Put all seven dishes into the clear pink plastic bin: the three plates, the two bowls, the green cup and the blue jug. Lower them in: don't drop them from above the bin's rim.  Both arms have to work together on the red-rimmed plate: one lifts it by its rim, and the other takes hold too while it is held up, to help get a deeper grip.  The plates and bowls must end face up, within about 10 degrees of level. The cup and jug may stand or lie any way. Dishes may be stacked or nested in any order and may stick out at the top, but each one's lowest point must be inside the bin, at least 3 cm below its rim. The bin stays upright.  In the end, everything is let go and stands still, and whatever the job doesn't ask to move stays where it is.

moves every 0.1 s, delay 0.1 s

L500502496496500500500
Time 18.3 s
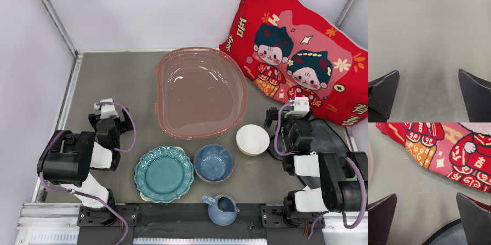C561 R585715384505519598600504494089 L426726382479528594598500521088

L500503492492500500500
L503486490491501500500
L505465491494501499500
L513451488493503498500
L521450484489505497500
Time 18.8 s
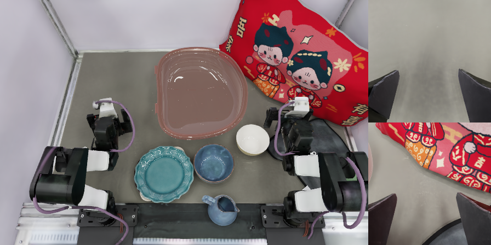C561 R585715384505519598600504494089 L426718378480533592598502521088

L532468468479508497495
L536484453471508498495
L540500436465509502493
L539506425463508506500
L536508416465507511494
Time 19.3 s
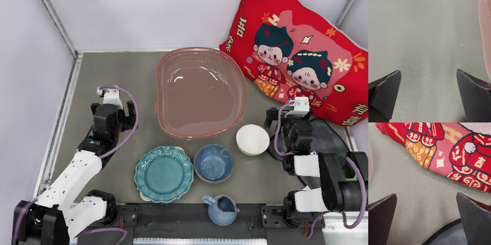C561 R585715384505519598600504494089 L441704369494549587600501506081

L530508412468506515500
L522507411474506521493
L514504413479507525500
L506503418485508529493
L501500423491508532500
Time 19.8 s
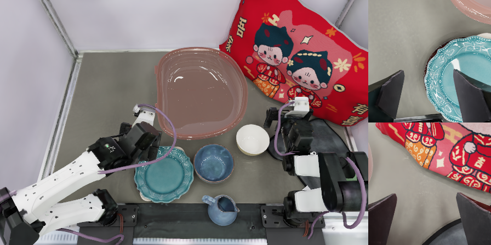C561 R585715384505519598600504494089 L461705338502575566596517478072

L495495428499510533493
L493490433506512534500
L496487440516518533492
L502485447522523531495
L514489455530531527492
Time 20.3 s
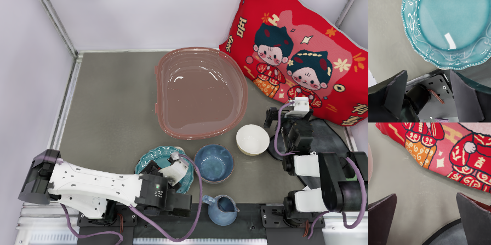C561 R585715384505519598600504494089 L469708307490576564570551450062

L525493460533537522495
L536504468536541516492
L545512473536545512495
L542517488532540508494
L539521497526535504500
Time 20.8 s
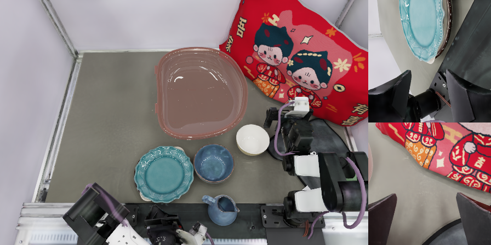C561 R585715384505519598600504494089 L478716288510548587523584452051

L525512508518524503500
L511505515514515504500
L506497511510510504500
L505494508508507503500
L504492505507506503500
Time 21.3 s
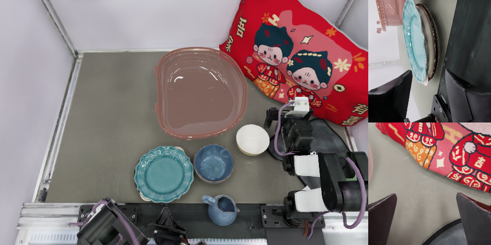C561 R585715384505519598600504494089 L484723289528535589512591461049

L503491505507505503500
L502491506507504504500
L501491506507504504500
L500491505506503504500
L499493504505502503500
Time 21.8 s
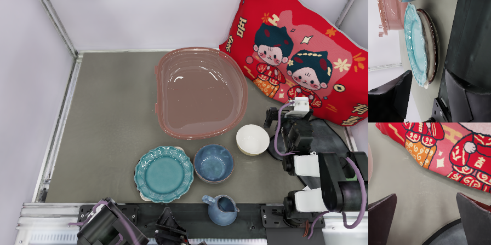C561 R585715384505519598600504494089 L485723290531533589510592463049

L499494503504501503500
L499496502502500502500
L499498501
hold
hold
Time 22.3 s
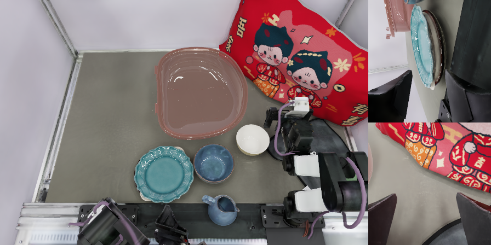C561 R585715384505519598600504494089 L485721291531530590507594466049

hold
hold
L501502501499500497489
L503504502498500495489
L503506507498501494476
L503509510498501492483
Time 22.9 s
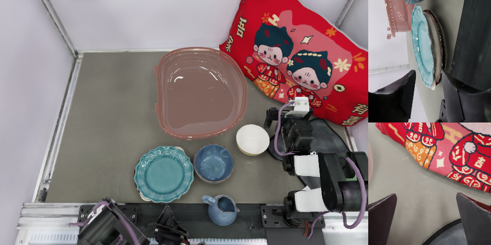C561 R585715384505519598600504494089 L484721291531530590506594467036

L503509512498500493486
L504508511497500493500
L505508509496501493500
L504507509496501494500
L505507508495501493500
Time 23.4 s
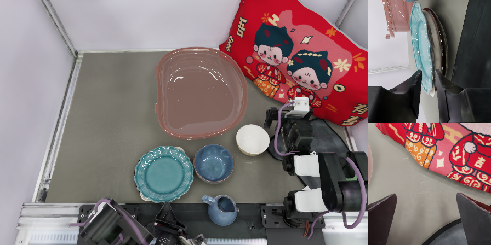C561 R585715384505519598600504494089 L483724296531528591507595469020

L505507508495501493500
L505507509496501493500
L504506509496501494500
L505504507497500494500
L504503504497500494500
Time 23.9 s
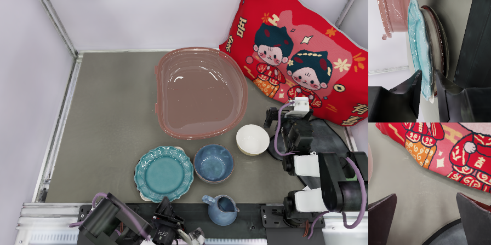C561 R585715384505519598600504494089 L482726301531529591507594468020

L505501501497500494500
L505501501497500494500
L504501501497500494500
L504501501497500494500
L504501501497499494500
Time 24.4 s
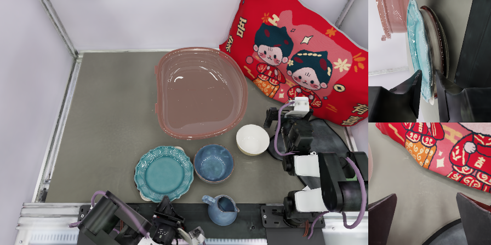C561 R585715384505519598600504494089 L482727302532529590506594468020

L504501501497499494500
L504501501498499495500
L503500500498500496500
L502500499
L502500499
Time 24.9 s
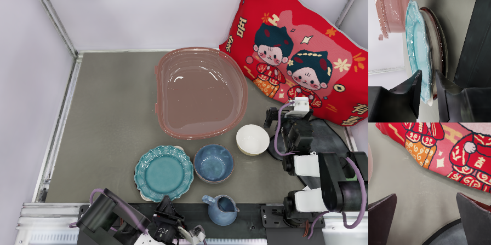C561 R585715384505519598600504494089 L482727302532530590511593466020

hold
hold
hold
hold
hold
L500500499501500501480
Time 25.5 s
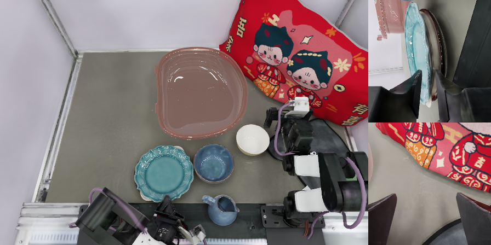C561 R585715384505519598600504494089 L483727302533530590513593465020

L500500499501500501480
L499499500501500501488
L499500500500499500495
L499500500500499500495
L499500500500499500495
L496493499501499501495
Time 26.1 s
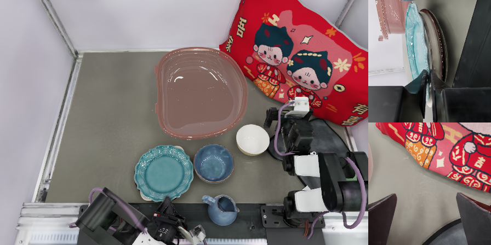C561 R585715384505519598600504494089 L483727302533529590511593466005

L493485499502498503495
L492469496503500503496
L492456492503502504496
L496440488504510503497
L500424489508518506497
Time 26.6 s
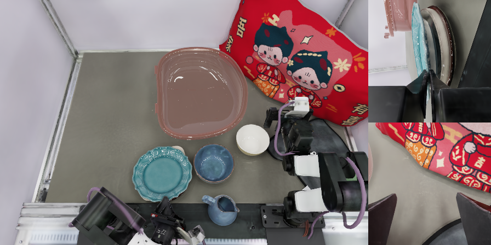C561 R585715384505519598600504494089 L482721300532529590513593465003

L501413494513528507497
L502406499518534508497
L502404504520537511497
L504404507523538512497
L505406510523534518497
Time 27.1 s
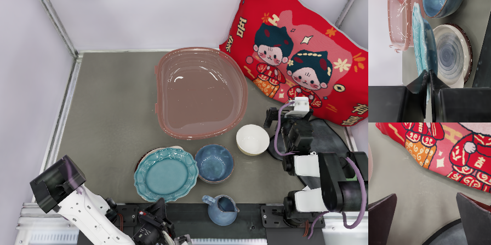C561 R585715384505519598600504494089 L480698295556536574508587452003

L508408508520529521497
L521412505511522522497
L528419507502515523497
L540440522497510519497
L552457530494509515497
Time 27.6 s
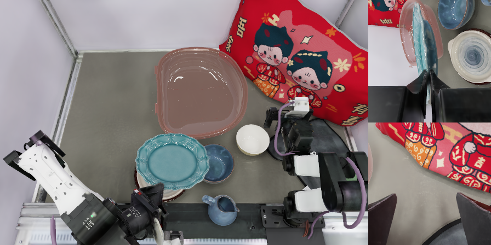C561 R585715384505519598600504494089 L484669298565549558482584449003

L560475542494511509497
L567480548494514501497
L568481555497517492497
L568477561500518485497
L566474566505518479497
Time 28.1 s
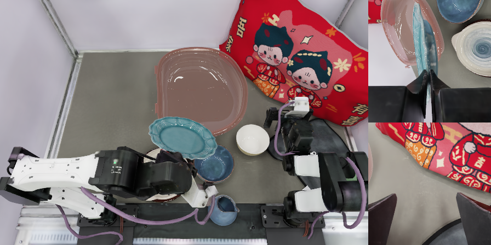C561 R585715384505519598600504494089 L495669320549570551469569435004

L563474572509518476497
L557478576513517475497
L552477580517516474497
L547476582522516473497
L544472585526516472497
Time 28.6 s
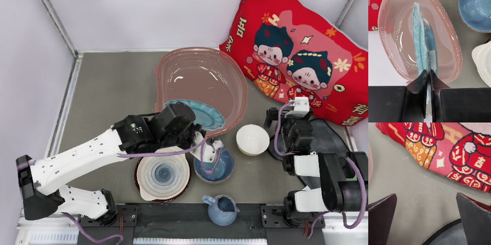C561 R585715384505519598600504494089 L502680350555571544471566430004

L539471586530515472497
L536469588533514472497
L531471584536513473497
L528472581538513475497
L526475569537512477497
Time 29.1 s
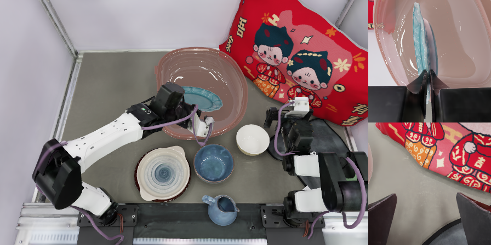C561 R585715384505519598600504494089 L500697374560566546475570433004

L525477561536511478497
L524473547532510481497
L524467535529510483497
L527449527528510483497
L526446521525510485497
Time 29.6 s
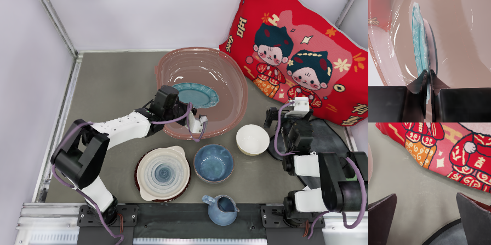C561 R585715384505519598600504494089 L498713386563560550478575438003

L525445519524509486497
L524445518524509486497
L524445518524509486497
L524445518524509486497
L523445519523508486497
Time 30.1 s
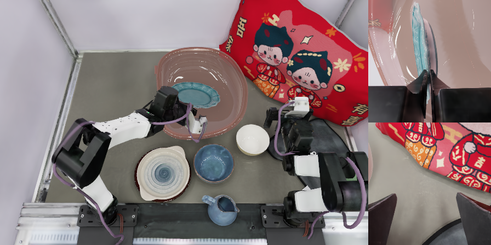C561 R585715384505519598600504494089 L499713386564559549477576439003

L521445520523506486497
L518448520521504487497
L515452520519502488497
L512456518517500489497
L510460517515499490497
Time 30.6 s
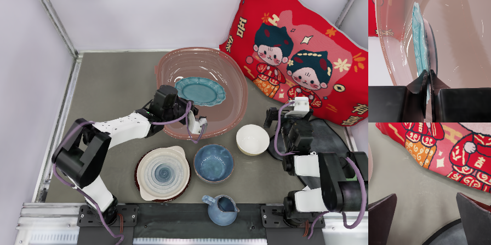C561 R585715384505519598600504494089 L502710387570553548476581447003

L508464515513499491497
L507468513512499492497
L506472511510499493497
L505476509508499494497
L503481507506499495497
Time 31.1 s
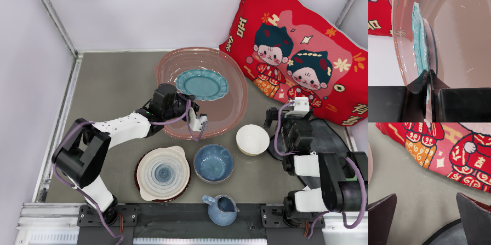C561 R585715384505519598600504494089 L504705389572545552480586453003

L502485505504499497497
L501489503503499498497
L500493502
L500493502
L500493502
L500494501
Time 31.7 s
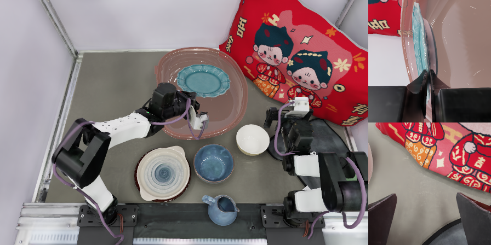C561 R585715384505519598600504494089 L504702390573541554482588456003

L500495501
L500496501
L500498501
hold
hold
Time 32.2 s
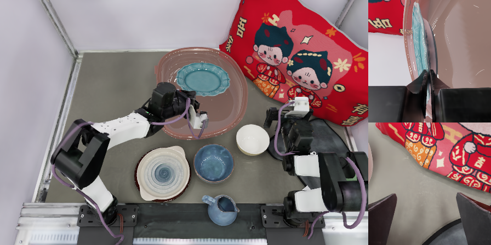C561 R585715384505519598600504494089 L504701391573540555483589457003

hold
L501508499495500501497
L500517497491500503497
L500529497486500505497
L499543496482500507497
L499552496482501507497
L499559496484501507497
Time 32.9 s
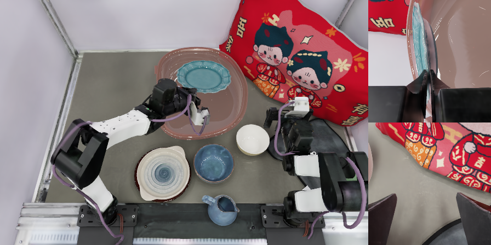C561 R585715384505519598600504494089 L505699392573541555485588454003

L497560493485501507497
L497554491486502507497
L497543490489502506497
L497538490490502505497
L497537490490502505514
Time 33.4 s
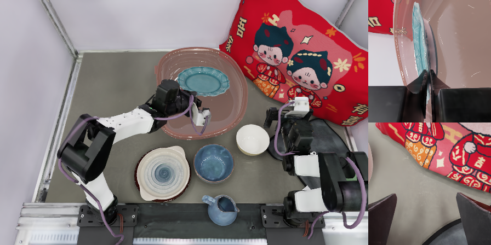C561 R585715384505519598600504494089 L505705393572545553483585450003

L497537490490502505507
L496538489490502505505
L493547486486502507500
L492548486486501508500
L492548486486501508500
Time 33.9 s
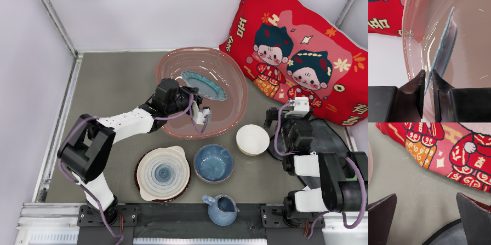C561 R585715384505519598600504494089 L507703394574541553485587454010

L491545487487500508500
L488544483484499509500
L487544477481500510500
L486544472476500512500
L486545469472500513500
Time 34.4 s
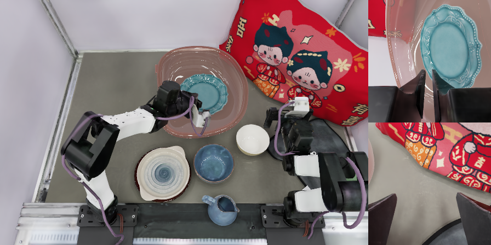C561 R585715384505519598600504494089 L506710393572549550481583447010

L486543468470500512500
L489536470470500511500
L490533472471500510507
L491532473471499510507
L492532474472499509507
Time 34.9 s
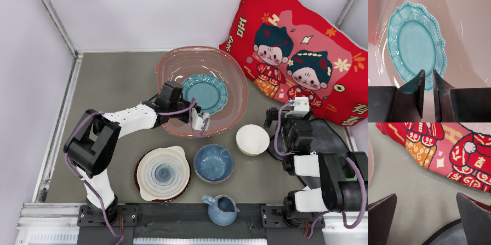C561 R585715384505519598600504494089 L503721387565568535471564429016

L492531475473499509500
L493526479478499507500
L495519483482499505500
L495513484486499504511
L497508485488499503511
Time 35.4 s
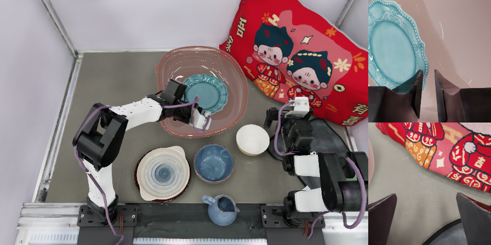C561 R585715384505519598600504494089 L502728386561576524469550420020

L497505485490500502508
L497505485490500502500
L497505485491500502500
L497505485491500502500
L497505487492499502500
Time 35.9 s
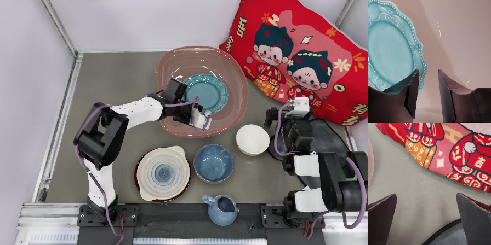C561 R585715384505519598600504494089 L502728386560577522468549419028

L497504488493499502500
L497504491495500502500
L498503494497500501500
L499501497
hold
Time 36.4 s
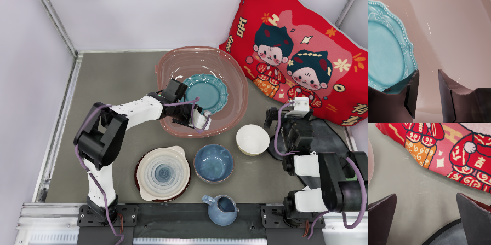C561 R585715384505519598600504494089 L501729383559579518468543415028

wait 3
L497497496499500501500
L495495491498500502500
L491479485496499503500
L489463480495498504500
L490438473494494503500
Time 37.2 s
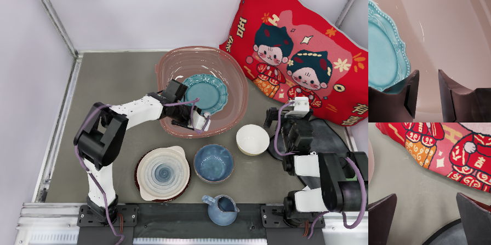C561 R585715384505519598600504494089 L499729379556582513468536412028

L494418468494491502500
L498420452492487503500
L497434436488484506500
L492460419484480509500
L487478412482477511500
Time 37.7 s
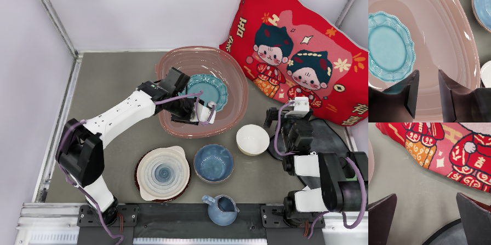C561 R585715384505519598600504494089 L502701363556582511477528407028

L478490410483474511505
L470500409484472512505
L460511411485470512505
L458516416486468512500
L456525426489467510500
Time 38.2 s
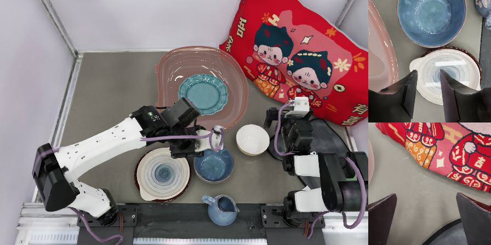C561 R585715384505519598600504494089 L498698327546589505498507400034

L456532434490467508500
L461541450494473506500
L468545464497478505500
L479539483500486504500
L488531494503492502500
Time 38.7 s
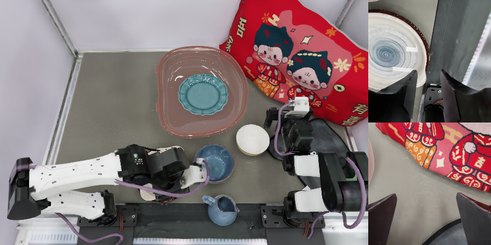C561 R585715384505519598600504494089 L484710304536593503520495402034

L497518503504495500500
L501509506505497498500
L502504507506498498500
L501504507506498498500
L499504507506499499500
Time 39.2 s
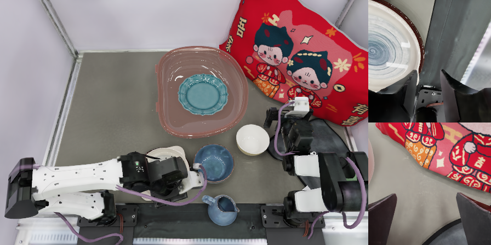C561 R585715384505519598600504494089 L483715302534594503525494403034

L498504506505499499500
L498503506504499500500
L499502504503500500500
L500501503
hold
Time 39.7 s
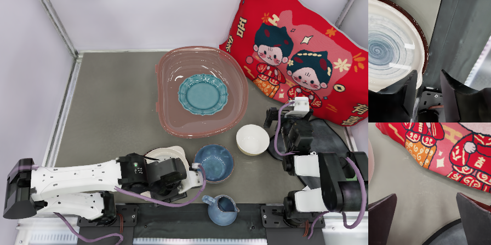C561 R585715384505519598600504494089 L482716304535593508526498403034

hold
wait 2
L502503500501501499500
L504505502501501498500
L505512504502501497500
L506516505502500496500
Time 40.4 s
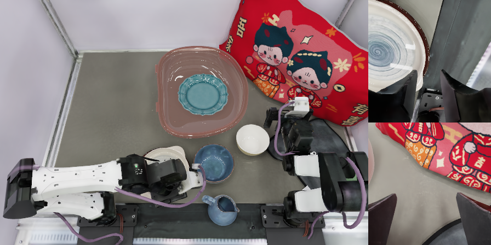C561 R585715384505519598600504494089 L482717304535593508526499403034

L506521505502500496500
L507522506502500496500
L507523505502500497500
L506524504
L503521503501500500500
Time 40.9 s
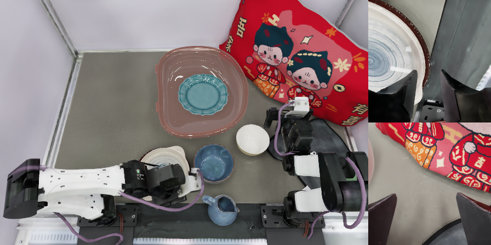C561 R585715384505519598600504494089 L482727304537592509526499403034

L500518502500500502500
L501510503
L501506503
L501503503
L500502502
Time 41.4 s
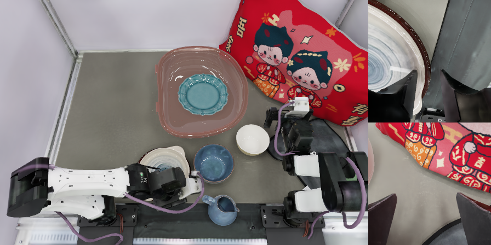C561 R585715384505519598600504494089 L482731304537593509526500403034

L500502502
L499502502
L499501501
L500501501
hold
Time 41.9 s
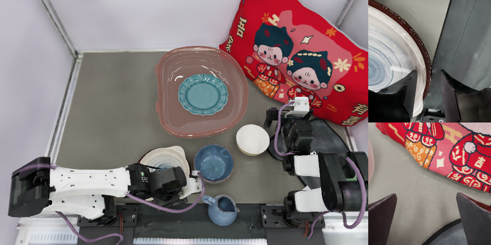C561 R585715384505519598600504494089 L482731304536593510525500403034

hold
hold
hold
hold
L499500499500500500465
L499500499500500500465
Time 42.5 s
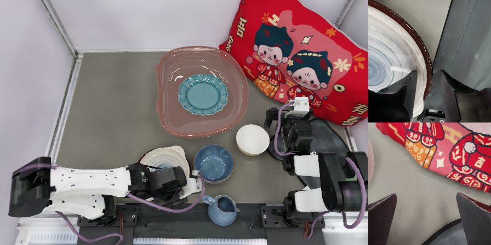C561 R585715384505519598600504494089 L482731305536593511525501403029

L500500497498500500477
L498501495497500501482
L498501495497500500482
L498501495498500500482
L493498496501498503490
L488495497505495506490
L483485497512494508490
L479474495518493510490
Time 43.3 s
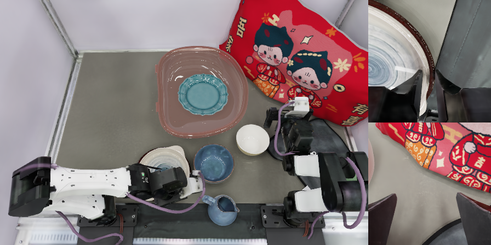C561 R585715384505519598600504494089 L482731305535593514525505403018

L480461494523494510483
L484449497527495508485
L493436502528501504488
L498429503527507503495
L501422510523516501495
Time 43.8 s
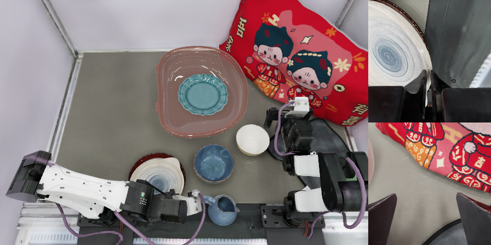C561 R585715384505519598600504494089 L477720295524593526517523404006

L503415517521524500495
L508412529516528496495
L513409538513531493495
L520418555511529491495
L526429568511526490495
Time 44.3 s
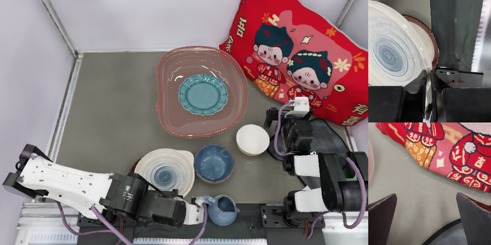C561 R585715384505519598600504494089 L481695295533591523493527404006

L529449581513522492495
L532461586515521493495
L536473589515518493495
L542477592515516491495
L545478595516514488495
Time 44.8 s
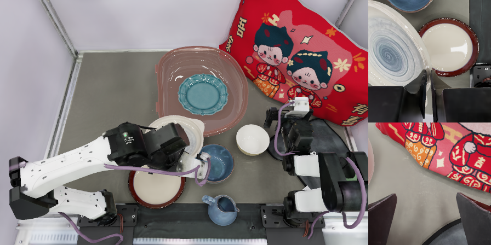C561 R585715384505519598600504494089 L486687322534592517482524405006

L546476598517512487495
L546477599518511487495
L544477600518510487495
L543480601519509488495
L542482602519508488495
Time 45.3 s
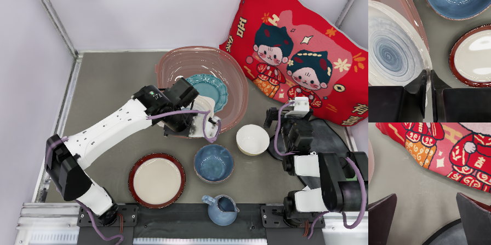C561 R585715384505519598600504494089 L494694352535593512477521405006

L541488599520507488495
L540492597521507488495
L534498582521506489495
L530501570520505489495
L522495551519504491495
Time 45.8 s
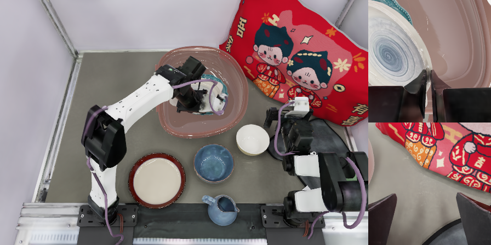C561 R585715384505519598600504494089 L502708378537592512476522405006

L518488539517504491495
L516478532518504492495
L514474529517503492495
L513473527516503493495
L512471527516503493495
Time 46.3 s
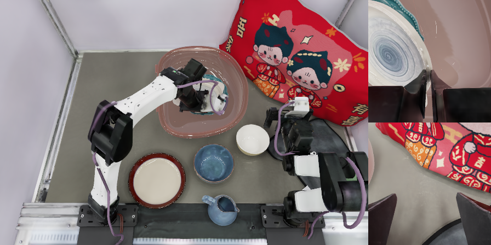C561 R585715384505519598600504494089 L504714383539591512475523406006

L512471527516503493495
L512471527516503493495
L512472525515502493495
L510473523513501494495
L508475519511500495495
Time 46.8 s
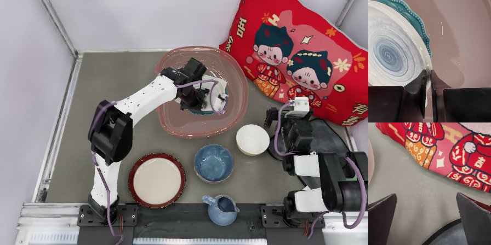C561 R585715384505519598600504494089 L506713386541590516473529408006

L506477514509499496495
L504479511507499496495
L503483507505499497495
L501486503504499498495
L501490501
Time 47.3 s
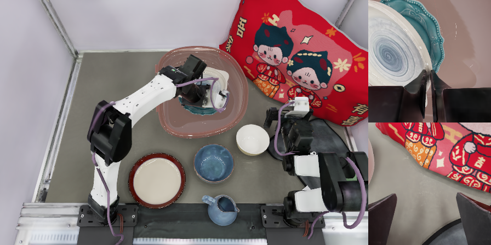C561 R585715384505519598600504494089 L507710389544587522474535410006

L500495500
hold
L501504498
L501505498
L500505498
L500505499
L500504499
L500505499
L499504499
L499504499
L502508502500499500495
L504512505502498501495
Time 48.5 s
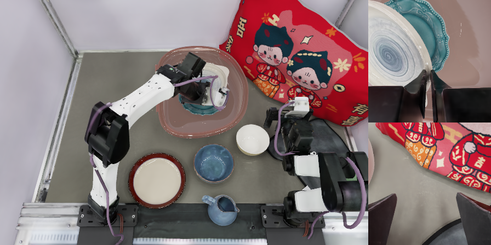C561 R585715384505519598600504494089 L507707390545586525475538411006

L508525505504497502495
L510538503505496504495
L511551497502498505495
L511557491499499506495
L508554491498500506495
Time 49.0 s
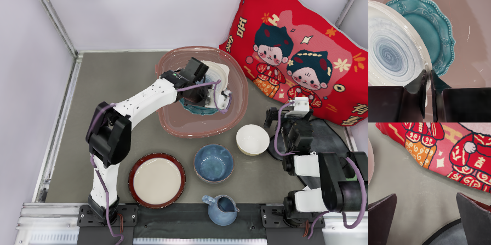C561 R585715384505519598600504494089 L509711391543585531478544413006

L503549493497500505495
L498540494497500505495
L496533495497500504495
L497527496498500504495
L497526495498500504495
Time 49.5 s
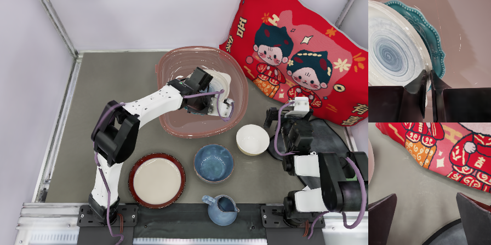C561 R585715384505519598600504494089 L511720390542586530476542412006

L496525495497500505514
L496526494497500505512
L495526492496500505510
L493530487493501506500
L489533482491501508500
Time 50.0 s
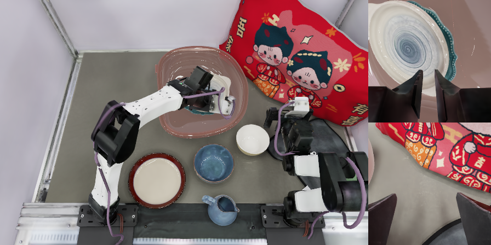C561 R585715384505519598600504494089 L513717393544582537479549415017

L488534481490501508500
L489531482490501508500
L491523485492501506500
L494511490495501504500
L497501495
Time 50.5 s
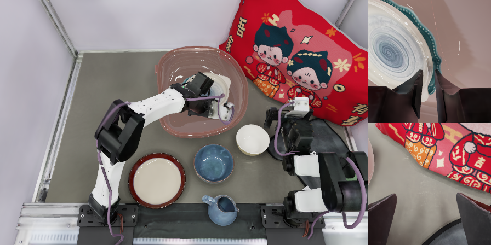C561 R585715384505519598600504494089 L510726390539587530476541412017

L500497498
L501496500
L501496500
L501496500
L501496500
L501496500
L501496500
L501496500
L501497500
L501497500
L500495499
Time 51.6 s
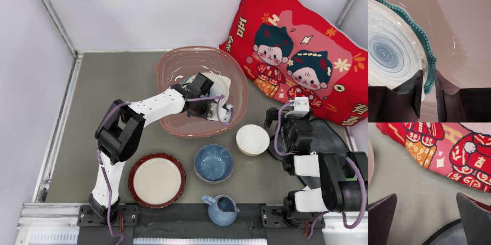C561 R585715384505519598600504494089 L510726389538588529474540412017

L499493498499500500500
L498485499498500501508
L497478500497499502508
R499502497496500500500 L498464503499498501511
R499504494492499500500 L499455506501497499505
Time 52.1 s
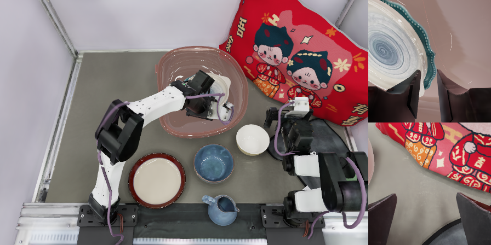C561 R585715384505519598600504494089 L509723388536590526473536411025

R494489492491497501500 L497446498505493498505
R488471493491495503500 L494438489509488496500
R474463486487488506494 L490439468514483494500
R460469476480482509494 L488439453518479492500
R441494459467473513488 L481460436519476493500
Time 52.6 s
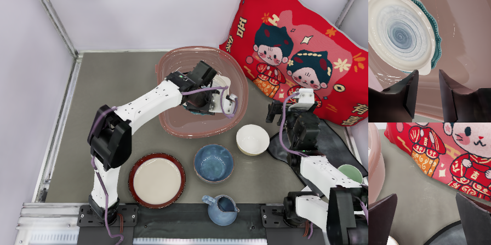C561 R582701383500520598600506499085 L508705381535588532479541411030

R428516446457466515491 L480475434519473492500
R418530435450461517485 L478493434519472493500
R414533427447459518490 L476501435519471493500
R413526425448458519485 L475505437521472493500
R413517427450459519490 L473506438522472493500
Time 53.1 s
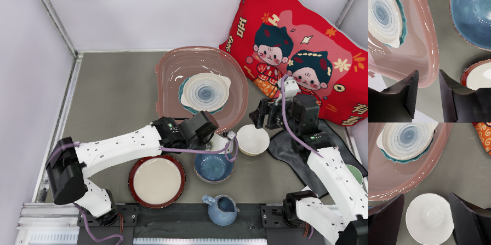C561 R556698369458551575591528532065 L502700346528581551493555417030

R415509430453459519484 L472509439523472492500
R416502433456460520490 L470513439522472493500
R424499439459463518486 L470521439521472492500
R431498444463466517492 L472527440520473492500
R448497458471474512492 L474537444518473491500
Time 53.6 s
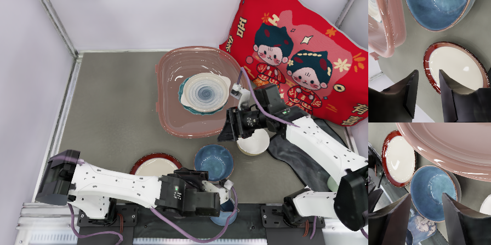C561 R524704349424564514562563547044 L496706314520570568508568427030

R463497469479481509500 L479538447518474487500
R481494479487489506500 L487536461515478483500
R491491486492494505500 L491537473513482482500
R496491489494496503500 L492527494511489486500
R497492490494497503500 L494518505509494492500
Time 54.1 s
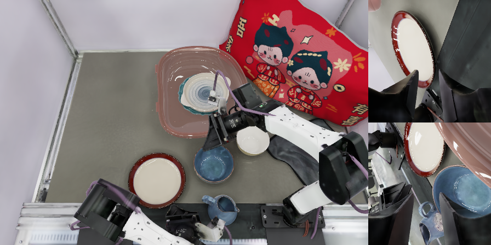C561 R512705341420559489549575544039 L489725292506559580527577442030

R497493491495497502500 L496509510507497495500
R497494490495497502500 L497505511507500497500
R498495492495498502500 L498504510507501498500
R499497494496498501500 L499504509506501498500
R500499496 L500503509506501498500
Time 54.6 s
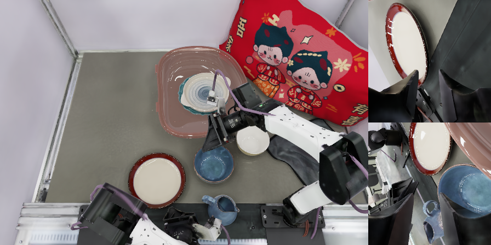C561 R512703339419556485546578542039 L488726292505558581531576443030

L500503509506501498500
L501502508506501498500
L502501507505501498500
L503500504503501498500
L502499502
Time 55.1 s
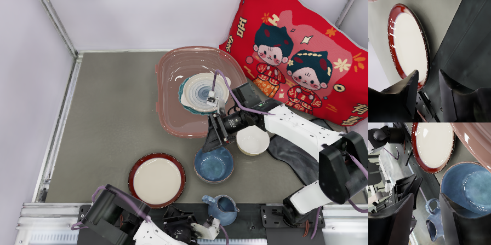C561 R512703339419556483546579541039 L487727294506554584531579447030

L501499501
hold
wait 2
L499502502
L498504503500500499500
L496507507
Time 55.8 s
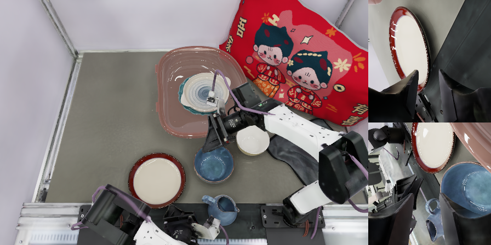C561 R512703339419556483546579541039 L488727294507553584532579447030

L495509509501501499500
L495510511
L497510511
L498509511
L499508510
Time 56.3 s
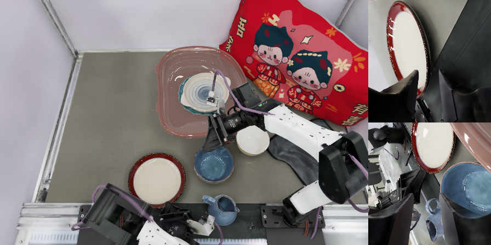C561 R512703339419556483546579541039 L484732298507551586532580449030

L499504508499501499500
L499503505498501499500
L501503501497499499500
L502503499496499498500
L502503497495499498500
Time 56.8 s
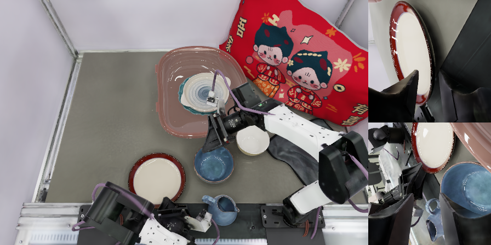C561 R512703339419556483546579541039 L482732302508548587529583452030

L502503497495499498500
L502503497495499498500
L502503496495499498500
L502503496496498498500
L502503496496498498500
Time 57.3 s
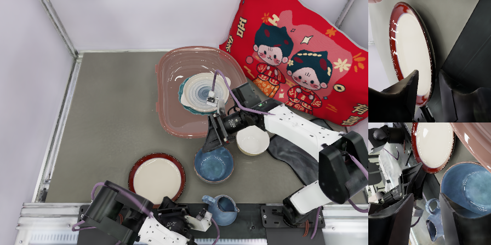C561 R512703339419556483546579541039 L482732302508549587529582451030

L501503496497499499500
L501503496497499499500
L501503496
L501503497
L500502498
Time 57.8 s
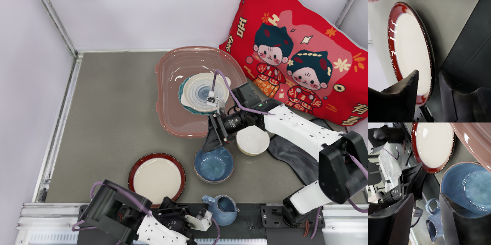C561 R512703339419556484546578541039 L483733302508550586530581450030

L501502498
L501502498
L501502498
L500502498
L500502498
L500502499
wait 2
L500502498
L501502498
L500501499499499499469
L500501499499499500469
L500499501501500500481
L500496503
L501496503
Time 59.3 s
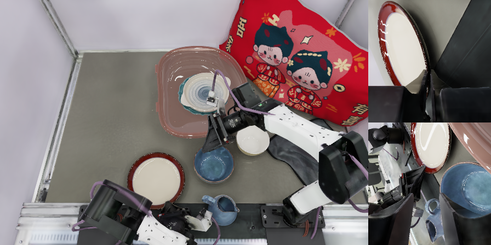C561 R512703339419556484546578541039 L483734301507553584531579447004

L500496503
L498489504503501502496
L496481504504502504496
L498463502504506505496
L499445500505510507496
L506428494506522507496
L509415490510533509496
L507420488515541511496
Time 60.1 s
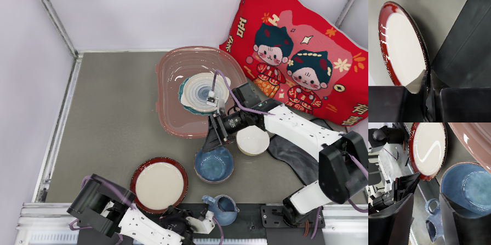C561 R512703339419556484546578541039 L486726295515561578537570438005

L508430487518544511496
L504449496520537510496
L502461505521529508496
L502470513521519505496
L500475518521513504496
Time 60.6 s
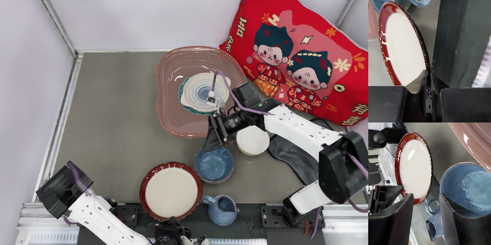C561 R512703339419556484546578541039 L489712284542564564512566426005

L499478521521510504496
L498478522521509503496
L498478522521508503496
L498478522520508503496
L499478521520507502496
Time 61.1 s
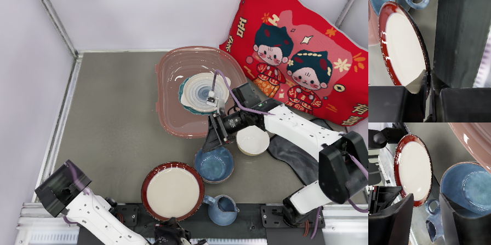C561 R512703339419556484546578541039 L489712283544564563507568427005

L500478520518506500496
L502479518517505498496
L504482514513503497496
L505486510510502496496
L506490506507501496496
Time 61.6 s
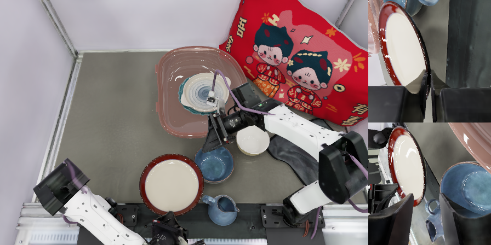C561 R512703339419556484546578541039 L487709287544559567499575434005

L506493504505501495496
L505495502503500496496
L503498500
L502500499
L501501498
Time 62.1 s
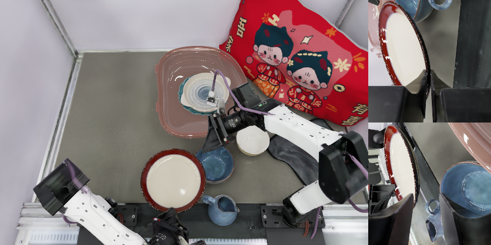C561 R512703339419556484546578541039 L488706289547553570501579439005

L501502498
L501502498
L501502499
L501502499
L501502499
L501502499
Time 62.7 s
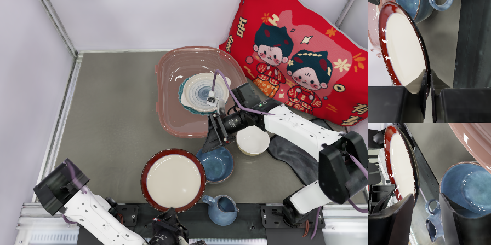C561 R512703339419556484546578541039 L488706289547553570502579439005

L501502499
L501502499
R497499501502501499500
R494498501503502499500
R487496498505503499500
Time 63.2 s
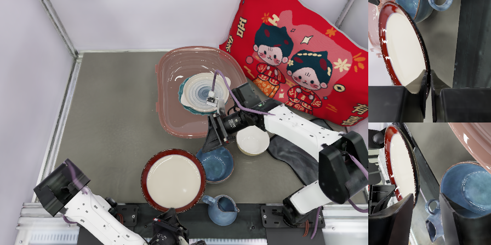C561 R511704339419557484547578542039 L489707289547553570502579439005

R483492495507503499500
R481492493507503500500
R482490493507503501500
R485495495505504502500
R487500496503504502500
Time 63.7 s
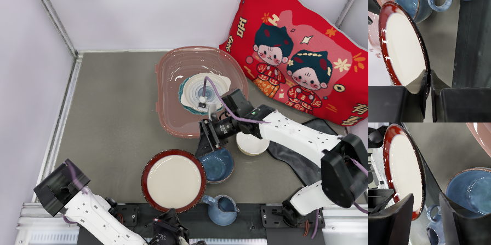C561 R505704334421559486547574548039 L489707288547553570502579439005

R489503496502504502500
R489503496502504502500
R491501497502503502500
R493499498501502502500
R495495501501502502500
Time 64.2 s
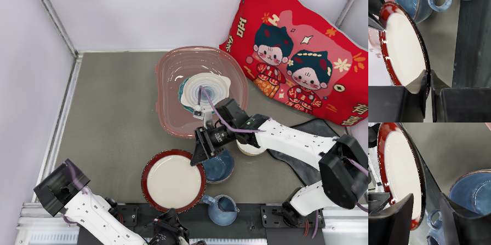C561 R502709330421560486548574548039 L489707288547553570502579439005

R497494503501503502500
R497494503501503502500
R498494503
R498493503501502501462
R498493503501502501462
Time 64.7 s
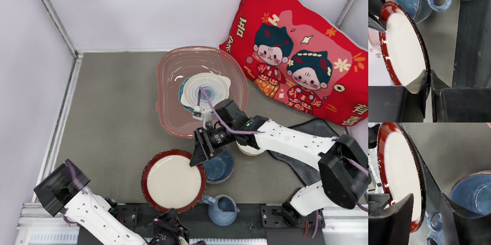C561 R502709330421560487548574547032 L489707288547553570502579439005

R498493502501502501475
R499492503502500503500
R499492502502500503500
R499492502502500503500
R498493501
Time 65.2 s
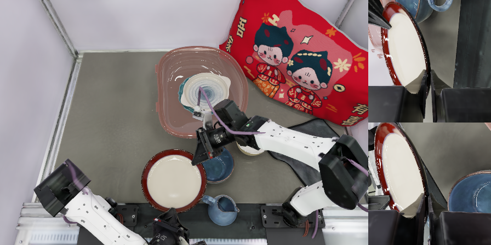C561 R502709330421561488550573546005 L489707289547553571500580440005

R498494501
R498495500 L500501498497499499496
R498496500 L500501498497499499496
R498496500 L500501498497499499496
R498496500 L500501497497499499496
R498496500 L500501497497499499496
R498497499 L500501497497499499496
R498497499 L500502497497499499496
R499497499 L500502497497499498496
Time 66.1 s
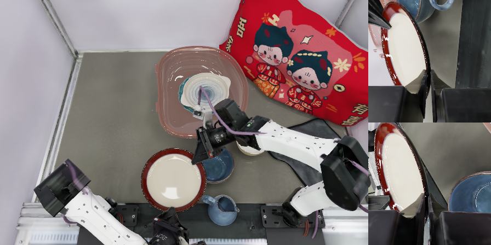C561 R502708331421560489549573547005 L489706289547552571500581441005

R499498499 L501502497497499498496
R499498499 L501502498497499498496
R499498499 L501502497497499499496
R499498499 L501502497497499499496
R499498499 L501501497497499499496
R499498499 L500502498
R499497499 L500502498
R499497500
R499497500
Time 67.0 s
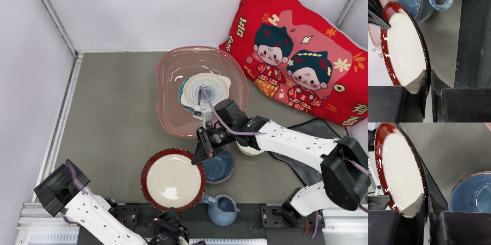C561 R502708330421560489549573547005 L489706289547553571500580440005

R499498500 L500501499499500500514
R499498500 L500501499499500500514
R499498500 L499501500499500500512
L499501501502502503500
R502503499498501498496 L499500502503503504500
R502503499498501497496 L499500502504503504500
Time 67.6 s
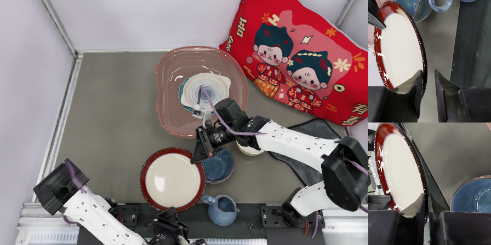C561 R501707331419558489546574549005 L489706288547554570505577437018

R502503499498501497496 L499500502503503504500
R502503499498501498496 L499502503503502503500
R502503499498501498496 L500503504502502502500
R502502500 L499505506
R501502500 L497506508502500502500
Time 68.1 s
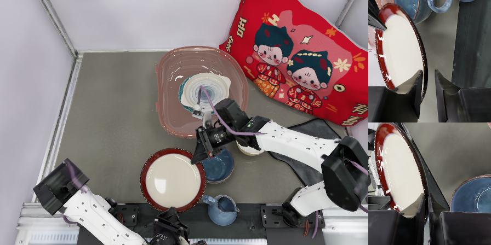C561 R501707330420558488546574549005 L489706288548554569502578438018

L496505508
L496504508502500502500
L496504506
L496504506
L496504505502499501482
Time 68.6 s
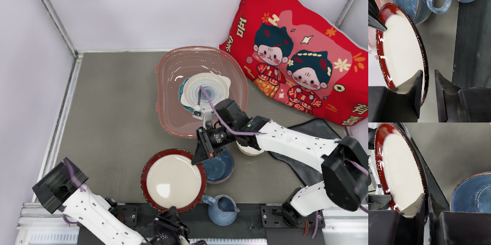C561 R501708330420559488547574548005 L489707289549554569502578438018

L496504505502499502482
L496503505502499502490
L496504503
L497504503500499501496
L497503502500499501495
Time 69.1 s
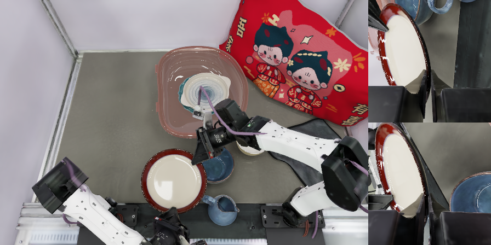C561 R502708330420559488548574548005 L489707289549553569501579439005

L497503502
L497502501
L498502501
L498502501
L498501500
L498501500
L498501500
L498501500
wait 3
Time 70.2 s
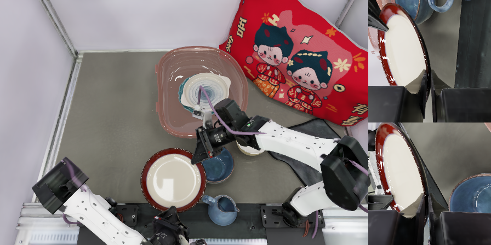C561 R501708331420559489548573548005 L489707290548552570500580440005

hold
R500499499499499500528
R500500499499499500528
R501501499500499500524
R504508498502499497500 L504494501504503500496
R504510498502499497500 L505493501505503500496
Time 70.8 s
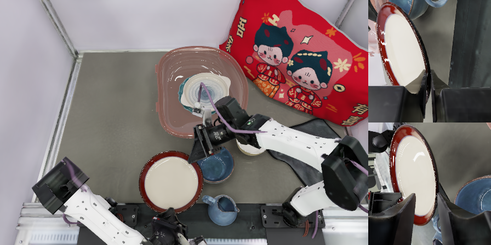C561 R500705331419557488546576546033 L487709289546556569504577436005

R504510499502499497500 L505493501505503500496
R504510499502500497500 L505493501504503500496
R509508499501499496500 L505493501504503500496
R514505499500498495500 L505493501504503500496
R524498508501500494500 L504494501504503500496
R532489516502502493500 L504494501504502499496
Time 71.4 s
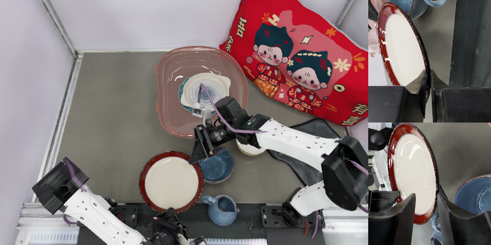C561 R501706331419558486546575547033 L488709289546556569501577436005

R547482534511511491500 L504494501503501498496
R559479543519518489500 L504494502503501498496
R576483549528528485500 L503486504504502500496
R587488555534536481500 L503477506505503502496
R594494556536541479500 L508462512502505501496
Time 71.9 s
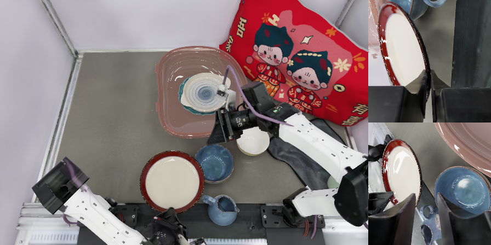C561 R518694345421560513557565551033 L488709289546556569498578437005

R598502555534543478500 L512449520499506500496
R593507551530542479500 L517444537495509497496
R587505550528540481500 L522445548493512496496
R567507538520531484500 L526457560494516497496
R550508527514523488500 L532467564496520498496
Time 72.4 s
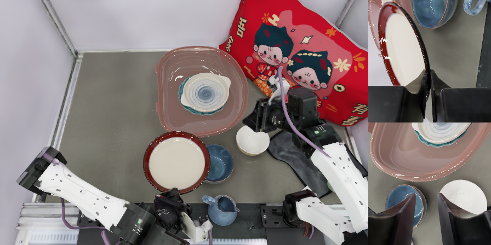C561 R550689362448553567586536537033 L491692303549558566498576435005

R532508518508515491500 L536480566497524500496
R522509512504511493500 L539487565497527500496
R517507510502509494500 L545489564496529497496
R515507508501508494500 L550487563495530493496
R514507508501507495500 L558484563494530488496
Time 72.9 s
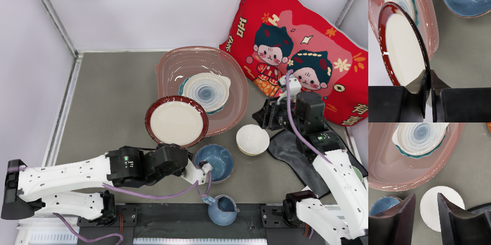C561 R556689365458549576590529531033 L489690336542569559482570430005

R514508507501507495500 L564474566494529482496
R512508506500507495500 L568464572497527477496
R510507504500505496500 L568459578501524475496
R506504503500504497500 L566463581504522474496
R503503502 L562469581506520475496
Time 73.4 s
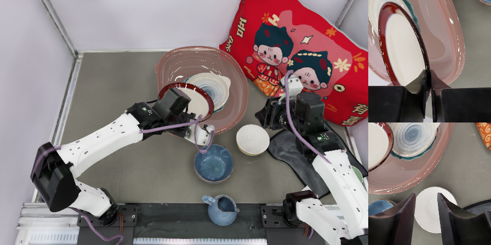C561 R559691367464550579593525527033 L495697364543582538467553422005

R501502501 L556479570507517476496
L552485561508514476496
L547485541509512477496
R498500499 L543480528509510477496
R498499499 L543467520511509476496
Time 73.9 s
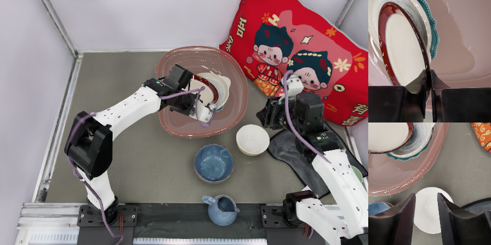C561 R561691367466550580594524525033 L498708384544585529462547420005

L542458518512508475496
L541457517512508476496
L539458515511507476496
L538459514510507477496
L538460514510507477496
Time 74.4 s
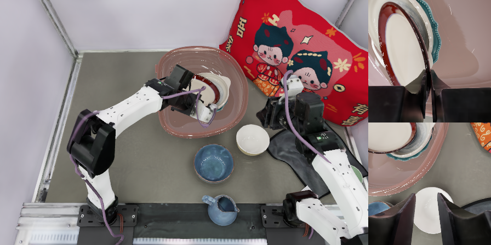C561 R561691367466550580594524525033 L500709385546584529462549422005

L537460514510507478496
L534462513509506479496
L530465512509505481496
L525467511508504484496
L520470510508503487496
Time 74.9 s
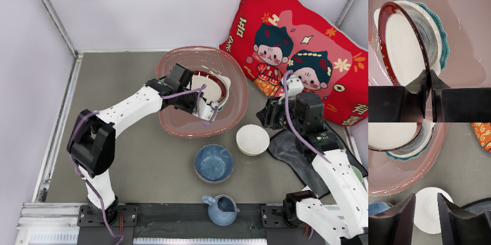C561 R561691367466550580594524525033 L504707386555579529464554424005

L515474509507503490496
L511479508506502492496
L508485508505501495496
L505491506503500497496
L502496504
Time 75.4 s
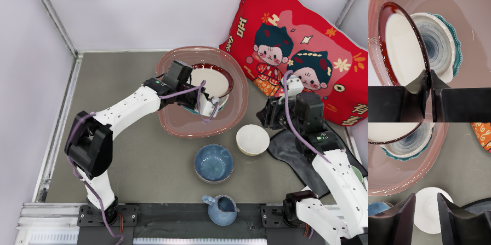C561 R561691367466550580594524525033 L508700388563571532468561427005

hold
L499502500
L499503500
L499503500
L499503500
L499503500
L499503500
L499503500
L499503500
L499503500
L501505502501501500496
L502508504502501499496
L502520506503502498496
L502532507503502498496
L500545505501503499496
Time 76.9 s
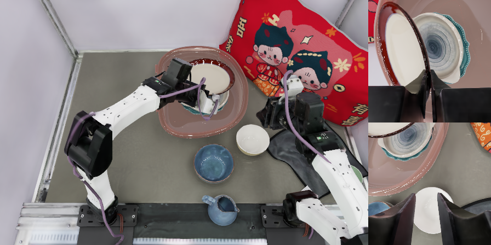C561 R561691367466550580594524525033 L509699390565568535470565430005

L498556500499503502496
L498556497497503503496
L499553495497503503496
L499543494497503503496
L499535494498503503496
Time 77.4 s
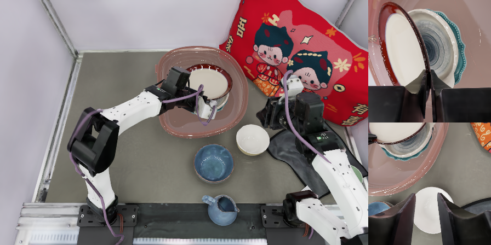C561 R561691367466551579594524525033 L508710391565568535471564429005

L499528495498503502496
L499526494498503502496
L498527493498503503514
L498528492497503503511
L497529492496503504509
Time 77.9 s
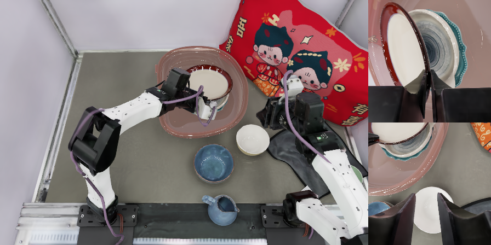C561 R561691367466550579594524525033 L509709393567564537472568432016

L494534487493502505500
L493535487493501506500
L493533488492501506500
L494528489490499505500
L495519491488498504500
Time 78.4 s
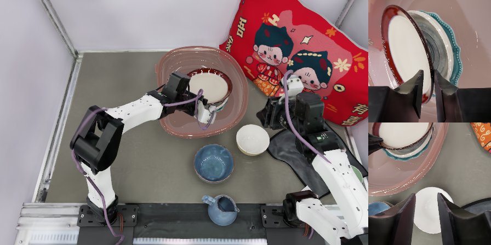C561 R561691367466550580594524525033 L508715391566567534469565431015

L495514491485497504506
L496513493481496505506
L497508496479495505508
L497503497478495506500
L496501495478496506505
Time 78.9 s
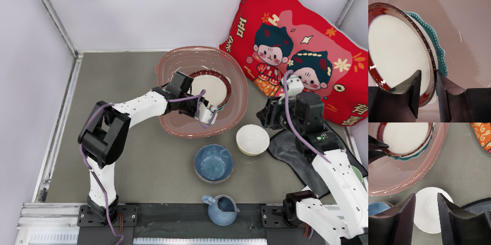C561 R561691367466550580594524525033 L508722390561575524466552422023

L495500494478496507500
L496497494481497506500
L496496494483497506500
L497494496488497504500
L498492497492497502500
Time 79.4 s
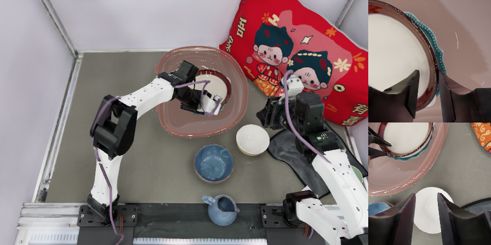C561 R561691367466550580594524525033 L509723392555583509464533413028

L497492498495497500500
L497491498496497500500
L498491498496497500500
L498492498496497500500
L498492498496497500500
L498492498496497500500
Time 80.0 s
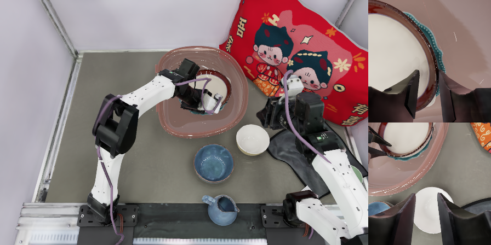C561 R561691367466550580594524525033 L509722392555583508464532412028

L498493498497497500500
L498495498498498500500
L499498499
L499498499
hold
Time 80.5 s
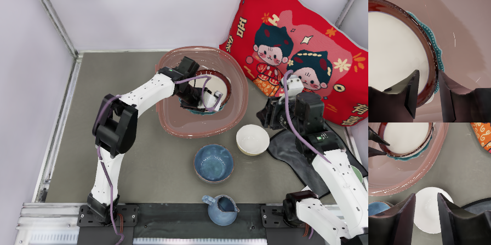C561 R561691367466550580594524525033 L508721391555583507466529411028

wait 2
L498496496499500501500
L496494492498500501500
L493480484496501502500
L491467477495502502500
L493451463493506500500
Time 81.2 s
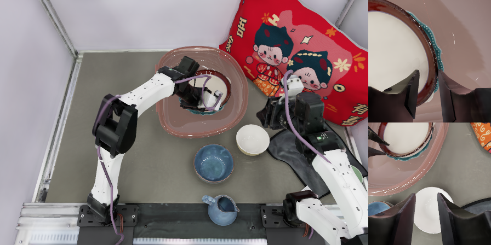C561 R561691367466550580594524525033 L508720391554584506466528410028

L494439450492510499500
L497444432489517496505
L498456419487522495505
L499478403484526495506
L498494395482528495500
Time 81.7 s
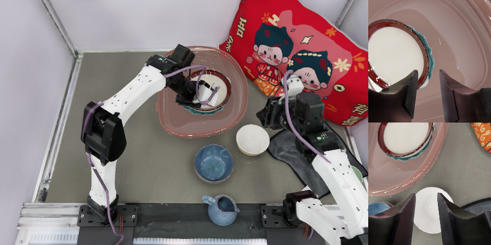C561 R561691367466550580594524525033 L507699379560580497459528413032

L491510391481527495500
L488515395481526494500
L486522403483522494500
L488525409484520493500
L492532422486516495505
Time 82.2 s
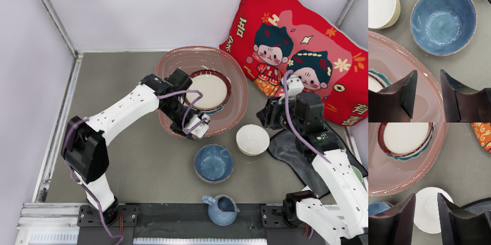C561 R561691367466550580594524525033 L505701347561572467438517423034

L496536436489513495505
L499532453492510498500
L498527464493507500500
L498515476495505500500
L496510480495504501500
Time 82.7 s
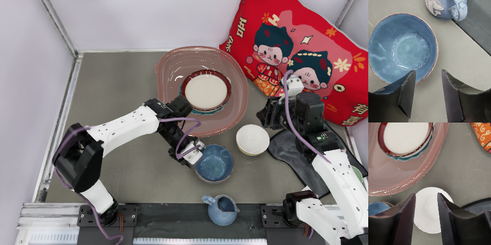C561 R561691367466550580594524525033 L504711330559566454430512429039

L494508482495503501500
L493508481495503502500
L493508481495503502500
L492508480495503503500
L493506483495503503500
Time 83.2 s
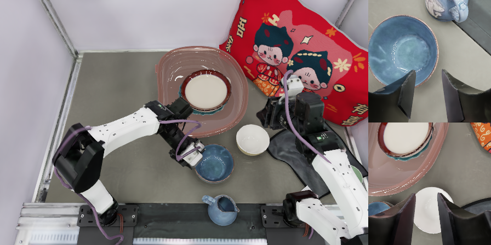C561 R561691367466550580594524525033 L504712329559565453430513430039

L495502488497502502500
L496500494
L497500496
L497500497
L499501499
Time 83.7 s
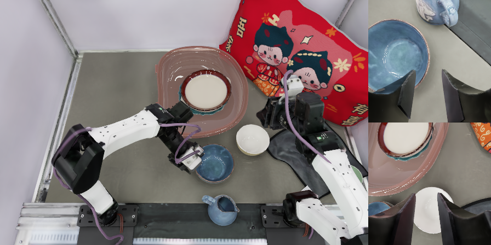C561 R561691367466550580594524525033 L503713326557565450429510431039

L499501499
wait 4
L504502501501499499500
L507503502
L512507500502498498500
L517510500502498497500
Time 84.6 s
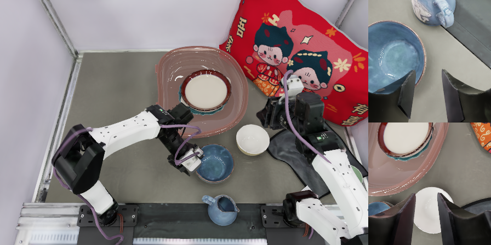C561 R561691367466550580594524525033 L503714324556565449428509432039

L519516499502497497500
L519517500502497498500
L518520500501497498500
L517522500501497499500
L512522500500497501500
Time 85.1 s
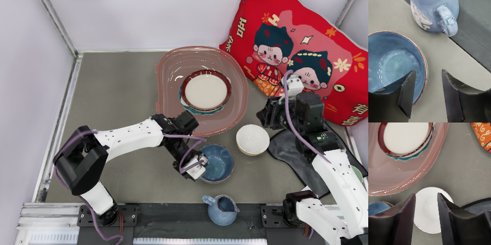C561 R561691367466550580594524525033 L508719321558564449427512433039

L509521500499498503500
L506515503499497503500
L505512505499497502500
L504510506500497502500
L503509506500497502500
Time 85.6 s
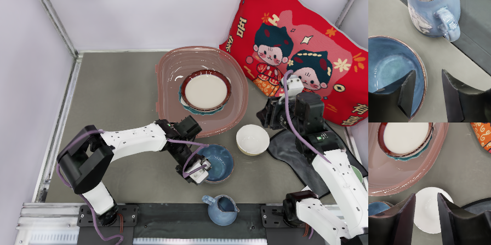C561 R561691367466550580594524525033 L509722319558564449427512433039

L503509505500497502500
L502509505499497502500
L502509505500498502500
L501506504
L500503504
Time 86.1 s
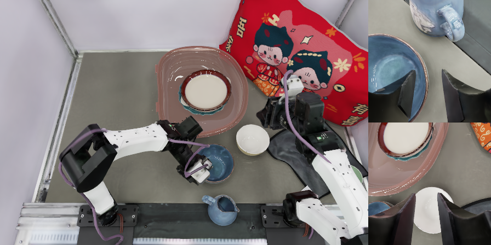C561 R561691367466550580594524525033 L510724320557564449428510431039

L500500503
L499500503
L499500502
L499500502
hold
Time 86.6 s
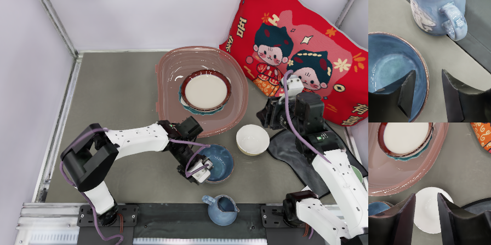C561 R561691367466550580594524525033 L510725320558564449428510431039

hold
hold
L500499500500500500461
L500499500500500500461
L500499500500500500474
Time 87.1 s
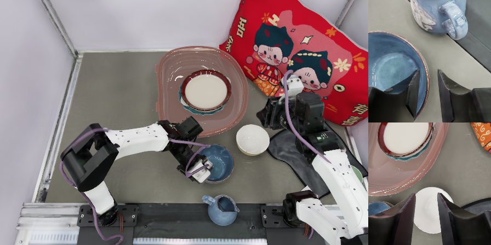C561 R561691367466550580594524525033 L510725320558565450428510431016

L499499499499500501494
L499499499499500501494
L499499499499500501494
L496495495498499502494
L493490492498499503494
L489475485497499504494
L485460479496499505495
L485441475497499504495
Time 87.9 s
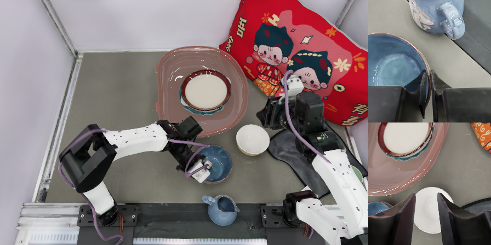C561 R561691367466550580594524525033 L508723319556566449429507430006

L491424476499500501494
L502410487502498496495
L507404495504496493495
L510413514504489493495
L512423529505484494495
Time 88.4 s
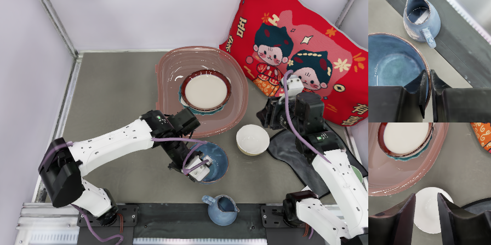C561 R561691367466550580594524525033 L505699313554568451432501427006

L517440551505479495495
L522453570506475495495
L526470584506473495495
L528482589505474496495
L527486590506475494495
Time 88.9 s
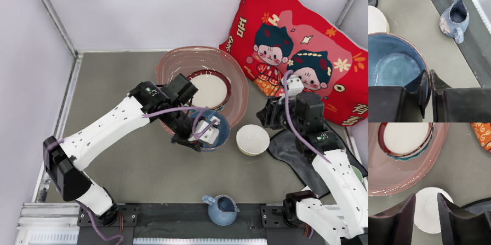C561 R561691367466550580594524525033 L508682332564570469454503411006

L529482593508476492495
L528481595510476490495
L527480597511476490495
L527483598512477489495
L526484599512478490495
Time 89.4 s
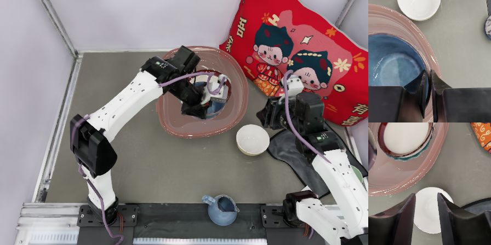C561 R561691367466550580594524525033 L513685362568572489485500401006

L527488597513480489495
L527490596515481488495
L525498581515485488495
L522503569515488489495
L518501549514493490495
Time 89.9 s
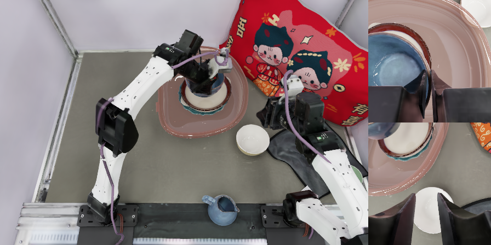C561 R561691367466550580594524525033 L518695390569572507509500400006

L515496535513497491495
L513486526514499492495
L511482522513500492495
L511479521513500492495
L511478521513500492495
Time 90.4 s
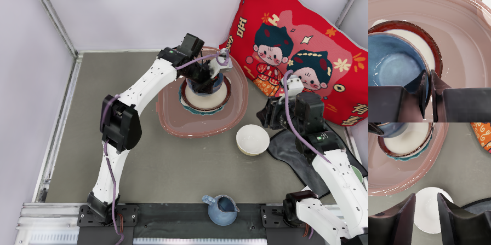C561 R561691367466550580594524525033 L519701395569572510514501401006

L510478520513500492495
L510478520513500493495
L509478518512500493495
L508478516511500494495
L507480514509500494495
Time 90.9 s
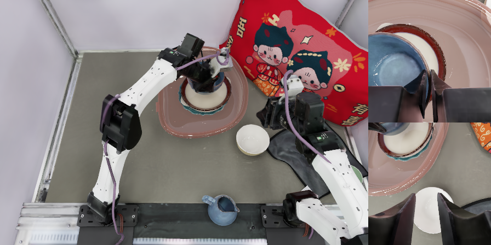C561 R561691367466550580594524525033 L520700397570570513514504401006

L505482510508500496495
L503484507506501497495
L502487504504501498495
L501488502503501498495
L501489501503501498495
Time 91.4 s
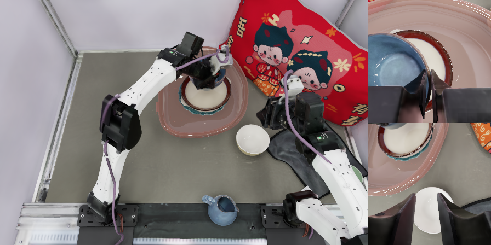C561 R561691367466550580594524525033 L521699400572567517515508401006

L501489501503501499495
L501489500503501499495
L501491500
L501493499
L501496499
hold
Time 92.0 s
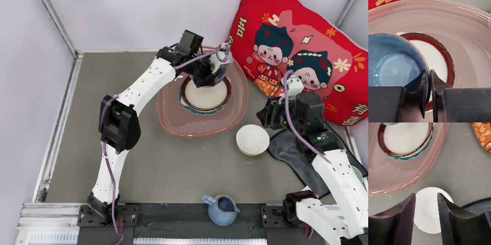C561 R561691367466550580594524525033 L522696400573565518514511402006

L500503498
L500504498
L499504499
L499504499
L499504499
L500504498
L500503499
L499504499
L500507502499500499495
L503510504500500498495
L504522505
L504533506
L503541504
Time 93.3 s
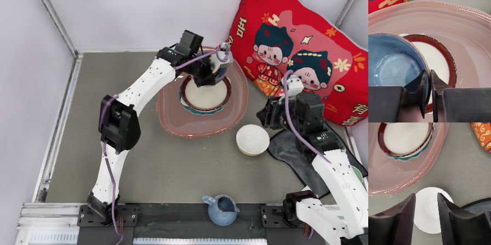C561 R561691367466550580594524525033 L522697401574565519515512402006

L502540503498500498495
L502533504
L502527503499500498495
L502521503
L501519500498500499495
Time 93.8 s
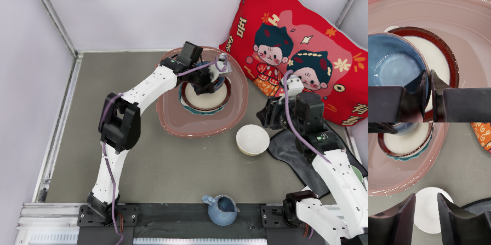C561 R561691367466550580594524525033 L522708401573566518515511402006

L501517500497500499495
L500516499497500499495
L501515499497500499517
L500515499497500499517
L500515498496501499515
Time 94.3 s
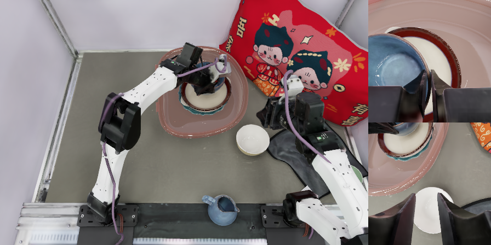C561 R561691367466550580594524525033 L522709402574564519515513402014

L498518495494500501500
L496521493493500502500
L496521493493500503500
L496520493493500503500
L497517493494500502500
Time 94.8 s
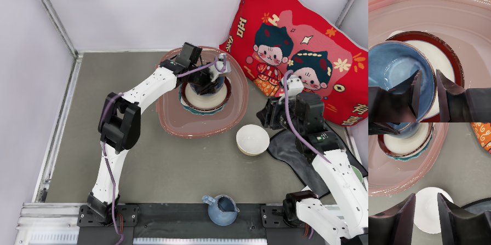C561 R561691367466550580594524525033 L523708403576562520514514402022

L498517493494500503500
L498516494495500503500
L499512496496500502500
L500510497497500501500
L500507498
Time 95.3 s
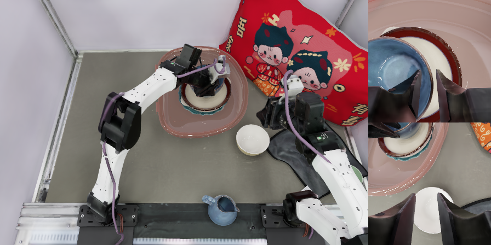C561 R561691367466550580594524525033 L522711402575564518514511402022

L500503499
hold
hold
R507512492493503499500 L499499498498499501500
R515523484486507497500 L498496496497499502500
R527538471477513494500 L497487496497499502508
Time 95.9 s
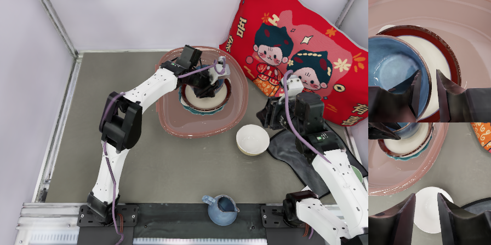C561 R561692367466552579594524524033 L522712401574565516514509401022

R536549462470518492500 L498476497498499502508
R538552464471519491500 L497456502502497499510
R534553468474518492500 L496442505505495498505
R522546478480513494500 L484436503507489496500
R514543483484508496500 L472427502511483494500
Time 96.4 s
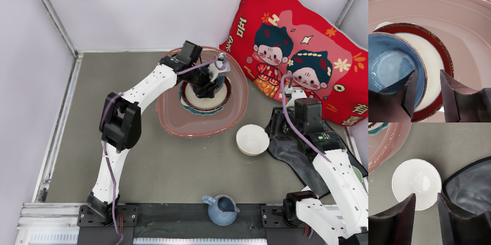C561 R570705358483572567598520503033 L521708399573567514516503401033

R509531488489505498500 L451429494514476492500
R506520492493504499500 L436435490516470491500
R506513494496503499500 L425449485516466491496
R505511495496503499500 L421460484516463492500
R505511495496503499500 L418471481514462493494
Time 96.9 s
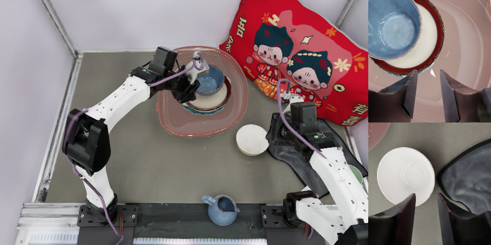C561 R572712355486578561598518499033 L496696386567564538545505411031

R505511495496503499500 L415475479513461494500
R505510496497503499500 L414476478513461494495
R504507497498502499500 L413477477513462494500
R502503498 L418479478513464495500
L424481479512467496500
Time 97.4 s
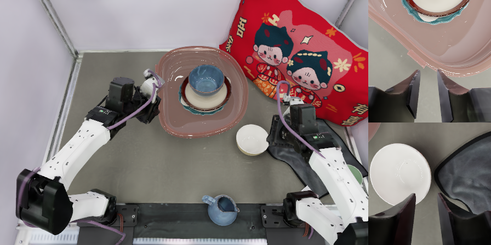C561 R573714354489580559598517496033 L467695371550559564576507435025

L442483487510475498500
L456487491508481499500
L474491498505488500500
L485496500503492501500
L491495502503495502500
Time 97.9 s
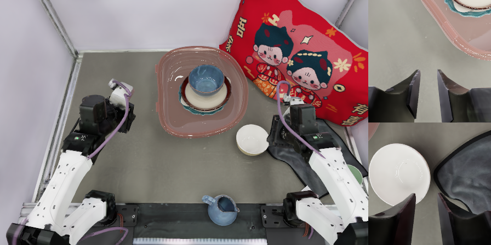C561 R573714354489580559598517495033 L450691364535551579590507456025

L492494503504495502500
L492494503504495502500
L492493503504495502500
L494492503504496502500
L496492503504498501500
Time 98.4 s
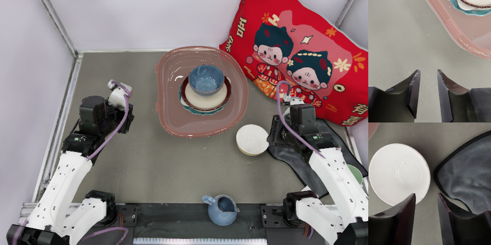C561 R573714354489580559598517495033 L448691364531551580591509459025

L498494503
L499495503
L501496503
L501496503
L501497502
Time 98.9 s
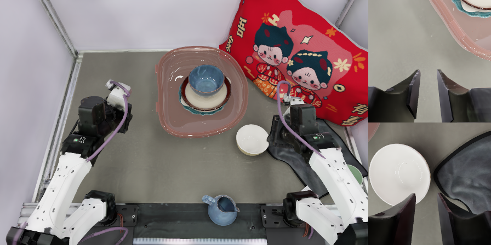C561 R573714354489580560598517495033 L448691364530550581591510460025

L501498502
L501499501
hold
hold
hold
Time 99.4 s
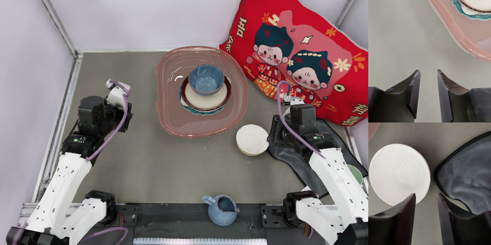C561 R573714354489580560598517495033 L448690365530548582591510461025

hold
R500501504501500500500
R500502508502499501500
R500507513503499501500
R500511519504500501500
R498515520504499501500
R497516520505499501500
R496516519505499501500
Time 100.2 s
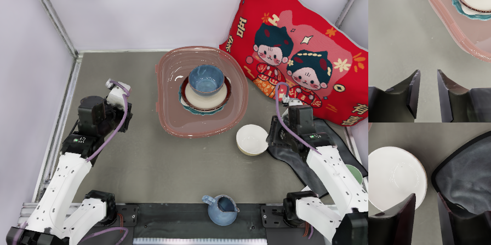C561 R574721356490580559598517494033 L448690365530548582591510461025

R495517518505499501500
R495514514503499501500
R495512510502499501500
R496504509
R496500508503499501500
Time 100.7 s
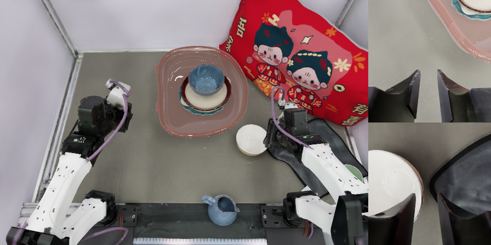C561 R573728358490581558598517493033 L448690365530548582591510460025

R496498508503499501500
R496498507
R496498506
R496499505
R497499504
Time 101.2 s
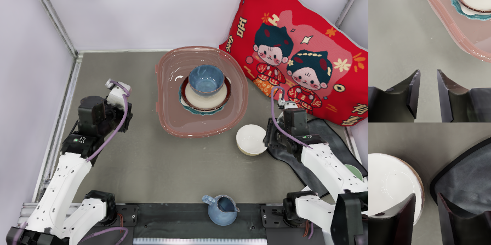C561 R573727359490580559598517494033 L448690365531548582591510460025

R497499503
R498499502
hold
hold
hold
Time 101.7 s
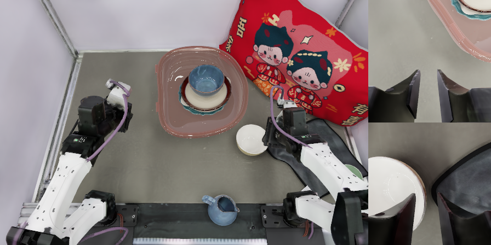C561 R573727360489579560598517495033 L448690365531548582591510460025

hold
R500500500500500500468
R500500500500500500468
R500500500500500500479
hold
hold
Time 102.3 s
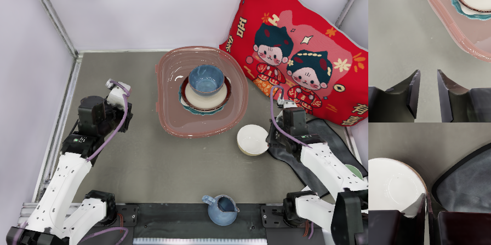C561 R572727360489579560598517495004 L448690365531548582591510460025

hold
R502498494497499500497
R504495488494497500497
R510481484493497501497
R514466481492496501497
R518444486495498501497
R516426493499498502497
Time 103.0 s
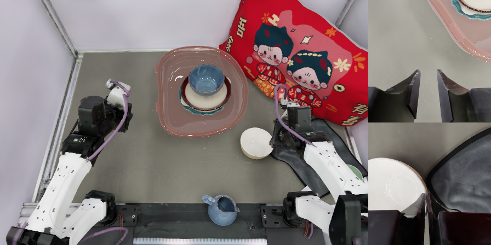C561 R576724356490584554598517493004 L448690365531548582591510460025

R511416501501499502497
R508416504501500502497
R496423515502502502497
R487431527502504502497
R473446540502505502497
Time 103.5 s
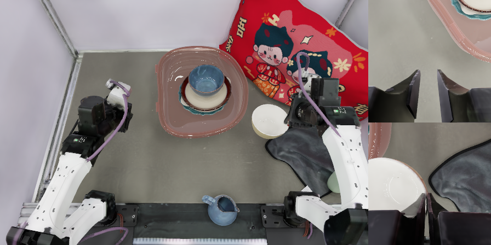C561 R579690364491580559598518491004 L448690365531548582591510460025

R463454550503506502497
R456466556504507502497
R455473559505509502497
R454478560506509502497
R454480562507509502497
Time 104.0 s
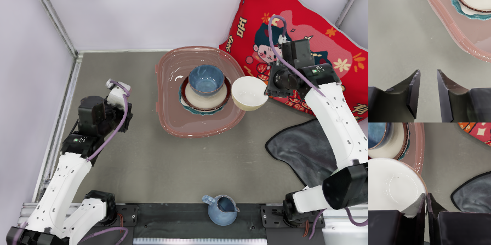C561 R559682384490581558598519491004 L448690365531548582591510460025

R454481565508509502497
R453482567509509503497
R454489565510508504497
R456497562510507504497
R465508550510506503497
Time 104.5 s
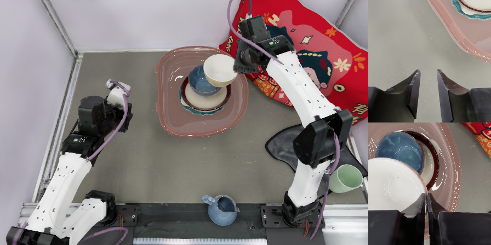C561 R540683406491579561597520488004 L448690365531548582591510460025

R472513544510505503497
R485511528509504503497
R493505518507504502497
R499496512507504502497
R500489511507503502497
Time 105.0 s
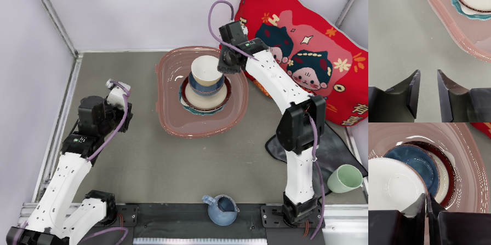C561 R532695415492579561597520487004 L448690365531548582591510460025

R499486511508503502497
R499485510507503502497
R500485509507503502497
R500485508506502502497
R500486507506502502497
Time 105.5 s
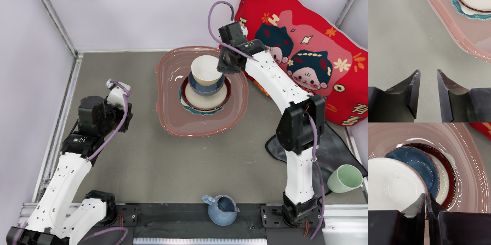C561 R532696416493578562597520486004 L448690365531548582591510460025

R500487505505501502497
R500489503504501501497
R501491501
R501492499
R501493498
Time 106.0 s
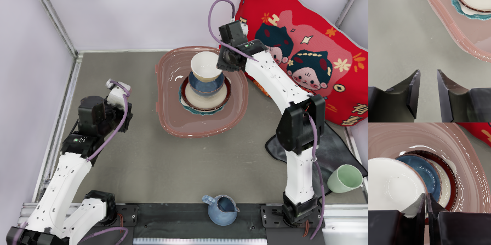C561 R531694418493575565596522485004 L448690365531548582591510460025

R501494498
R500494498
R500495498
R500496499
hold
hold
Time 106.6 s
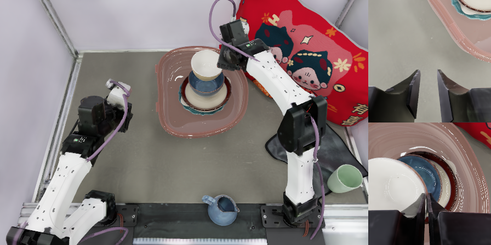C561 R531692418493574566596523486004 L448690365531548582591510460025

R500502500
R500502499
R500502499
R500502499
R500502499
R500502499
R500502500
R500502500
R500508500498500499497
R501514501496500498497
R501528503494500496497
R500542505491500494497
R500552508490500493497
R499559510490500493497
R500551508492499494497
R500539506496500496497
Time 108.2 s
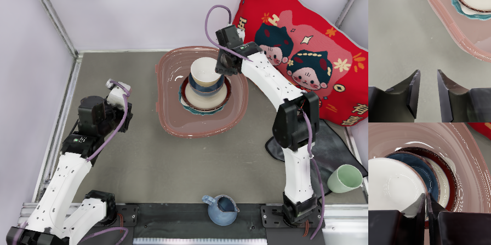C561 R531703418496579561597518484004 L448690365531548582591510460025

R501528504498500497497
R502525503498500497497
R502520503498499498497
R501516504
R501516503498499498514
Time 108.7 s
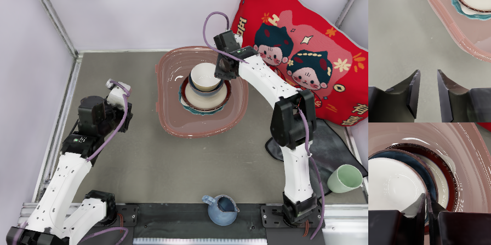C561 R531709418497581559597516483004 L448690365531549582591510460025

R502515503498499498511
R502515502498499498509
R502516501497499497500
R503517499496499497500
R503517498496499497500
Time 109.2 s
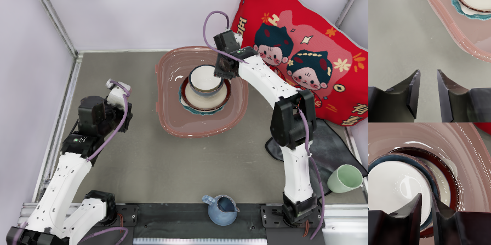C561 R531708420496580561597517484015 L448690365531549582591510460025

R503516498496500497500
R503511498497500498500
R503506498
R503503498
R503503497
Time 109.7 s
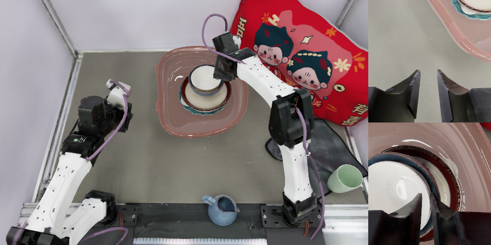C561 R531712420497581559598515484014 L448690365531549582591510460025

R503502497
R502502497
R502502497
R502502497
R502502497
R502502497
R502502497
R502502498
R502502498
R501501498
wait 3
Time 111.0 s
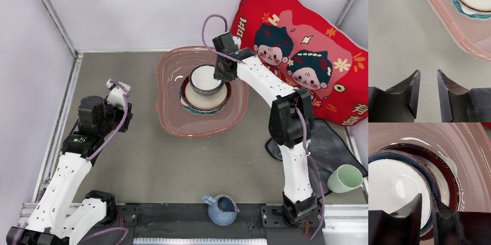C561 R531712419497581558598515484014 L448690365531549582591510460025

hold
R502498498499500499500 L505502493498503502500
R503496496498500499500 L510505487497507504500
R503487495497500498500 L526507473497516508500
R502477495497500498500 L539506462497523511500
R502461497501499500500 L553504452498531513500
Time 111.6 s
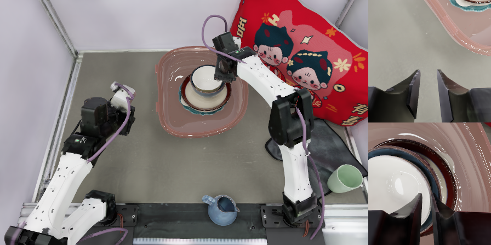C561 R532711417500584554598511484014 L455692359538553576585512449025

R503447500506499501500 L555505448499533514500
R508440497513498503500 L557505447499534514500
R512432494519498505500 L558501448500534514500
R523437480524497505500 L559497449501535513500
R530437475529496506500 L561495451501535512500
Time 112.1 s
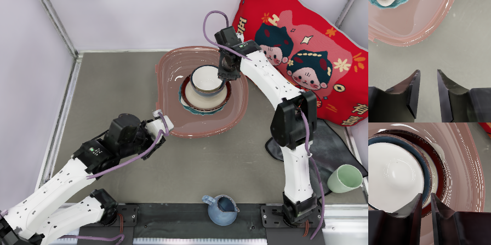C561 R536704412501585553599507487014 L477696340559563550551519416025

R539447466531495506500 L560496450501536511500
R542455464532494506500 L561498448500536512500
R544465457532493505500 L561497447500537511500
R544470452531492505500 L563496446499538510500
R540472454530491505500 L563499447499537509500
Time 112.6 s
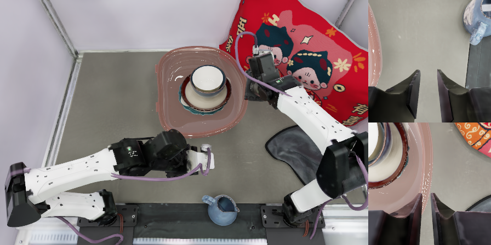C561 R557699387500574567599507493014 L502698320563576517501521402025

R537472457529492505500 L563501447498537508500
R526473473525494505500 L556506455498531505500
R517477484520496505500 L548511463498525504500
R502480499515495505500 L530511476498516502500
R494484507512495505500 L520508484499510500500
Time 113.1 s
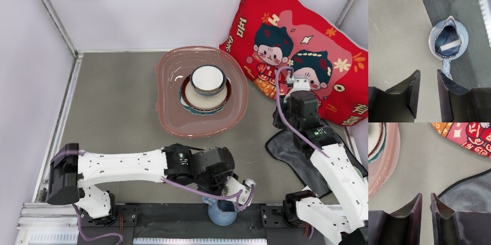C561 R575696368499559580600508495014 L524704305554584492463516409025

R490484510510495505500 L512500490499506498500
R490482512511496505500 L510493492499504496500
R491481512511496505500 L510492493499503496500
R491481512511496505500 L510492493499503496500
R492482511510497504500 L509492493499503496500
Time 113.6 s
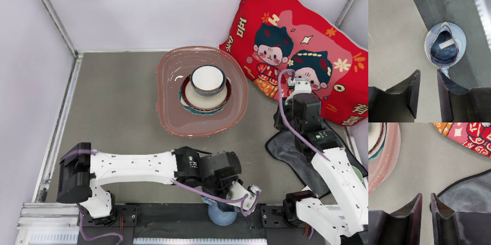C561 R574696368496558581599510498014 L525707304552585490459514410025

R494483510509498503500 L509492493499503496500
R496486508507499502500 L509492493499503496500
R498491506505500502500 L507493496499502497500
R499495503503500501500 L505495498
R500498501 L502498500
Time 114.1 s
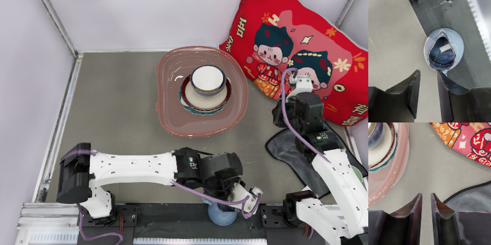C561 R573692370493551585599513501014 L528705302555583487457515411025

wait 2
R501502499
R501502499
R501502499
R501502499
R501502499
R501502499
hold
L502503501501500499500
L504505502
L506512502
L507520502501500498500
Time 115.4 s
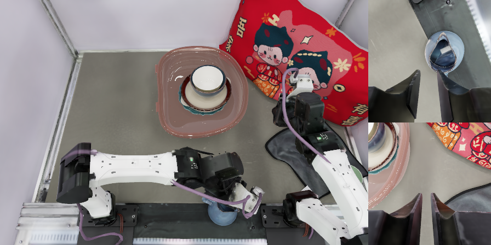C561 R573692371493551586599513501014 L528705302555582487457515411025

L507526502
L504530501
L503532501500499501500
L502531501
L499527501500499502500
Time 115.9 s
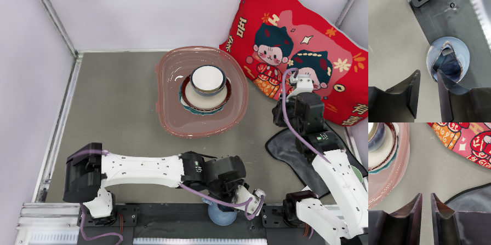C561 R573692370493551586599513501014 L532712302556582487457516411025

L496524501500499503500
L495517501
L494514500
L493512500
L493512500
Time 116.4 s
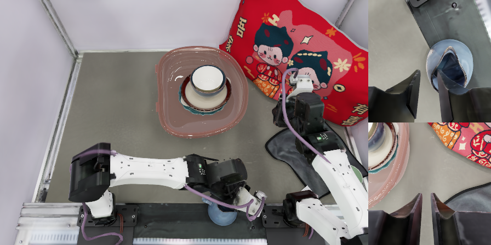C561 R573692370493551586599513501014 L533716302556582487457516411025

L492512500
L492512500
L493510500
L496506501
L499502501
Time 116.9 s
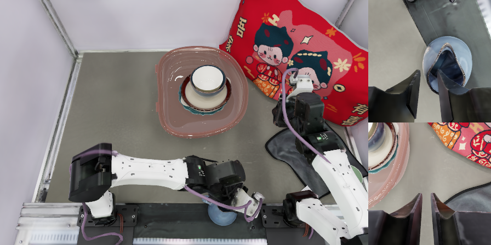C561 R573692370493551586599513501014 L531719302554583487456515411025

hold
hold
hold
hold
L500500501500500500475
L500500501500500500475
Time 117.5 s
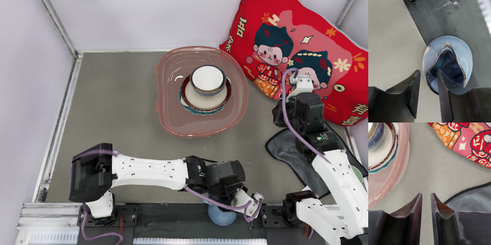C561 R573692370493551586599513501014 L531719302554583487456515411020

L500500501500500500485
L495502496498501503494
L495502496497501503494
L495502496497501503494
L497498499502500500494
L499494503506499497494
L497483506513497493494
L495472510521495489494
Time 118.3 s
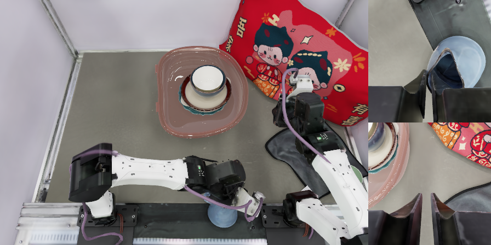C561 R573692370493551586599513501014 L532718303557582491457520412006

L491456520525491487495
L492441530527487485495
L499425548525481484495
L502417561522477484495
L505416572519474486495
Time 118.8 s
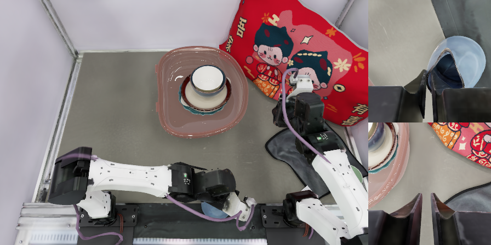C561 R573692370493551586599513501014 L525711307559580512465539415006

L509413581518471485495
L507414588518469485495
L505421588518469486495
L500432588517469489495
L497438589516469491495
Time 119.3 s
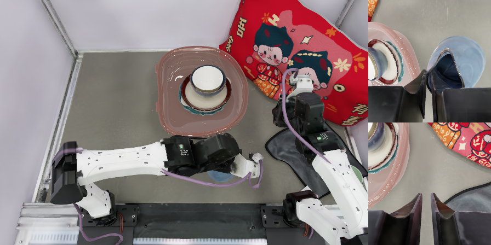C561 R573692370493551586599513501014 L526689332557571541494553416006

L494440591517468491495
L494437593518468489495
L495443592519468488495
L496450591519469487495
L497467578518473488495
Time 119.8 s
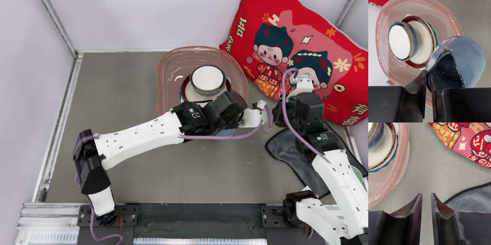C561 R573692370493551586599513501014 L526679365539564567524563426006

L499480567517477489495
L499485546515484490495
L501483532514488490495
L502472522513491489495
L501468517513492489495
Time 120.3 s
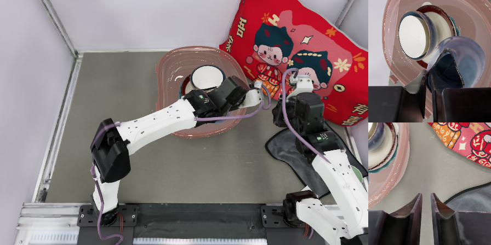C561 R573692370493551586599513501014 L524686378528562573533566432006

L500467516512493490495
L500468516512493491495
L500468515512493491495
L500468515512493491495
L500469514511493492495
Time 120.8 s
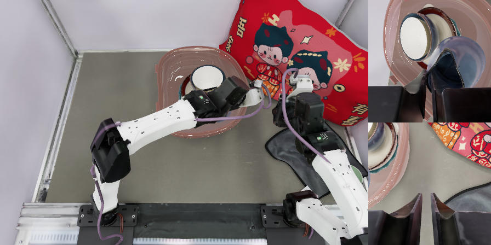C561 R573692370493551586599513501014 L525686379528560575535566434006

L500473511510495493495
L500477508508496494495
L501480505505498494495
L500485502503499496495
L500488500502500497495
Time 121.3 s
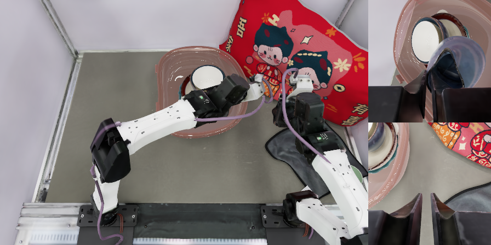C561 R573692370493551586599513501014 L525681382526552581542570442006

L500490499
L500492499
L500495499
hold
L501503500
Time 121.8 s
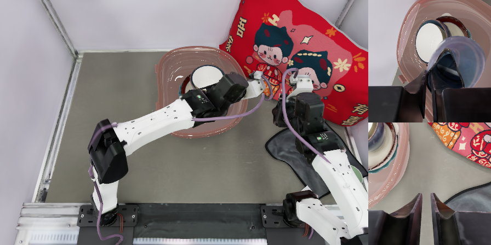C561 R573692370493551586599513501014 L524678382527550582544570443006

L501503500
L501503500
L501503500
L501503500
L501503500
L501503500
L501503500
L501503500
L502505499
L504506498500500499495
L505515495
L506524494501500498495
L505535492
L505540491
L504535493
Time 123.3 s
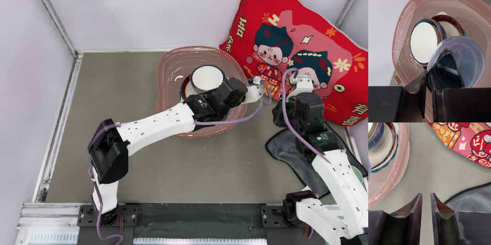C561 R573692370493551586599513501014 L525687381527551581542570442006

L504531496502499497495
L503528497501499497495
L502528496
L502526496
L502527496
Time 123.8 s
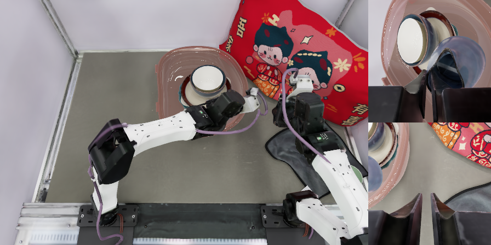C561 R573692370493551586599513501014 L525696380529550582544569442006

L502528495500499501495
L502528495
L501528494
L500529494498499503495
L500527495498499504495
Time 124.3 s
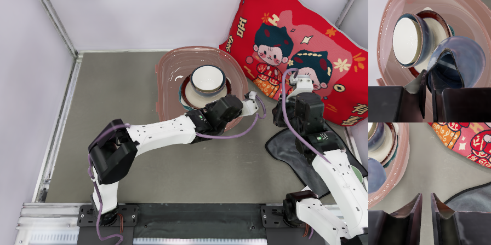C561 R573692370493551586599513501014 L525699379529549582545569443006

L500525495498499504495
L500522495498499503519
L500521495499499503519
L499521495499499503517
L498522495498499504500
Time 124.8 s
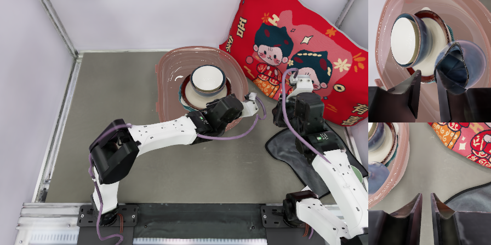C561 R573692370493551586599513501014 L526699379530548582545569443023

L496523496497499505500
L494522498497499505500
L494521499497499505500
L494518499497500505500
L496510499497500503500
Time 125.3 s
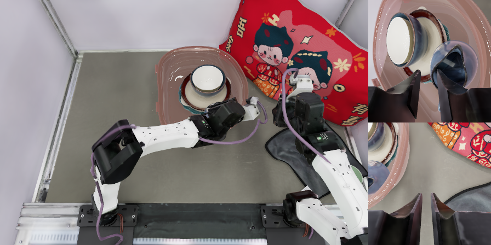C561 R573692370493551586599513501014 L526705378528550582543570443024

L498499499
L499494500
L500493500
L501492501
L502491501
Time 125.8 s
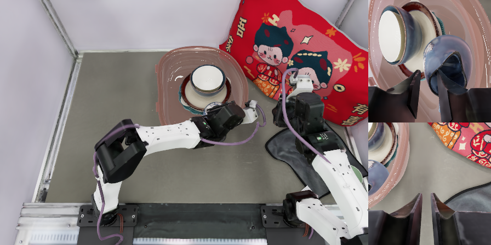C561 R573692370493551586599513501014 L525707377526552581542570442024

L503491501
L503491501
L504490500501501497500
L504490501501501497500
L503490501501501497500
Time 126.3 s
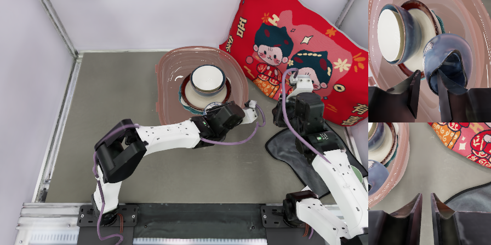C561 R573692370493551586599513501014 L525707377526552581542570442024

L503491501
L501493500
L501496501
L500498501
hold
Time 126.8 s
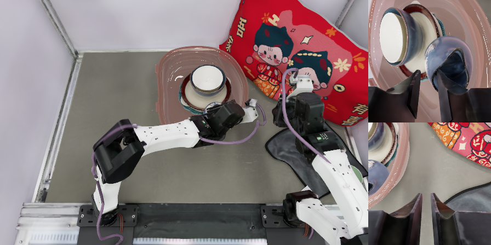C561 R573692370493551586599513501014 L526706377528552581542569441024

hold
hold
L500498501
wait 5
R511503494498510500500 L499497498501499501500
R522507488496520499500 L498497495
R535511474494533499505 L497491489500499503500
R544515461493543498505 L496486483499499503500
R553515450494551497508 L492473481499497503500
R563515444494558495505 L492462478499497501500
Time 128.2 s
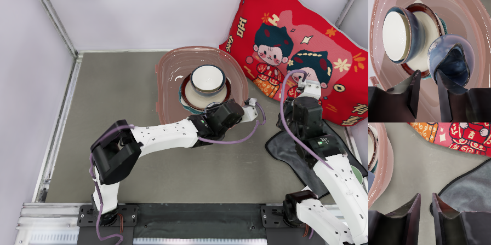C561 R580693365514554583596513475019 L525703376528552581543569441024

R568513442494562493508 L480455483499493496500
R569511440494563492505 L465460486498490493500
R566505441495563493508 L442481488496486491500
R562502441497562493505 L426500490495483489500
R561504445498560494508 L411523491492481491500
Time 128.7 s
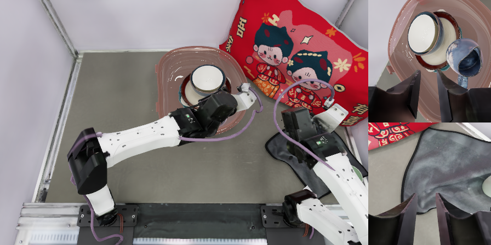C561 R599699346562560551559508420030 L516680371529544585558562448024

R560505449499557494505 L410531493491480491500
R556506458500547494505 L415531493491481489500
R550507467499536494500 L419531492491483488500
R537507475497522494500 L422531491491485487500
R526509479495512494500 L425532490490487487500
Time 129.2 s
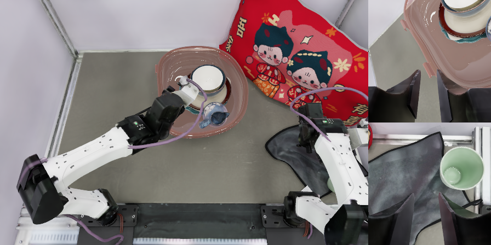C561 R618705331579561501498505400037 L479681370514542590580548465024

R514506486494504494500 L427533490489488487500
R508501490494501495500 L429534490488489487500
R506496492494500495500 L433536490488490488500
R506495491494500495500 L438538490487491489500
R506495491493500495500 L455539491487494492500
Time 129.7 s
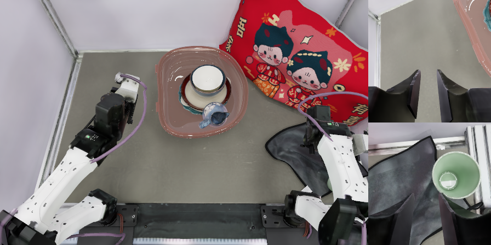C561 R622708329579561496491506401037 L444680369498538592595529490024

R506495491493500495500 L470538493486496495500
R505496491494500495500 L492538494486501497500
R504497492494500497500 L504537495486504498500
R502498493496500498500 L508536495487505499500
R501500495497500499500 L507535495487504500500
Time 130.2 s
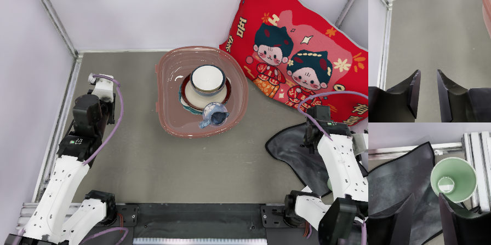C561 R623707328582557494491503400037 L432681368493539592597523498024

R500500497 L506535495487503500500
L505535495487503500500
L505532496488503500500
L504523497492502500500
L502510498496501500500
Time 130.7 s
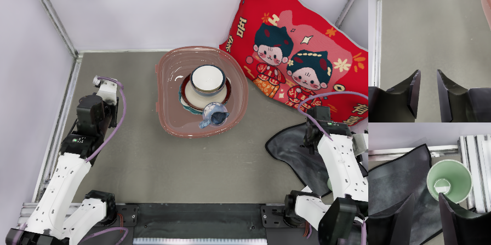C561 R624706327582556493491501400037 L433688367495547588597523493024

hold
L500497501
L500497501
L500496501
L500497501
L500496501
L500497501
L500497501
L499497501
L499497501
R503502503501499501500 L499497501
R506503507501497501500 L500497501
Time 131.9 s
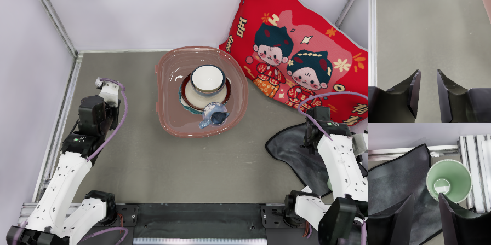C561 R624707327582556492491500400037 L434691366496550587597522492024

R513506507502497501500 L500497501
R518508509503497500500 L500497501
R519513509504497501500 L500497501
R517515511504496501500 L500497501
R515516512504496501500 L500497501
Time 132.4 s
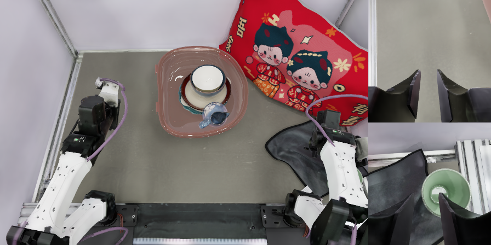C561 R629710325583555490490498401037 L434691366496550587597522492024

R514516512504497501500 L500497501
R511513510504498501500 L500497501
R509511507504499501500 L500497501
R505507508503498501500 L500497501
R503504509503498501500 L500497501
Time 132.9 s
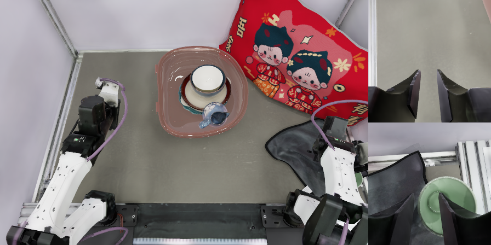C561 R633716323582556489489497401037 L434690366496550587597522492024

R502501511504498501500 L500498501
R501501510504498501500
R501501510504498501500
R501501509503498501500
R501501508503499501500
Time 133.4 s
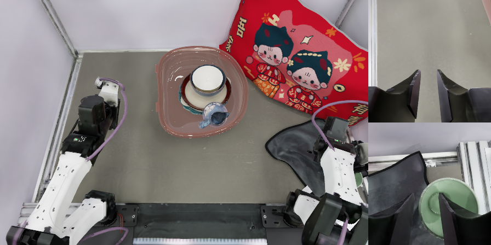C561 R634716324582556491490498401037 L434690366496550587597522492024

R501501505
R500500503
hold
hold
hold
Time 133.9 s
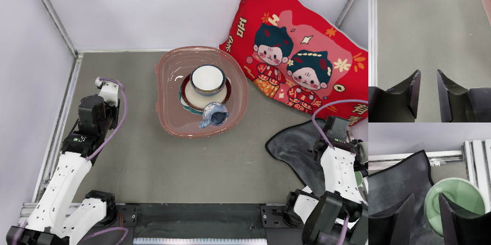C561 R634717326582557493491500400037 L434690367496549587597522492024

R500499500500500500463
R500499500500500500463
R500499500500500500476
R500499500501500500492
R500499500501500500492
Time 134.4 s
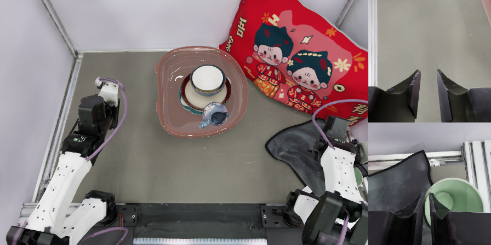C561 R634717326582557493491499400010 L434690367496549587597522492024

R500499500501500500492
R498495497499500501492
R496490494497500502492
R489476497496496502492
R484462501496493501492
R473448515498484499492
R462444525499477498492
R451448533498470498492
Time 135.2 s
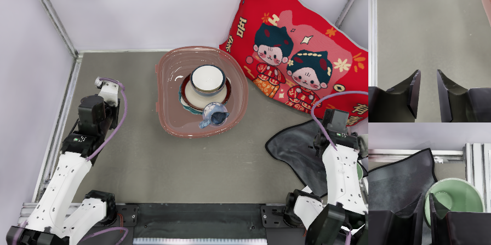C561 R628707330581559502503499400009 L434690367496549587597522492024

R447452536497467497492
R444456538497465497492
R444459541498464496492
R441462544498462496492
R438463547499460495492
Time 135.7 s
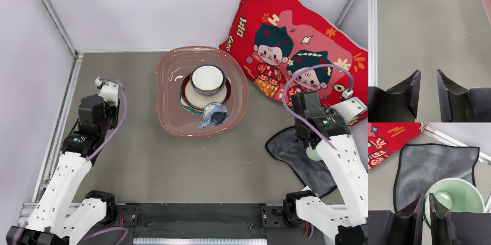C561 R604690349569559541549503413009 L434690367496549587597522492024

R433465550499457496492
R429465554501455497492
R426465556503454498492
R423465556504452499492
R421466556505451499492
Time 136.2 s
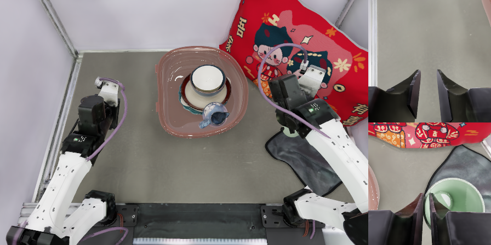C561 R579680366540560569586499450009 L434690367496549587597522492024

R418465556506450500492
R417466555506450500492
R416467554507449501492
R415469552507449501492
R415471550507448502492
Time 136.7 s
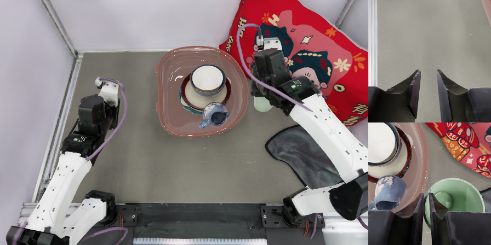C561 R553675385499563577600499502009 L434690367496549587597522492024

R415473550508448503492
R415475549508448505492
R419481548509451506492
R424487547510454506492
R440501539510463505492
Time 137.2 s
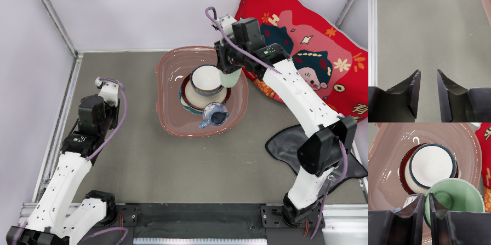C561 R522673405456563564584503555009 L434690367496549587597522492024

R453511532509471504492
R471514518507481503492
R482505513507488503492
R489489510509493505492
R491481510511495505492
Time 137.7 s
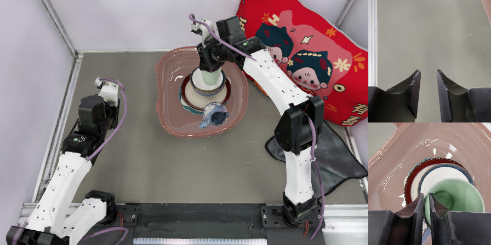C561 R510686413442565549568505574009 L434690367496549587597522492024

R492481509510495505492
R493482508509496505492
R493481507509496505492
R493481507509496504492
R494482506508496504492
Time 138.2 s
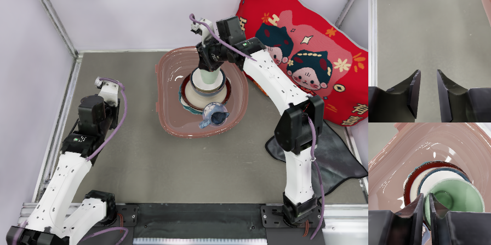C561 R509685414440563549566505575009 L434690367496549587597522492024

R496483505507497503492
R497486503505498503492
R499489502503500502492
R500491500
R501493499
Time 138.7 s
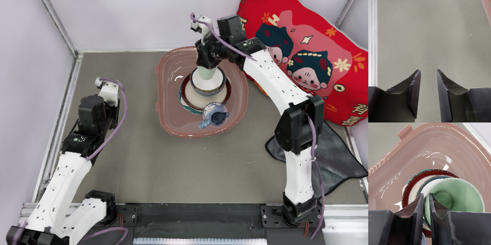C561 R507683416436558551564502577009 L434690367496549587597522492024

R501494498
R501494498
R501494498
R501495498
R501498499
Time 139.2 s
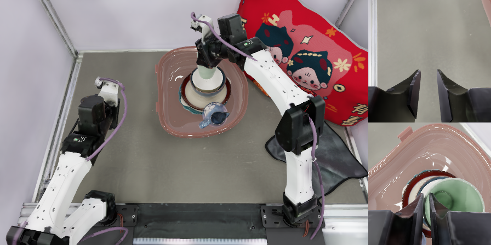C561 R507681416436557551564502577009 L434690367496549587597522492024

hold
R500502500
R500503500
R501503500
R501502500
R501503500
R500502500
R501502500
R501502500
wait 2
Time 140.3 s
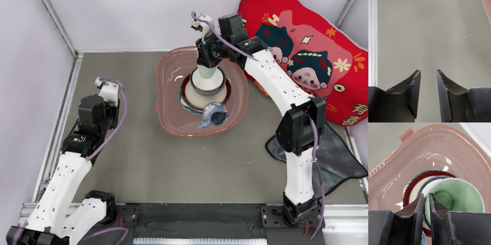C561 R507681415436557551564502577009 L434690367496549587597522492024

hold
R499503504502500500492
R497506507504500501492
R497519507504500502492
R497533507504500502492
R499543503
R499539503503500501492
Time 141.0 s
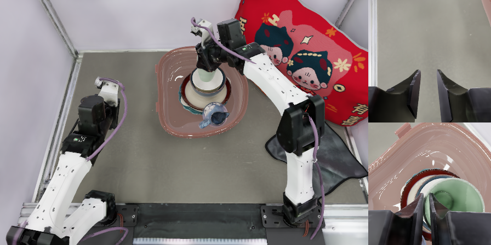C561 R507689415437558551564502577009 L434690367496549587597522492024

R499525503504500502492
R499514504505500502492
R499506504505500502492
R500506502503500501492
R501503501
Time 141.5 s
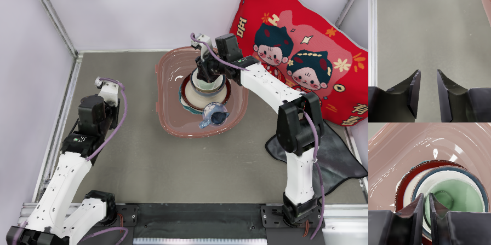C561 R507701415437559550564503577009 L434690367496549587597522492024

hold
R501502501502500501514
R501502501502500501514
R501501501502500501513
R502504498
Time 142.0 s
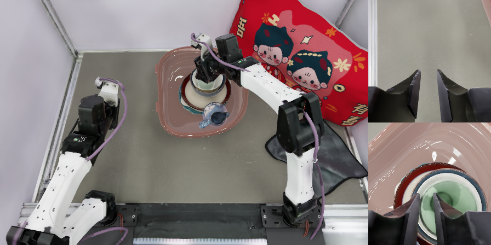C561 R507699416436557552564502577022 L434690367496549587597522492024

R502507498
R502508498
R502507498
R502507498
R502506498
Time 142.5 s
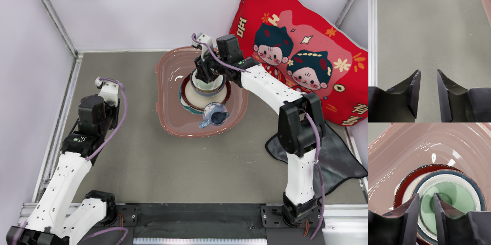C561 R507699415436556553564501577022 L434690367496549587597522492024

R501506498
R501506498
R501505498
R500504498
R500504498
R500504499
R500504499
R500504499
R500503499
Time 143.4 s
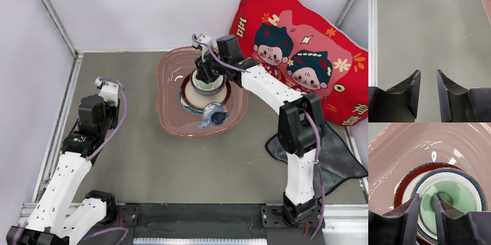C561 R507700415436557552564502577022 L434690367496549587597522492024

R500502500
R500502500
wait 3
R500500499499500499500
R501498497498500499500
R502489497497500498509
R502478497498500498509
R504459499501502500510
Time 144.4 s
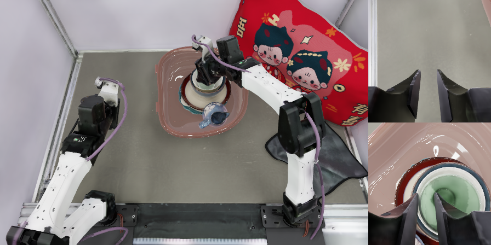C561 R508701414437560550564504577028 L434690367496549587597522492024

R507448499503504501505
R523448488505509502500
R536444479508514503500
R555454463509520504500
R565465455511523505500
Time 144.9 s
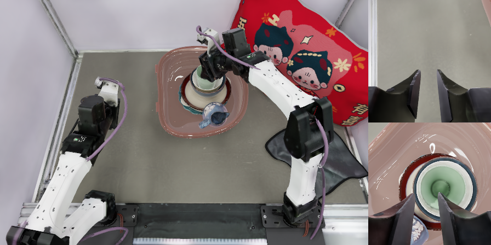C561 R518689407443560555571503571035 L434690367496549587597522492024

R570484451509525505493
R571497451508525504494
R570502453507525503492
R569505451507524503500
R565502455508523503495
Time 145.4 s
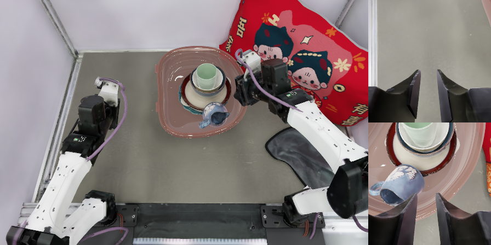C561 R545691385458558570586502551027 L434690367496549587597522492024

R560502458508521503500
R544498472507516502500
R531500481505512501500
R516501492502506501500
R507505497499504500500
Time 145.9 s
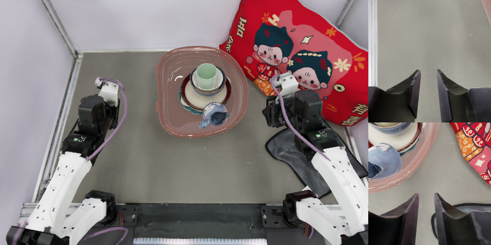C561 R565691369473550582595501530024 L434690367496549587597522492024

R503503500
hold
hold
R500500502
R500500502
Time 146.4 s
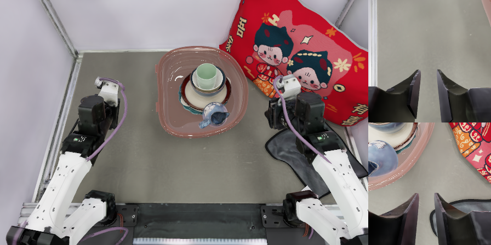C561 R566692369475551582596501529024 L434690367496549587597522492024

R500500502
R500499502
R499498501
R499498501
R498497501
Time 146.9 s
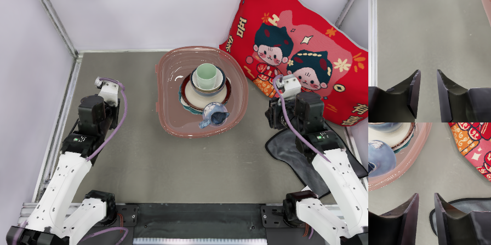C561 R567692369476552582596501527024 L434690367496549587597522492024

R498498501
R499498501
R499498501
R500498501
R500498501
R500498501
R500498501
R500498501
R500498501
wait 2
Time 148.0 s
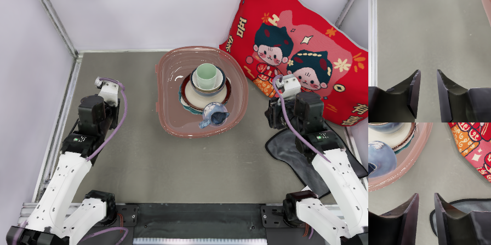C561 R567692369476551582596501527024 L434690367496549587597522492024

done
